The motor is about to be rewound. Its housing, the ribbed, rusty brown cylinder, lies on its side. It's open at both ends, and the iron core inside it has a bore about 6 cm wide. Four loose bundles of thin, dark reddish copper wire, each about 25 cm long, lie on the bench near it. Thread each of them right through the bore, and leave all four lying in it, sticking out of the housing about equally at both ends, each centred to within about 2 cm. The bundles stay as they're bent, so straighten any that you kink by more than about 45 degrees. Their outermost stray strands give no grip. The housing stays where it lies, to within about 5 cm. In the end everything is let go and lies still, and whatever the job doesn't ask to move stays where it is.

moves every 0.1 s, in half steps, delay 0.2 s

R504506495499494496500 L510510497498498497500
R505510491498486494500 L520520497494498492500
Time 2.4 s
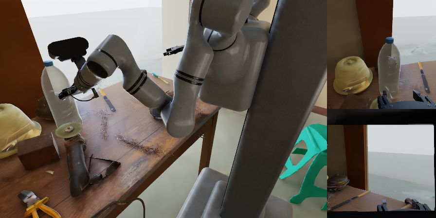C532 R502579539408529526526496596066e601568470 L418576400441556558572503569066e504566351

R515522481497470487500 L546548494484496482495
R523532474497458480500e539456596 L565564490479492476495
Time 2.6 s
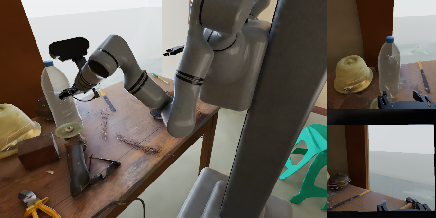C532 R503580538408530523523497597066e602568472 L419577399442558557571503570066e505567351

R529538472500450474495e529444612 L580578489475490471495e517504489
R531540468504444472495 L585584485473490468500e515502486
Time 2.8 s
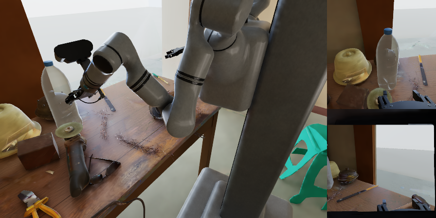C532 R504583535407535511511498599066e605565479 L424582399445565552570502571063e505567352

R531538465505444471494 L587584478471492469500
R530536467506444472500 L587580478474490470500
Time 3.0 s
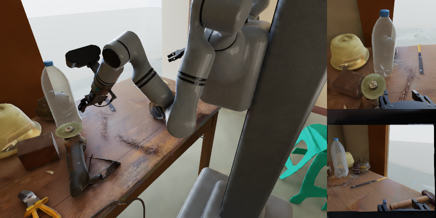C532 R508588531410544494492497600063e607560490 L433591398451575544568501574061e507567352

R530538467510442474500 L593578483477490470494
R530538467513444475500 L595574485477488470494e516502495
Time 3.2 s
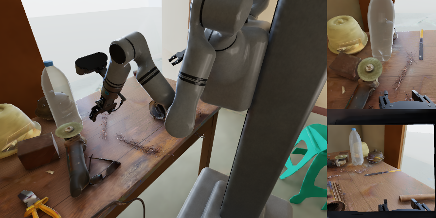C532 R511593527418553477472498596060e604554500 L442599396459584534565501576060e508568352

R528538468516444475500 L599570484478488472494e519502485
R528540468517444477500 L598566472476490476500
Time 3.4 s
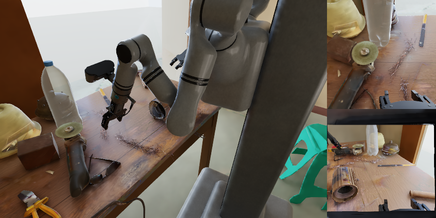C532 R515598523430561464452498588059e599548508 L451607395467591526562500578057e510569354

R528538468520444480494 L602560472480488478500
R528540468521444481494 L607554478484490477500e543504490
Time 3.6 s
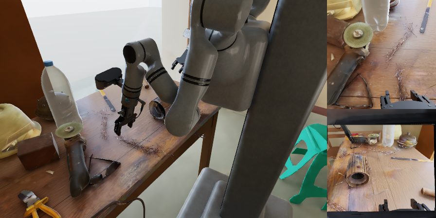C532 R518602520444569454435498576059e593544513 L461614393475595517559501581053e513569353

R530542470522444483495 L595544479488490481494e533500477
R528542468525444486500 L578534477487492487494
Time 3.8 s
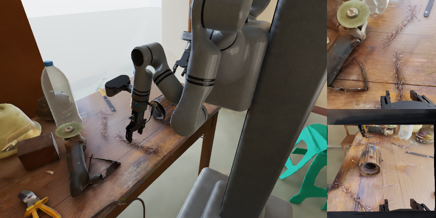C532 R521607516459576450421498561056e587541516 L472620391483598510556501583053e517570353

R527544464526444488500 L551520484492494493494
R527544464525444490500 L534510491496496495500e504496479
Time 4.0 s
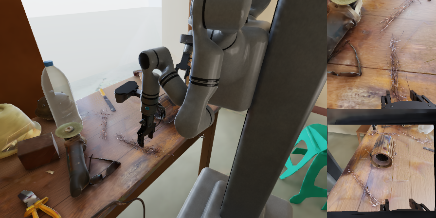C532 R525611513474583450410498544053e582540517 L481624389488599505554502584049e520570351

R527544464526444495500 L515504493e484492472
R529544465526444498500 L499502496
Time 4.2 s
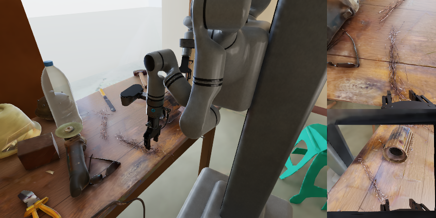C532 R528616510488588454403499524053e580541516 L487626388491600503552502585046e523570350

R525540468523452500494 L494500499
R520534474518460501494 Le475492481
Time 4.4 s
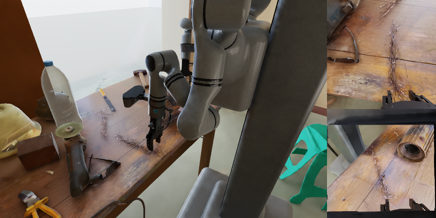C532 R531620506498592462400499504053e579543515 L488627387492600502551503586045e522569348

R514524482513474500494 Le468490475
R507514489508484501500 L494498499
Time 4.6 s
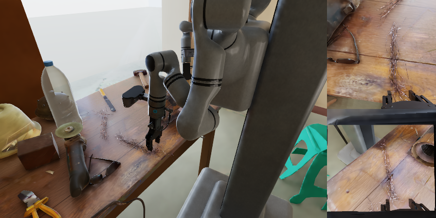C532 R533624504504595469401500487049e580545513 L488627387492600502551503586045e520569347

R504506495504492502500
R500502497 Le484494489
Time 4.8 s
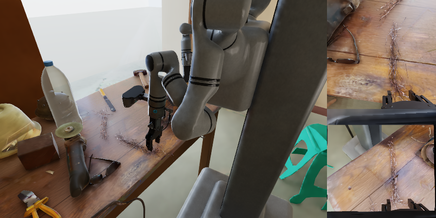C532 R535626502506596474402500479046e581546513 L487627387491600502552503585045e518568345

Le484494489
hold
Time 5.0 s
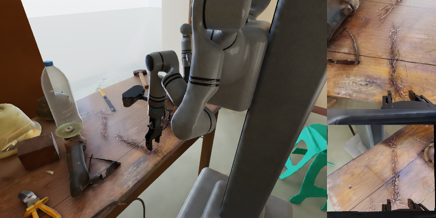C532 R535626502506597475403500477045e581546512 L487627387491600502552503586045e518568345

hold
hold
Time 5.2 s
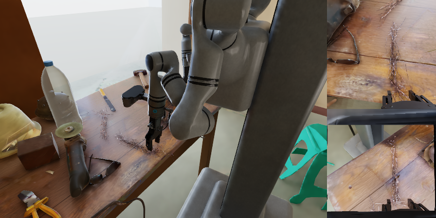C532 R535627502506597475403500477045e581546512 L487627387491600502552503586045e517568344

hold
hold
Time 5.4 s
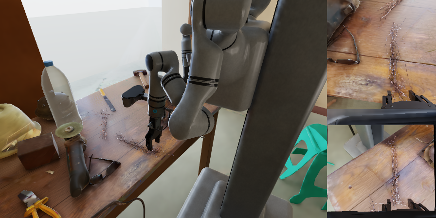C532 R535627502506597475403500477045e581546512 L487627387491600502552503586045e517567344

hold
hold
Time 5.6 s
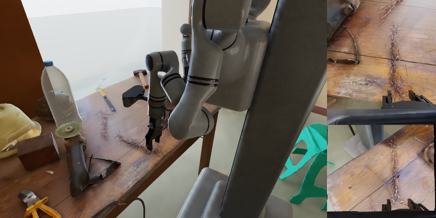C532 R535627502506597475403500477045e581546512 L487627387491600502552503586045e516567344

R499514496500502500488
R498526494500504500488
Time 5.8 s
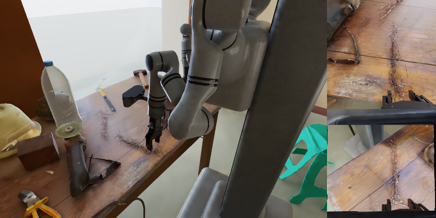C532 R535627502506597475403500477045e581546512 L487627387491600502552503586045e516567344

R499538493499504498493
R499544496
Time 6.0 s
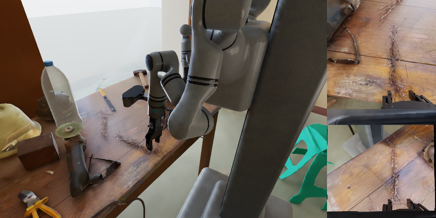C532 R535628501506597475403500477038e581547512 L487627387491600502552503586045e516567344

R499534496500502500495
R498522497498502501495
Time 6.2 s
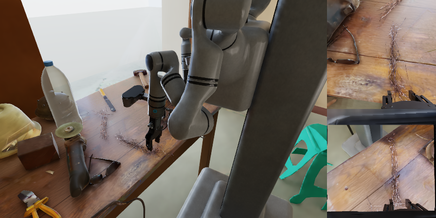C532 R535632501506597475402500478034e581548511 L487627387491600502552503586045e516567344

R502514499500500500486
R502510499500500500489
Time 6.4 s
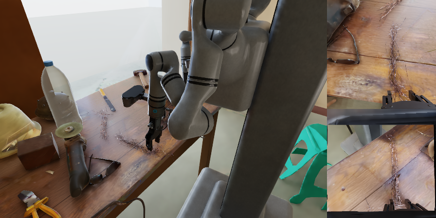C532 R534635501505597475402500479031e580550510 L487627387491600502552503586045e516567344

R500508497500500500475
R503508500500502500481
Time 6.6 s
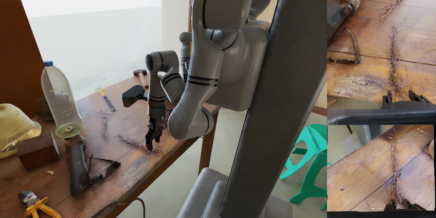C532 R534637501505597475402500479022e580550509 L487627387491600502552503586045e516567344

R503506500500502500492
hold
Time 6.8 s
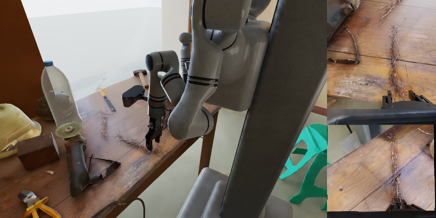C532 R534637501505597475402500479006e580550509 L487627387491600502552503586045e516567344

hold
hold
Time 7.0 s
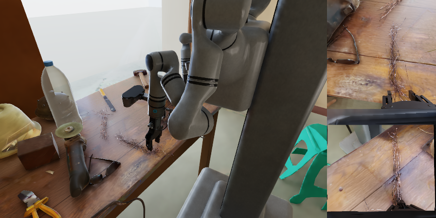C532 R534638501505597475402500479003e580550509 L487627387491600502552503586045e516567344

R504486502500502500498
R506472505500506500498
R521460524500526500498
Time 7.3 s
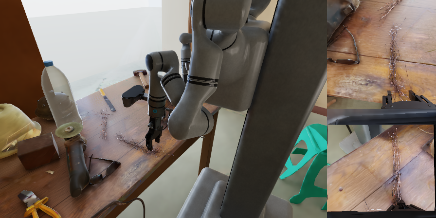C532 R534637500505597475402500479003e581550509 L487627387491600502552503586045e516567344

R538458539500546500498
R552468551500558497498
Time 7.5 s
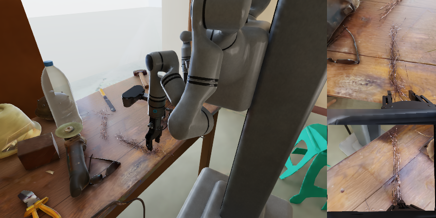C532 R535634501503597474401499484003e583550510 L487627387491600502552503586045e516567344

R555478551500562497498
R547482544502562499498
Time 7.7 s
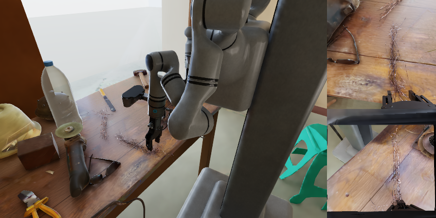C532 R538630505499597474400499502003e589549510 L487627387491600502552503586045e516567344

R542482538500562500498
R526486520500554500498
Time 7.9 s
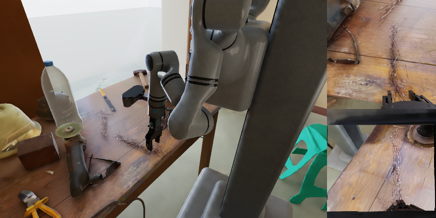C532 R543628510493597475403500525003e596548509 L487627387491600502552503586045e516567344

R515490506502546499498
R502494496500530500498
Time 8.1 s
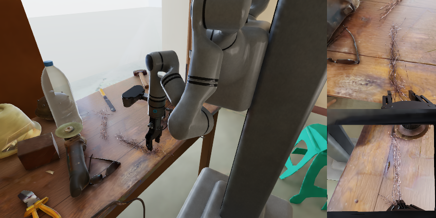C532 R546626513488597477411500546003e602548508 L487627387491600502552503586045e516567344

R499498493498518501498
R499498496500508500498
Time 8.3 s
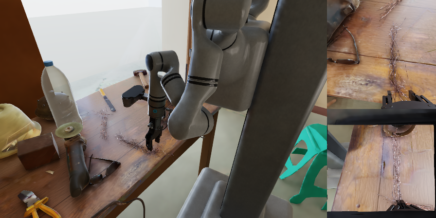C532 R547625513485597479419500558003e605548506 L487627387491600502552503586045e516567344

hold
hold
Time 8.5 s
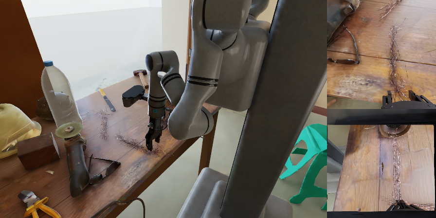C532 R547625512484597480422500562003e606549505 L487627387491600502552503586045e516567344

hold
hold
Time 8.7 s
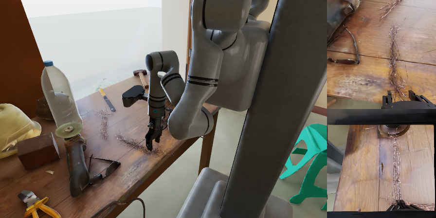C532 R547625512484597480422500563003e606549505 L487627387491600502552503586045e516567344

R494500492
R489500486
R473498465
R462498451501502502498
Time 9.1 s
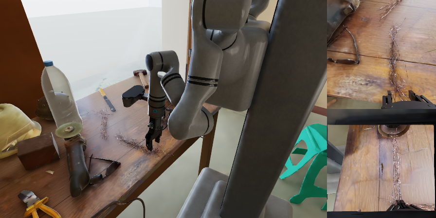C532 R546625512484597480422500563003e606550504 L487627387491600502552503586045e516567344

R449498438
R447500435
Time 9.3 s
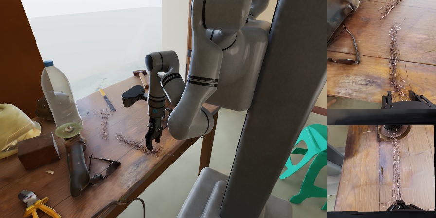C532 R543625508484597481423500564003e604551504 L487627387491600502552503586045e516567344

R440498430
R440498430
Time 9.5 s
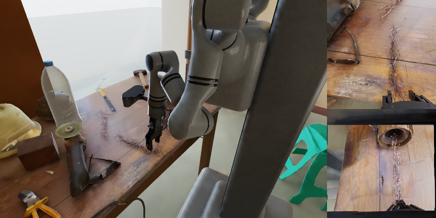C532 R539625502484597481423500564003e601553503 L487627387491600502552503586045e516567344

R440498430
R440498430
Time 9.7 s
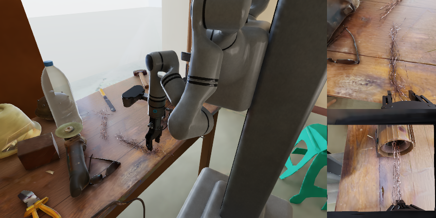C532 R533625495484597481424500564003e596556501 L487627387491600502552503586045e516567344

R443498433
R447500438
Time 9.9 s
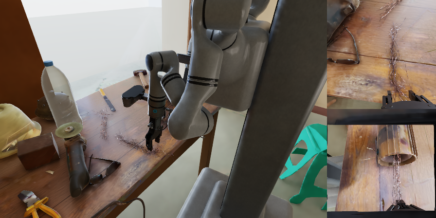C532 R527625488484597481424500564003e591558500 L487627387491600502552503586045e516567344

R457506447
R464510454
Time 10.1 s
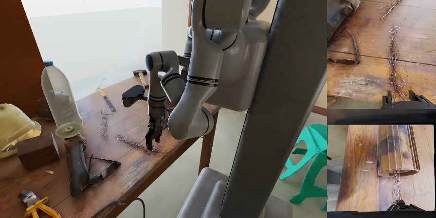C532 R522625481484597481423500564003e585560498 L487627387491600502552503586045e516567344

R473518468
R480524478
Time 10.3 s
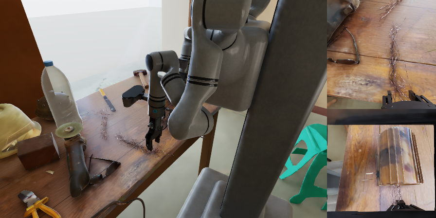C532 R518626476484597481423499564003e581561496 L487627387491600502552503586045e516567344

R491520489
R496514495
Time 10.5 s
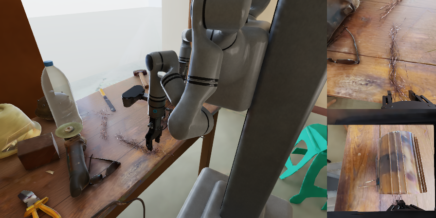C532 R515628473484597481423499564003e579562494 L487627387491600502552503586045e516567344

R499508498500500500519
R500504500499500498519e501494512
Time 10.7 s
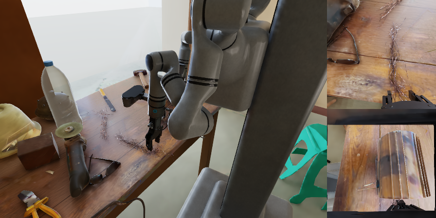C532 R514629472483597481423499563003e578563493 L487627387491600502552503586045e516567344

R500500500500500500514e500492513
R499500506
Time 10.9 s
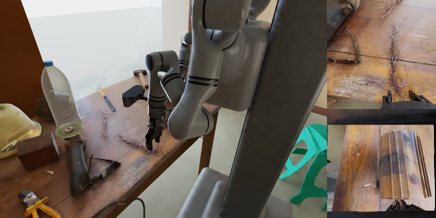C532 R514630472484597481423500563013e578563493 L487627387491600502552503586045e516567344

R501500504
R501500504
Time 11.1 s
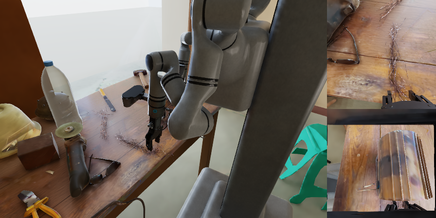C532 R514630472484597480423500563020e578562494 L487627387491600502552503586045e516567344

hold
hold
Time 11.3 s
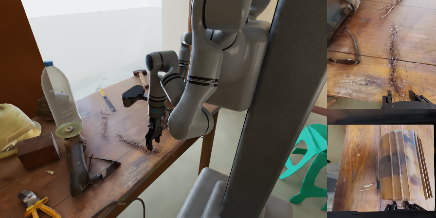C532 R514630472483597481423499563021e578562495 L487627387491600502552503586045e516567344

hold
hold
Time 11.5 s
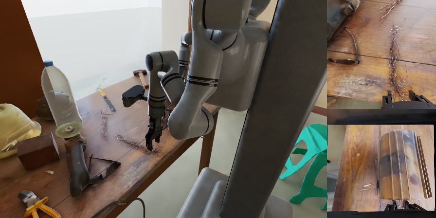C532 R514630472483597481423499563021e578562495 L487627387491600502552503586045e516567344

hold
R508492507 L502512499502494499491
R514482515500504500500 L502524496503486498491
R533476535500524497500 L502538493503484498495e508490471
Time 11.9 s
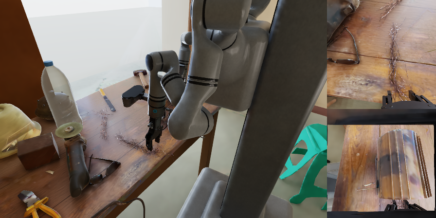C532 R514630472483597481423499563021e579562495 L487627387491600502551502586043e517567343

R548474549500542497500 L501546494503486498500e499486466
R555486551502554496500 L500536490499494498494
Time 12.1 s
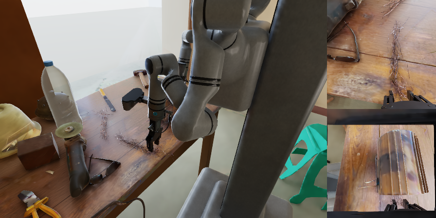C532 R516627474483597481425499567021e581561496 L488630387492600504546501589037e518567342

R552498548502560496500 L499522493500498500494
R547502542500560497500 L500514500500500500486e485490484
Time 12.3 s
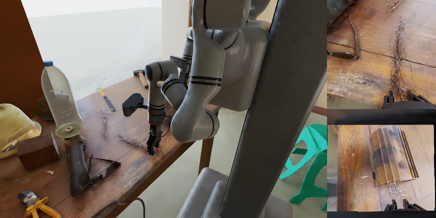C532 R521625479480597485438500578021e586562495 L488634387492600504543500590036e518566339

R547504537500560497500 L500512497497498500489e477488483
R545506536500562497507 L498508497498502501473
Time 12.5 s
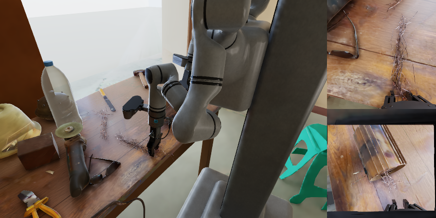C532 R526624485479597490457500590021e592563493 L488636387493600504542499591030e518565338

R545508536500562497507 L498506497500502500478
R547508537499560496508 L500504497500500500490
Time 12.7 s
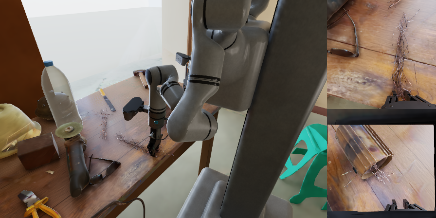C532 R530625489478597495478500598022e596564489 L488637387492600504542500591017e516564336

R547506537498560497505 L499502498500498500495
R546506540499562498506 L499502498500498500495e483492491
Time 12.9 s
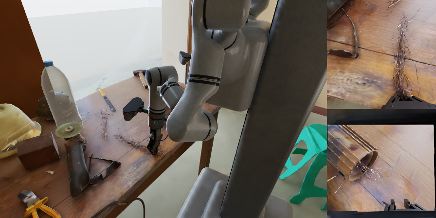C532 R535625493479598501501500600027e599565485 L488637387492600504543500590006e516564336

R548506539498562497500e524498482 L499502498500500500495e479490489
R548506539498560497506e521496491
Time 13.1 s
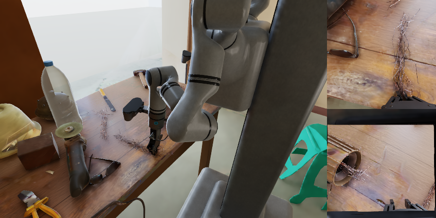C532 R539626497480598505523500597031e602566481 L488637387492600504542500591006e515564336

R550504545499558496500
R542504538500552497506
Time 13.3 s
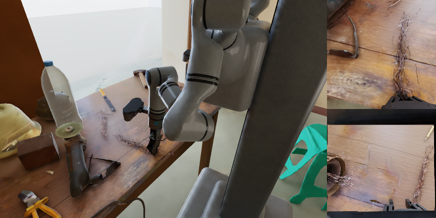C532 R544626501482598508545501590034e604566479 L488638387492600504543500590006e514563335

R534506527499542498500
R521506514497528500506e512494509
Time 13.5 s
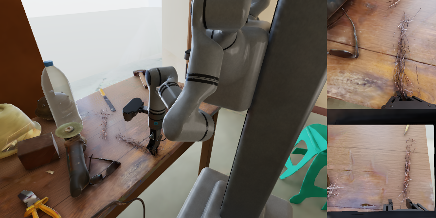C532 R549626506486598512562500579038e605566478 L487638387492600504543500590006e514563335

R516504508499518498500e513490517 Le482492493
R509502505499506498500 Le482492493
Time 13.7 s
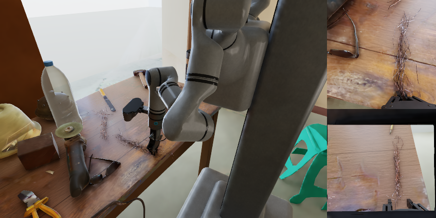C532 R551627509487598513572500569041e605566477 L487638387492600504543500590006e513563334

R505500504
hold
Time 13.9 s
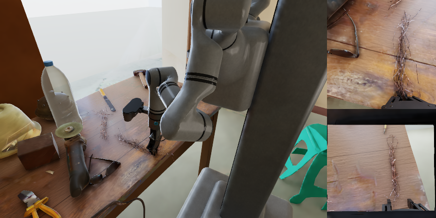C532 R553627509488598513575500566044e606565479 L487638387492600504542500591006e512562334

hold
hold
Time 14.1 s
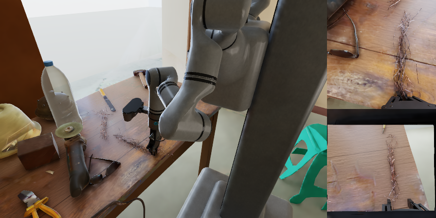C532 R553627509488599513576501565044e607565479 L487638386492600504543500590006e512562334

L498486501500502500495
L496474501500508500495
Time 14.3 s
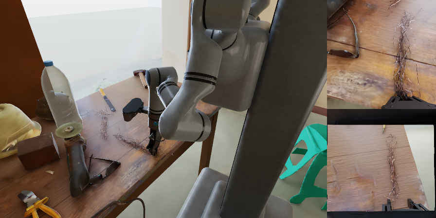C532 R553627509489599513576501565044e607565479 L487638386492600504543500590006e511562334

L480466503500526500495
L467464503500544500495
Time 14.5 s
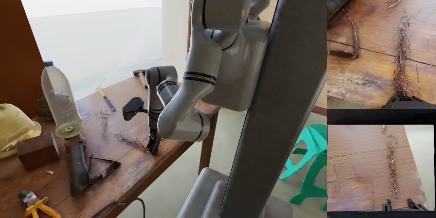C532 R553627509489599513576500565044e607565479 L487636387493600504544499590006e510561333

L455468504500554503495
L454476503500556503495
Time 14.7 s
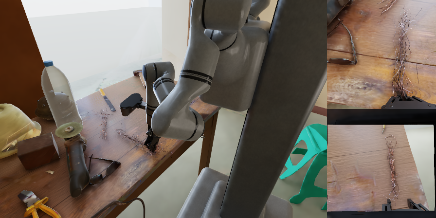C532 R553627509489599513576500565044e607565479 L485633387494600505555499584006e506560333

L450480504501556502495
L448482502501558502495
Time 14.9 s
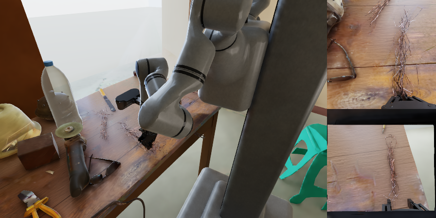C532 R553627509489599513576500565044e607565479 L481630388494600507571499571006e499556332

L447482503501558502495
L447482503501556502495
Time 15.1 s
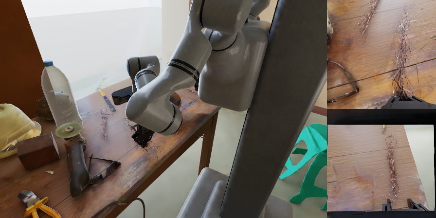C532 R553627509489599513576500565044e607565479 L477628388496600508584499553006e494552330

L444482503502556503495
L446480502503556500495
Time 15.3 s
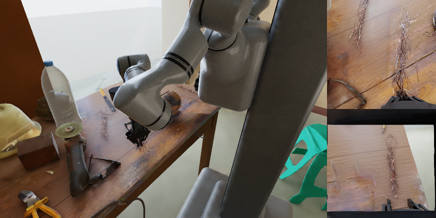C532 R553627509489599513576500565044e607565479 L472627388498600509594499533006e489547330

L444482503503554500495
L443482509501554502495e463474524
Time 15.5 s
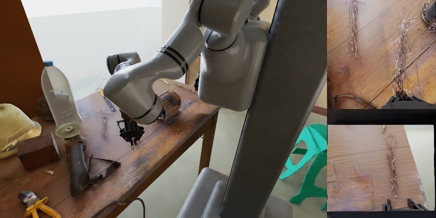C532 R553627509489599513576500565044e607565479 L467625388500599510599499512006e484543330

L449486516498556501495e463482537
L454490523498556501495
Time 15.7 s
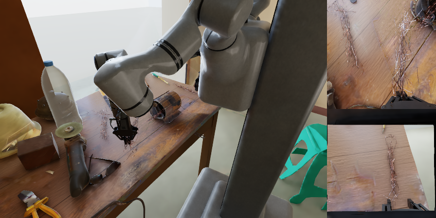C532 R553627509489599513576500565044e607565479 L461624389502599511600499491006e480539331

L465498527498548501495
L471502528498540501495
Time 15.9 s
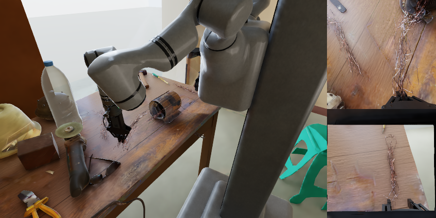C532 R553627509489599513576500565044e607565479 L455623390503599510595500470006e477537335

L482502526500528500495
L489500521500516500495
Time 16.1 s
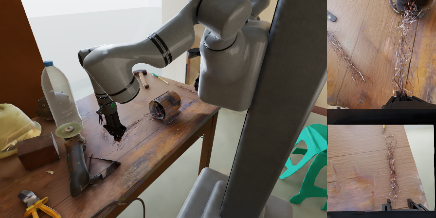C532 R553627509489599513576500565044e607565479 L452623392504600508589500454006e474536339

L497500512500508500495
L501500507
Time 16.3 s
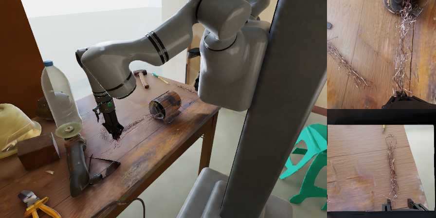C532 R553627509489599513576500565044e607565479 L450623394505600507585500447006e472536343

hold
hold
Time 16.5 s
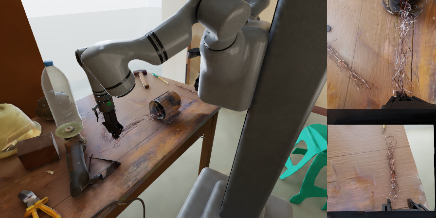C532 R553627509489599513576500565044e607565479 L450623395505600507584500445006e472535344

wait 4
L505500509
L511500517
L527500538
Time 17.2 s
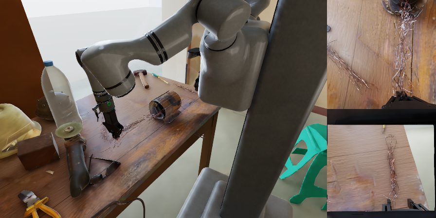C532 R553627509489599513576500565044e607565479 L450623395505600507584500445006e472536344

L538502552502498499495
L552500564
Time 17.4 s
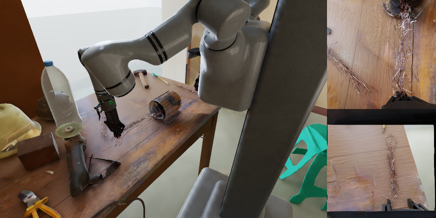C532 R553627509489599513576500565044e607565479 L452623398505600508584500446006e471536345

L557500564
L564500569
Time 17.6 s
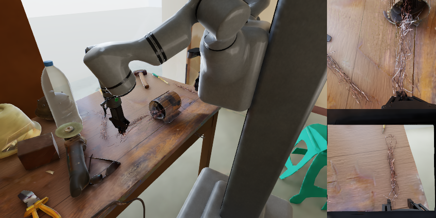C532 R553627509489599513576500565044e607565479 L456624404505599509585500447006e471538349

L564500567
L566500565
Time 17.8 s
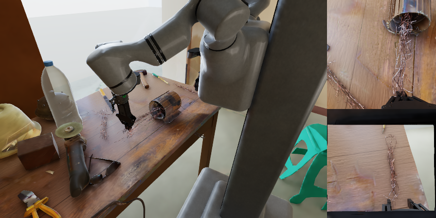C532 R553627509489599513576500565044e607565479 L462623411505599509585500447006e471539353

L566500565
L565500564e517524568
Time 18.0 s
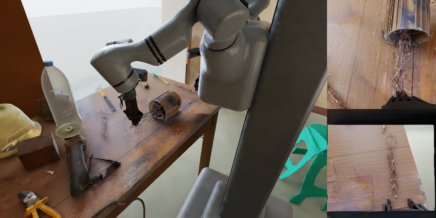C532 R553627509489599513576500565044e607565479 L468624418506599509585500447006e471541359

L561500562e520522568
L555504551
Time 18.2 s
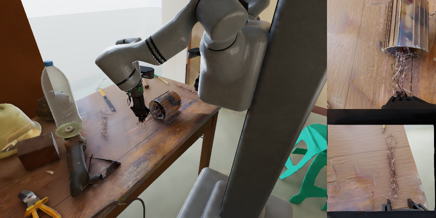C532 R553627509489599513576500565044e607565479 L475624425506599509585500447006e472543365

L546508540
L538516519
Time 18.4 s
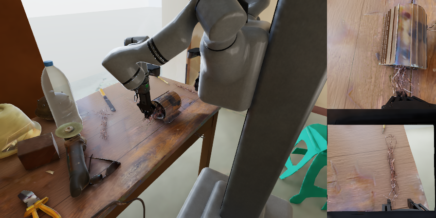C532 R553627509489599513576500565044e607565479 L481624431506599509584500446006e474545371

L532522508
L520518500
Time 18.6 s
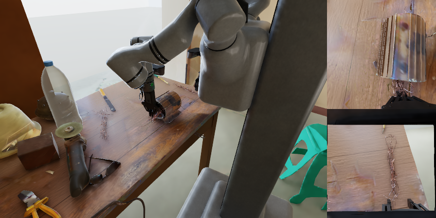C532 R553627509489599513576500565044e607565479 L485625435506599509584500446006e476546375

L512512499
L500506497500500500519
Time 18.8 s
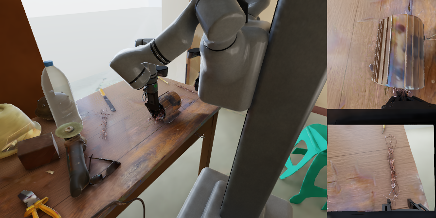C532 R553627509489599513576500565044e607565479 L488627435506600508584500446006e477548376

L499502498500500500519
L499500498500500500515
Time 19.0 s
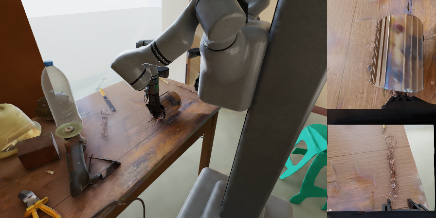C532 R553627509489599513576500565044e607565479 L489628435506599508584500446007e478548376

hold
hold
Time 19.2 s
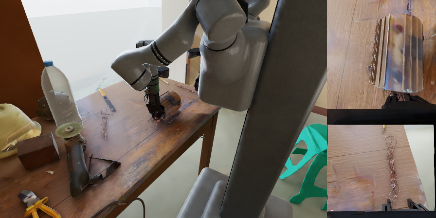C532 R553627509489599513576500565044e607565479 L489628435506599508584500445022e478548376

hold
R496512501500496500490 L491490489500498500500
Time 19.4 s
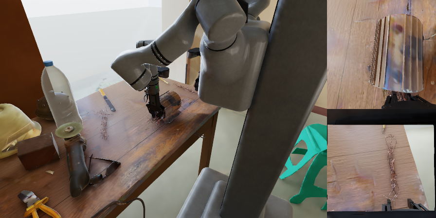C532 R553627509489599513576500565044e607565479 L489628435506599508584500445024e478548376

R494524502502492499490 L487480480500496500500
R496534501500492500493 L465470449499478498500
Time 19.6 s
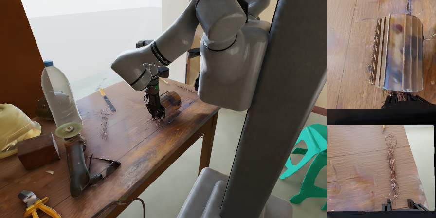C532 R553628510489599513575500566043e607565479 L489627435506599509584500445024e477548375

R494540499500494500500 L448464424499464498500
R496534498500498500495e512494503 L415482417500450500500
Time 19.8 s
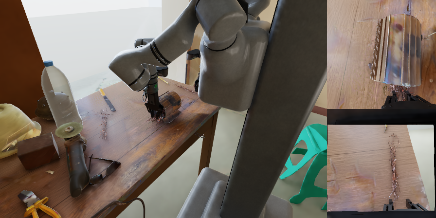C532 R552630510489599513573500568035e607565479 L487625433506599510586500448024e476548372

R496522495498500501495e513492507 L401500425502440499500
R502512503500500500487 L383512447503442500505
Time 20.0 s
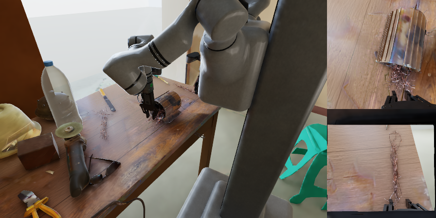C532 R552634510488599512572500569034e608564478 L481621426505599511592499462024e475547364

R503510500500500500489 L373516464503450500505
R500508497500500500474 L370516479503456500509
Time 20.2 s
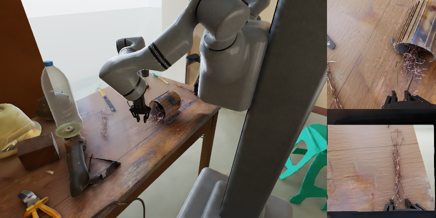C532 R552636510488599512572500569029e609564479 L470622419503599513598499482025e475546357

R500508497500500500479 L369516485503458500506
R498506497500500500491e506494508 L388512493504464502509e491492525
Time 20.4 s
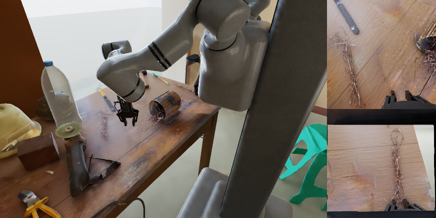C532 R552637510488599512572500569015e609564479 L457624416501599514600499499029e475545355

R498504497e509492511 L405510492504468502506e492494526
L442510494503478500509
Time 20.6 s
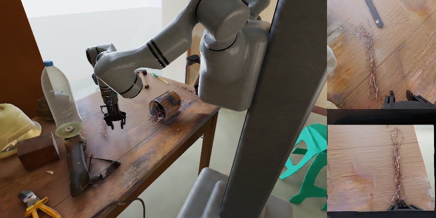C532 R552638510488599512572500569004e609563479 L444625414498599515599500514034e473544356

L462504497501486502506
L484500502
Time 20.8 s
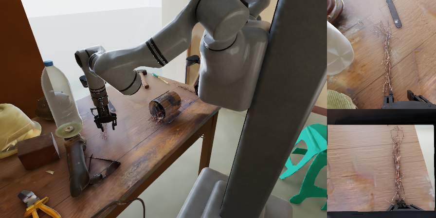C532 R552638510488599512572500569004e610563480 L436626413496599516597500524039e473543359

L495500504
L500500503
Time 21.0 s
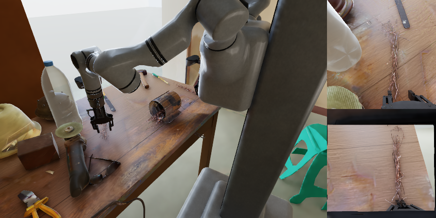C532 R552638510489599512572500569004e610563480 L433627413495599516596500528043e472542360

hold
hold
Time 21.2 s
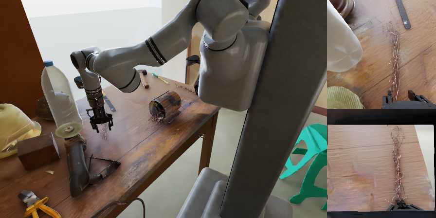C532 R552638510488599512572500569004e610563480 L432627413495599516596500529044e472542360

R505486504500498500497
R509472505501496502497
R520452520502478503497
R534440527504460502497
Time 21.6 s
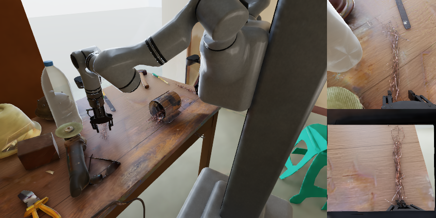C532 R552636510488599512571500570004e611562481 L432627413495599516596500529044e472542360

R536446533507450502497
R530460525505444504497
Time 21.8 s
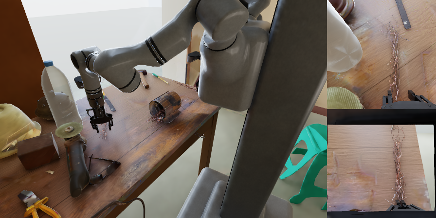C532 R554631511485598511563501578004e614559484 L432627413495599516596500529044e472542360

R520470520502442503497
R516476518501442502497
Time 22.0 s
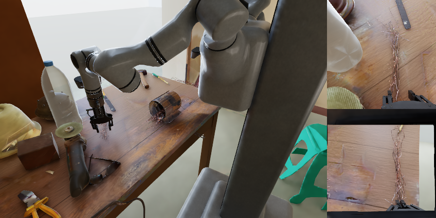C532 R556626514481598510546500589004e620553487 L432627413495599516596500529044e472542360

R507482512501442502497
R501486507500442500497
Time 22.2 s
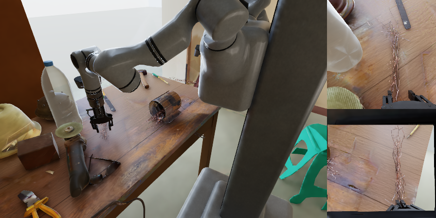C532 R558623515478597506524500597004e624548491 L432627413495599516596500529044e472542360

R490490503500442500497
R484492499502442499497
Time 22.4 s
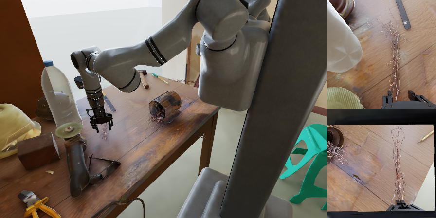C532 R559622516477597501502500600004e625544494 L432627413495599516596500529044e472542360

R481496495500440497497
R478498494502440496497
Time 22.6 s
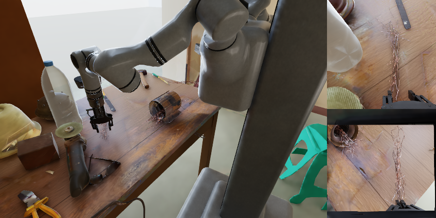C532 R557621516478597496480499598004e624541499 L432627413495599516596500529044e472542360

R475502497502440496497
R474504495504440495497
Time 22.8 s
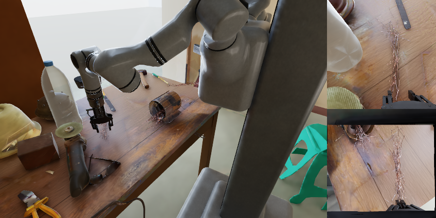C532 R556621515480598492459500591004e621539503 L432627413495599516596500529044e472542360

R476504496504450495497
R479504496503458498497
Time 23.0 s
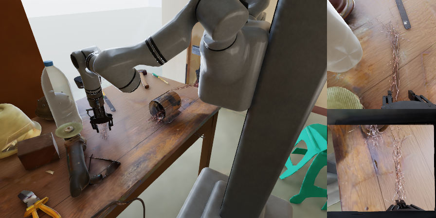C532 R553621515484598488440500580004e616538507 L432627413495599516596500529044e472542360

R486504498503472498497
R490504500502482499497
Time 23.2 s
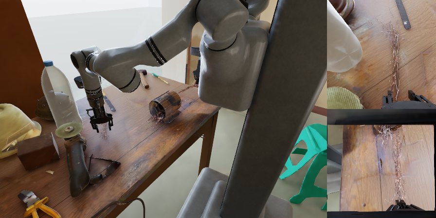C532 R551622514488598487427500568004e612538510 L432627413495599516596500529044e472542360

R496502501500490500497
hold
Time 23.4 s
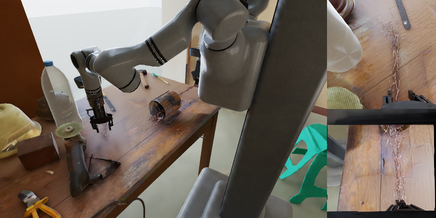C532 R550622514490599487421500561004e609538512 L432627413495599516596500529044e472542360

hold
hold
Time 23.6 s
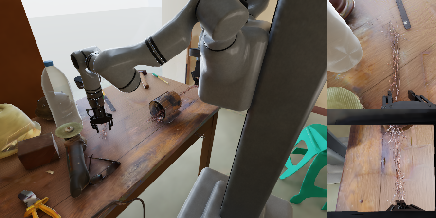C532 R549623514490599487419500559004e609538512 L432627413495599516596500529044e472542360

hold
R494500492
R488500484
R471500462
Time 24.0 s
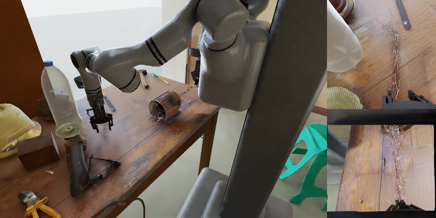C532 R549622514490599487419500559004e608538512 L432627413495599516596500529044e472542360

R458500446
R446500433
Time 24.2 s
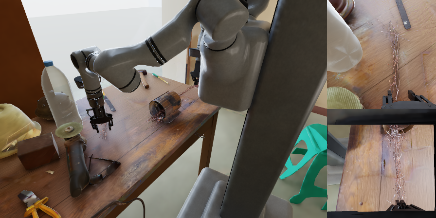C532 R548622512490599487420500560004e607539512 L432627413495599516596500529044e472542360

R442500431
R436500428
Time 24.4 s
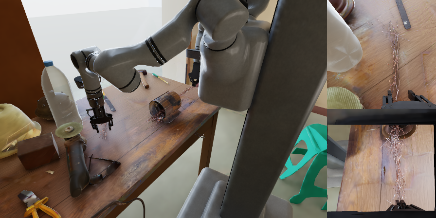C532 R543622506490599487420500560004e603541512 L432627413495599516596500529044e472542360

R434500427
R432498426
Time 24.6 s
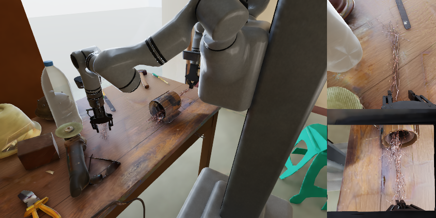C532 R538623500490599487420500560004e598544512 L432627413495599516596500529044e472542360

R432498426
R436498431
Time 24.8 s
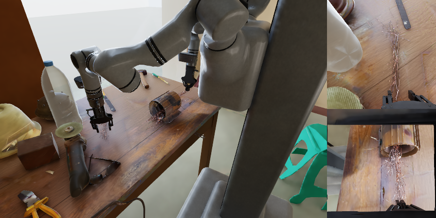C532 R531623493490599487420500560004e591547511 L432627413495599516596500529044e472542360

R441500434
R448506446
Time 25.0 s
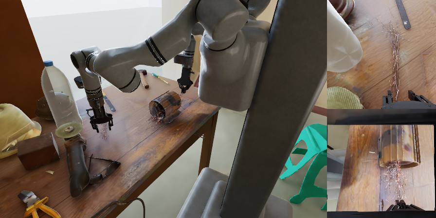C532 R525623486490599487420500560004e583549510 L432627413495599516596500529044e472542360

R454512454
R462520474
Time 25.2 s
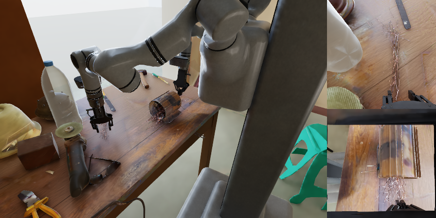C532 R519623480490599487420500560004e576551508 L432627413495599516596500529044e472542360

R468524485
R482520496
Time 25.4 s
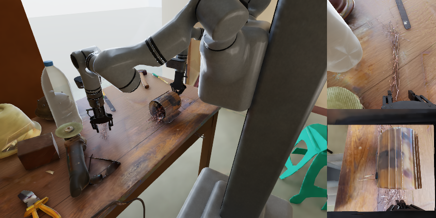C532 R515624477490599487419500559004e572552506 L432627413495599516596500529044e472542360

R490512497
R497506500502500499519
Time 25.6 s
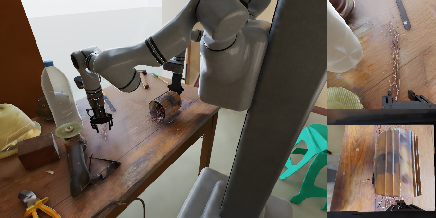C532 R513627476490599487419500559004e570553504 L432627413495599516596500529044e472542360

R499502498502500499519
R499500496500500500514
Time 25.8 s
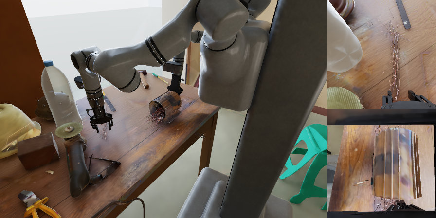C532 R512628476490599487419500559006e569553504 L432627413495599516596500529044e472542360

hold
hold
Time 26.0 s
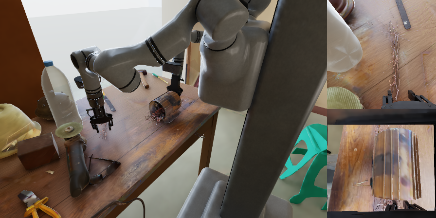C532 R512628476490599488419500559021e569553504 L432627413495599516596500529044e472542360

hold
hold
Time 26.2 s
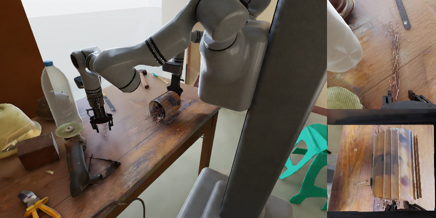C532 R512628476490599487419500559022e569553504 L432627413495599516596500529044e472542360

R505492506 L499510493
R511484514 L499522488500496500500
R524464537 L501536484
R536448556 L501544489500496500500
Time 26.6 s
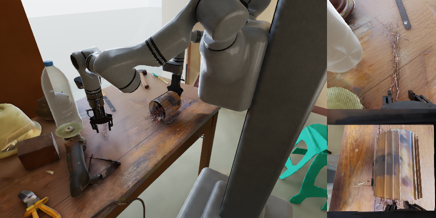C532 R512627476490599487419500559022e569553504 L432628413495599516596500529044e472543360

R545442571 L502536493500498500496
R552444576 L503524498
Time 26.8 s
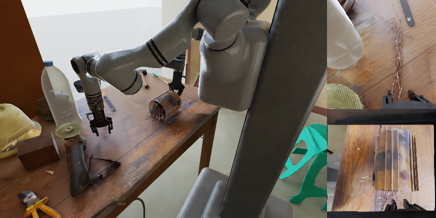C532 R515623479490599486419500559022e572551507 L432632411494598516595500531044e473544360

R550452570502502499512 L502512499500500500487
R543460563502502499512 L502510499500500500489
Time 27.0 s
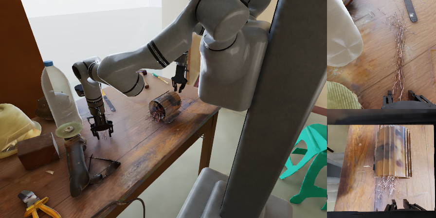C532 R519617486490599486419500559022e576548511 L432635411494598516595500531042e474545360

R530474542502502499519 L500508497500500500464
R519484528502502499512 L500508497499500498469
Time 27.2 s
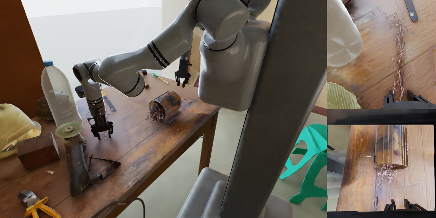C532 R524612492490599487419500559029e581544514 L432636411494598517595500531034e474546360

R507492512500500500507 L500506497499500498483
R502496509 L501502502500502500486
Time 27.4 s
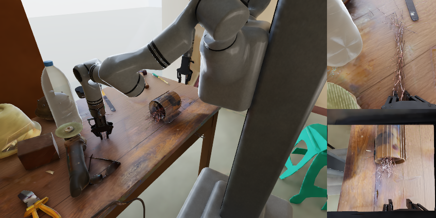C532 R527610496491599487419500559040e584542515 L432636411494598516595500532017e474546360

R501498504 L501500502500502500486
R500498503 L503500500500500500486
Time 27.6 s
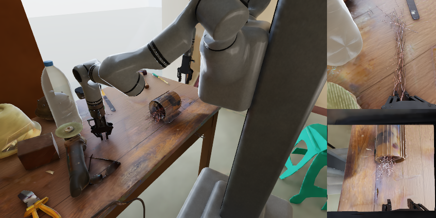C532 R527609496491599487419500559044e584542516 L432637410495599516595500532015e474546361

hold
hold
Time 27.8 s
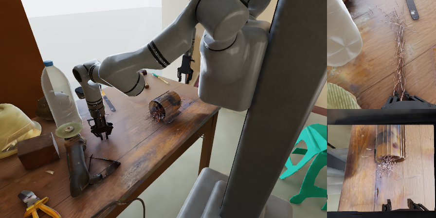C532 R527609496491599487419500559044e585542516 L432637411495599516595500531015e474546361

hold
hold
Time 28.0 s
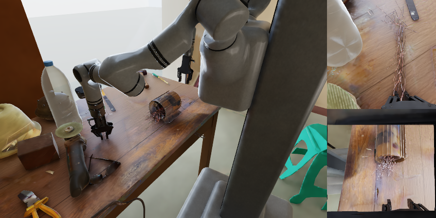C532 R527609497491599487419500559044e585542516 L432637411495598516595500531015e474546361

hold
L502488496500502500490
L504474495500504500490
L512458480502522499490
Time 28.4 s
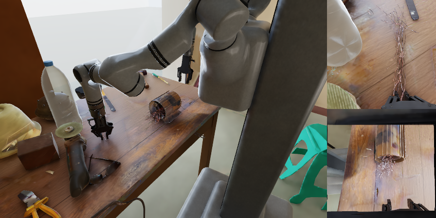C532 R527609497491599487419500559044e585541516 L432636411495599516595500531015e474546360

L521450468503538500490
L526458455503546500490
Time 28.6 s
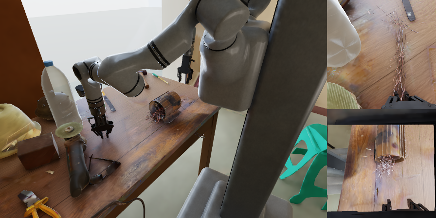C532 R527609497490599487419500559044e585541516 L433633410495598517597500526015e474545358

L530468451503550500490
L532470450502550499490
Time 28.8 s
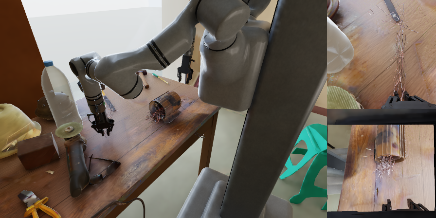C532 R527609497490599487419500559044e585541516 L436629407498598519600500510015e474544353

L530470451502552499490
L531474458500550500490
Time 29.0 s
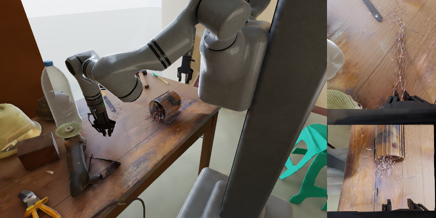C532 R527609497490599487419500559044e585541516 L439626403502598520600500490015e474542348

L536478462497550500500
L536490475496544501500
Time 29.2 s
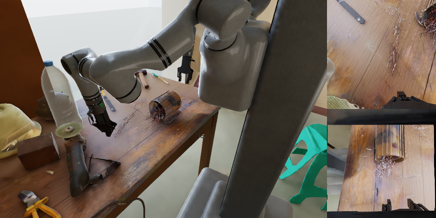C532 R527609497490599487419500559044e585541516 L443623398506598520596500471000e474540344

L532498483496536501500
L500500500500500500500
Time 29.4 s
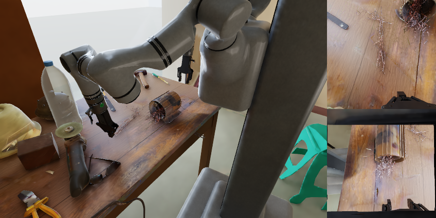C532 R527609497490599487419500559044e585541516 L447621395509598517589500454000e474539342

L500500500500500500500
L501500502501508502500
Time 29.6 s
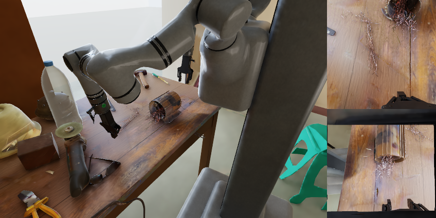C532 R527609497490599487419500559044e585541516 L449622394510598515584500446000e474539341

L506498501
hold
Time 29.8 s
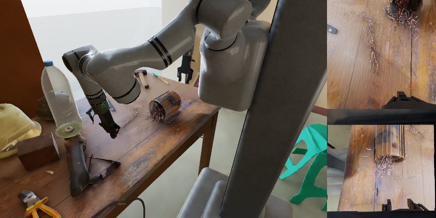C532 R527609497490599487419500559044e585541516 L449622394510598516584500446000e475539341

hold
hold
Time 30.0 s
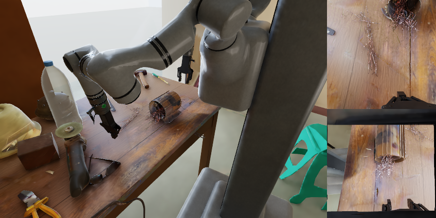C532 R527609497490599487419500559044e585541516 L449622394510598515584500445000e475539341

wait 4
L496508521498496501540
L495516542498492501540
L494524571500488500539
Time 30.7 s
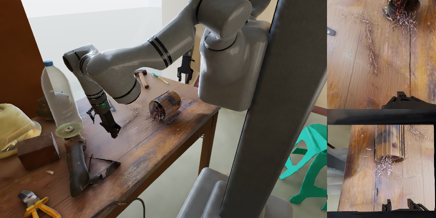C532 R527609497490599487419500559044e585541516 L449622394510598515584500446004e474539342

L489530584501486502519
L491526586501488502507
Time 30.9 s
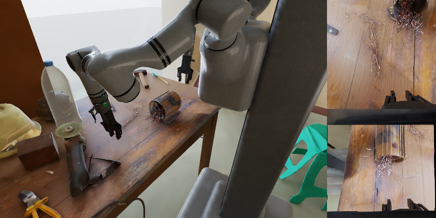C532 R527609497490599487419500559044e585541516 L449624399510598515586499450035e474540346

L493518579501488502500
L493518566501490502500
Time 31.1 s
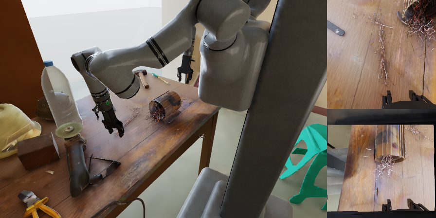C532 R527609497490599487419500559044e585541516 L448627407509598515589499455047e473541353

L493522556501492502500
L495528536
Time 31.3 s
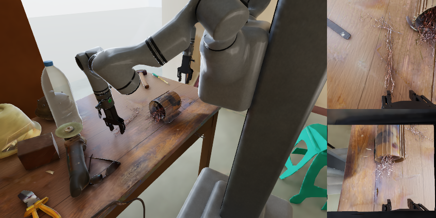C532 R527609497490599487419500559044e585541516 L447628414508598516591499459048e472542359

L497530525501498502500
L499526511498498501495
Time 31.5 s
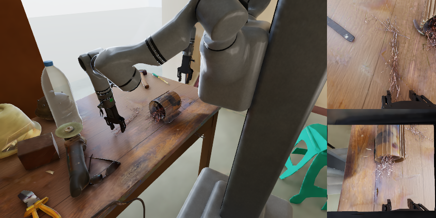C532 R527609497490599487419500559044e585541516 L446631418507598516592499461048e472543363

L499520506500500500495
L499514506501502502487
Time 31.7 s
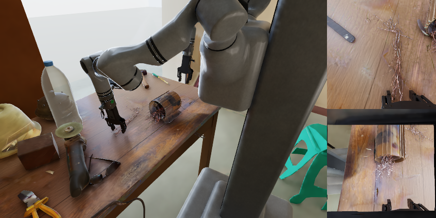C532 R527609497490599487419500559044e585541516 L446634420507599516593499462047e473543366

L498510504501500502489
L500508503501500502460
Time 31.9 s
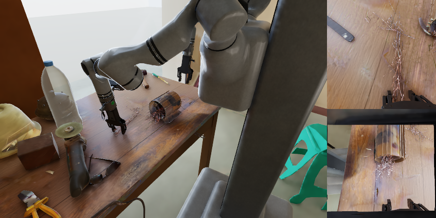C532 R527609497490599487419500559044e585541516 L446635420507599515593499462042e473544367

L497506500500500500466
L498504501500500500479
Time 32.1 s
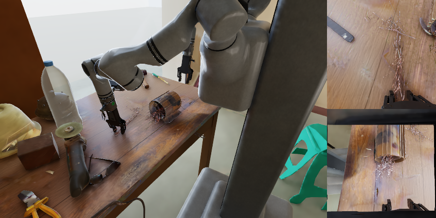C532 R527609497490599487419500559044e585541516 L446636420507598516593500462029e473544367

L497502502501500502484
L497502502501500502484
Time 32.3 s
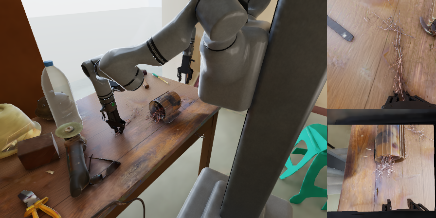C532 R527609497490599487419500559044e585541516 L446636420507598516593499462017e473544367

L498502501500500500484
hold
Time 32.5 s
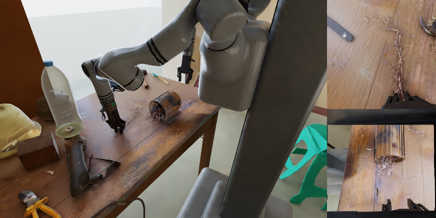C532 R527609497490599487419500559044e585541516 L446636420507598516593499462017e473544367

hold
hold
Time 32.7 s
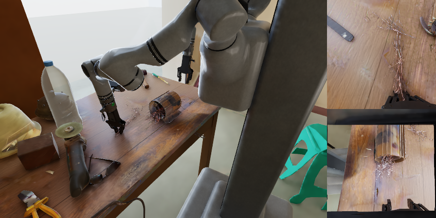C532 R527609497490599487419500559044e585541516 L446637420507598516593499462018e473544367

hold
L498488497
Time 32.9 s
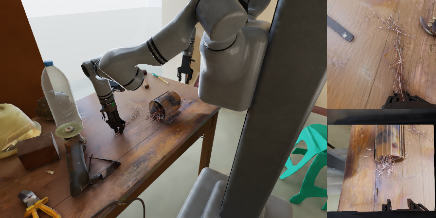C532 R527609497490599487419500559044e585541516 L446637420507598516593499462018e473544367

L498474491
L496458455500508500490
L496450422502516499490
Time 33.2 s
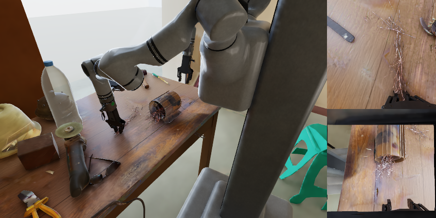C532 R527609497490599487419500559044e585541516 L446635420507598516592500462018e473544366

L499448397500520497490
L509448394500526497490
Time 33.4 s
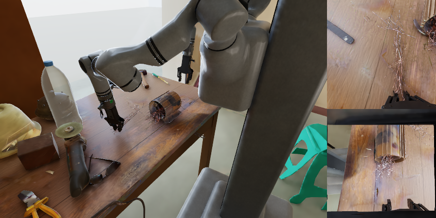C532 R527609497490599487419500559044e585541516 L446630416507598517590501457018e472543361

L529462420499526498490
L541476443494524499490
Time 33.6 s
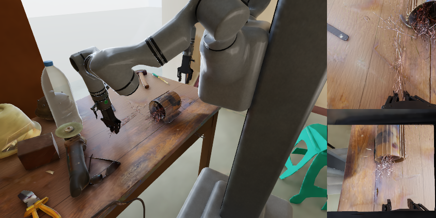C532 R527609497490599487419500559044e585541516 L446625407509598517586501449018e472541352

L541492471494518499490
L528502484496512501490
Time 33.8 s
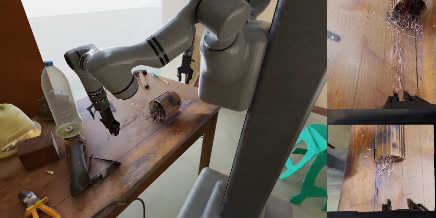C532 R527609497490599487419500559044e585541516 L448622400510598516581501441018e473539346

L514504492497506500490
L508502494
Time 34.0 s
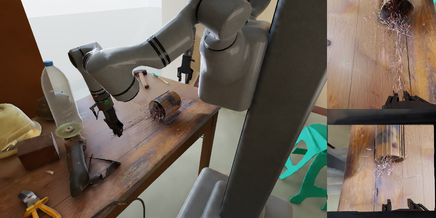C532 R527609497490599487419500559044e585541516 L452621398511598514577501437018e474539344

L505500496
L505500496
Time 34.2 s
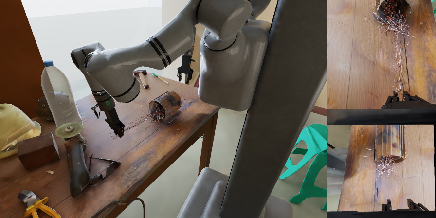C532 R527609497490599487419500559044e585541516 L453621397511599514576501436018e474539343

L505500496
L505500496
hold
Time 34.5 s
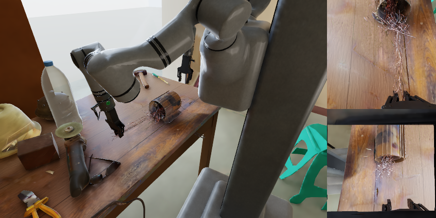C532 R527609497490599487419500559044e585541516 L453621397511599513576500436018e474539343

hold
hold
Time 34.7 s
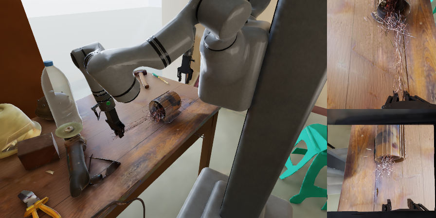C532 R527609497490599487419500559044e585541516 L453621397511599513576500435018e474539343

hold
L506500508
L514500515
L527500532
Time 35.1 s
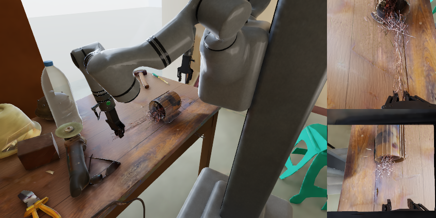C532 R527609497490599487419500559044e585541516 L453621397511599513576500436018e474539344

L538500546
L549500563
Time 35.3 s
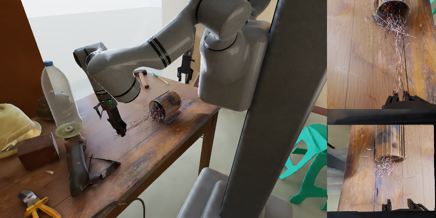C532 R527609497490599487419500559044e585541516 L455621399511599513577499436018e474540344

L553500568
L554500572
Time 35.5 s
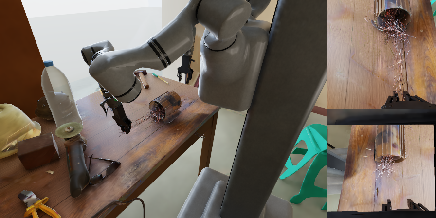C532 R527609497490599487419500559044e585541516 L460621404511599513577499436018e474541347

L552500574
L553500575
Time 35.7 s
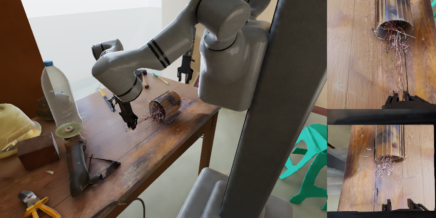C532 R527609497490599487419500559044e585541516 L465621411511599513577499436018e474543352

L555500574
L554500570
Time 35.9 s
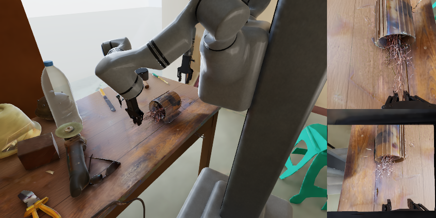C532 R527609497490599487419500559044e585541516 L470622418511599512577499436018e474545357

L550498565
L542500554e517516555
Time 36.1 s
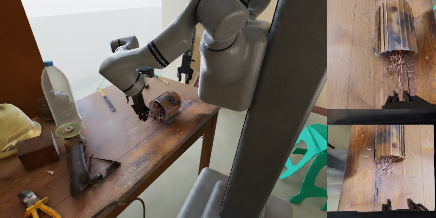C532 R527609497490599487419500559044e585541516 L476622426511599513577499436018e474546363

L535504549e518514549
L526510540
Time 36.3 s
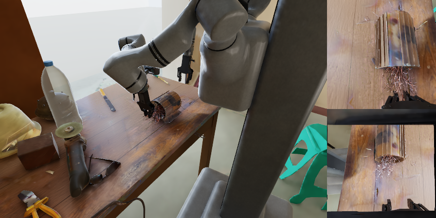C532 R527609497490599487419500559044e585541516 L481621432511599513577499436018e476547369

L520512535
L507510525
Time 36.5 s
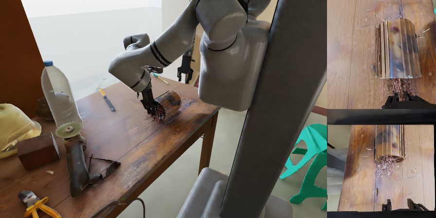C532 R527609497490599487419500559044e585541516 L484622436512599512576499435018e477548374

L499508516
L495506506501500502520
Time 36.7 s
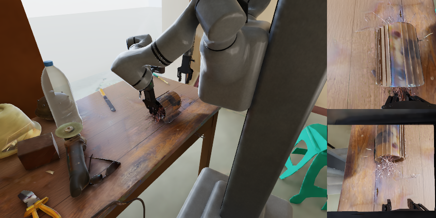C532 R527609497490599487419500559044e585541516 L486623439512599512576499435018e478549376

L496502505501500502520
L499500506501500502516
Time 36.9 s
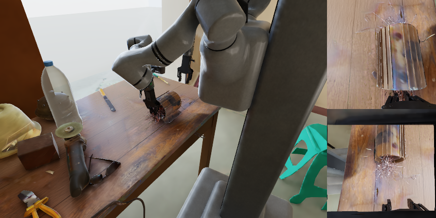C532 R527609497490599487419500559044e585541516 L486624439512599512576499435019e478549377

L498500504
L498500504
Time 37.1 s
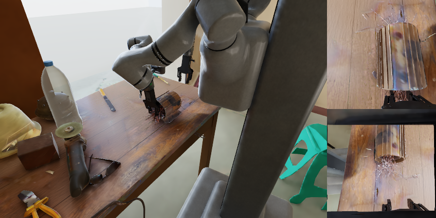C532 R527609497490599487419500559044e585541516 L486624439511599512576499435035e478549377

L498500504
hold
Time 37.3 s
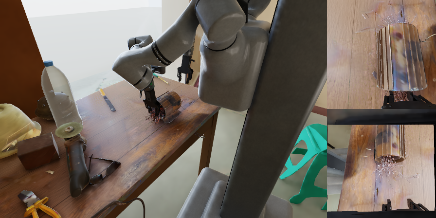C532 R527609497490599487419500559044e585541516 L486624440511599512576499435036e479549377

hold
L494492495
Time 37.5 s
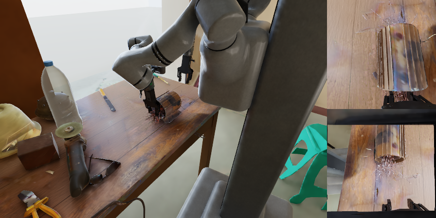C532 R527609497490599487419500559044e585541516 L486624440511599512576500435036e479549377

L487482487
L473464465
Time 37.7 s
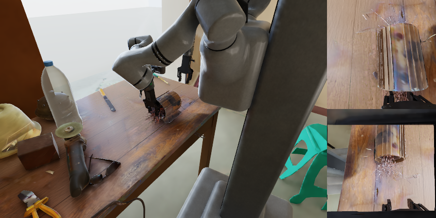C532 R527609497490599487419500559044e585541516 L485624440511599513576500435036e478549377

L460450448
L447444435
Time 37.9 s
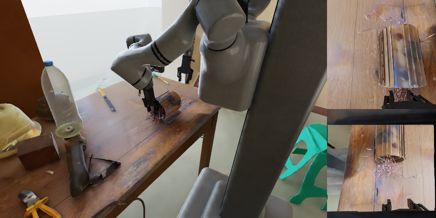C532 R527609497490599487419500559044e585541516 L484621439511599513576500435036e477548375

L442444429
L449452434
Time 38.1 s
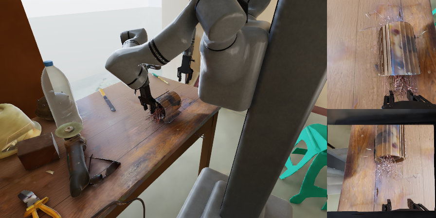C532 R527609497490599487419500559044e585541516 L480616434511598514576500435036e475545371

L455462442
L471476459497498500508
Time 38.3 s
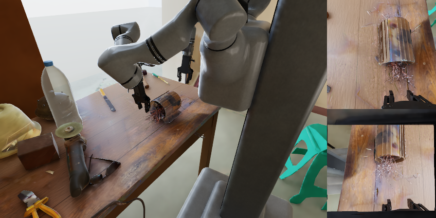C532 R527609497490599487419500559044e585541516 L474610427511598513576501435036e472542366

L481484472497498500508
L493492485499500498505
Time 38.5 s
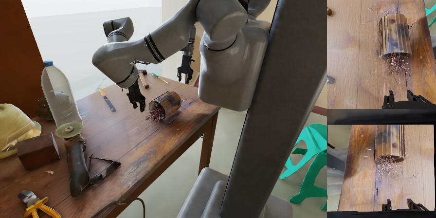C532 R527609497490599487419500559044e585541516 L470607423511599513576501435037e470540363

L497498490
L501500494
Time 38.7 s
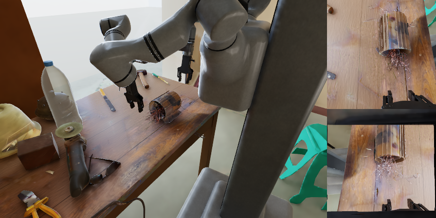C532 R527609497490599487419500559044e585541516 L469606421511599513576500435043e470539361

L502500496
L502500496
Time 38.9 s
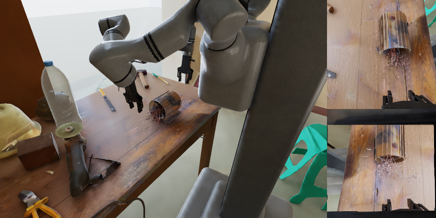C532 R527609497490599487419500559044e585541516 L468605421511599513577500436043e470539361

L502500496
hold
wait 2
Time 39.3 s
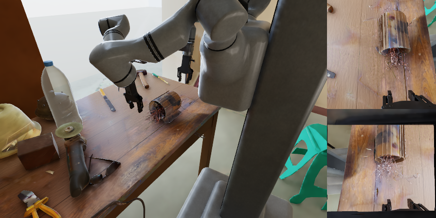C532 R527609497490599487419500559044e585541516 L469606420511599513577500436043e470539361

hold
hold
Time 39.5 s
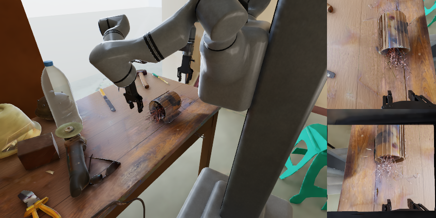C532 R527609497490599487419500559044e585541516 L469605420511599513577500436043e470539361

hold
hold
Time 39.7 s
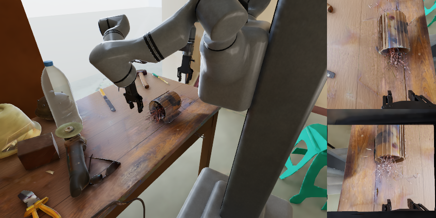C532 R527609497490599487419500559044e585541516 L469605420511599513576500436043e470539361

hold
hold
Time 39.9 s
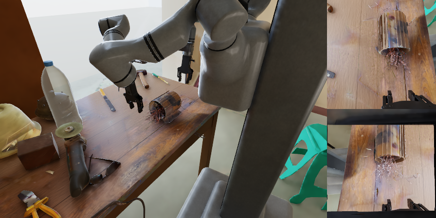C532 R527609497490599487419500559044e585541516 L469605420511599513576500436043e470539361

hold
hold
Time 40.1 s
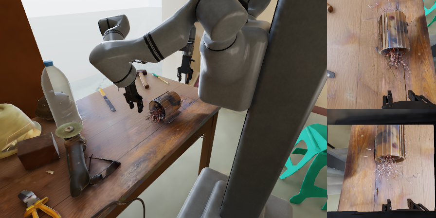C532 R527609497490599487419500559044e585541516 L469605420511599513577500436043e470539361

hold
hold
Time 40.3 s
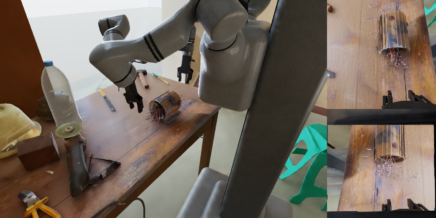C532 R527609497490599487419500559044e585541516 L469605420511599513577500436043e470539361

done
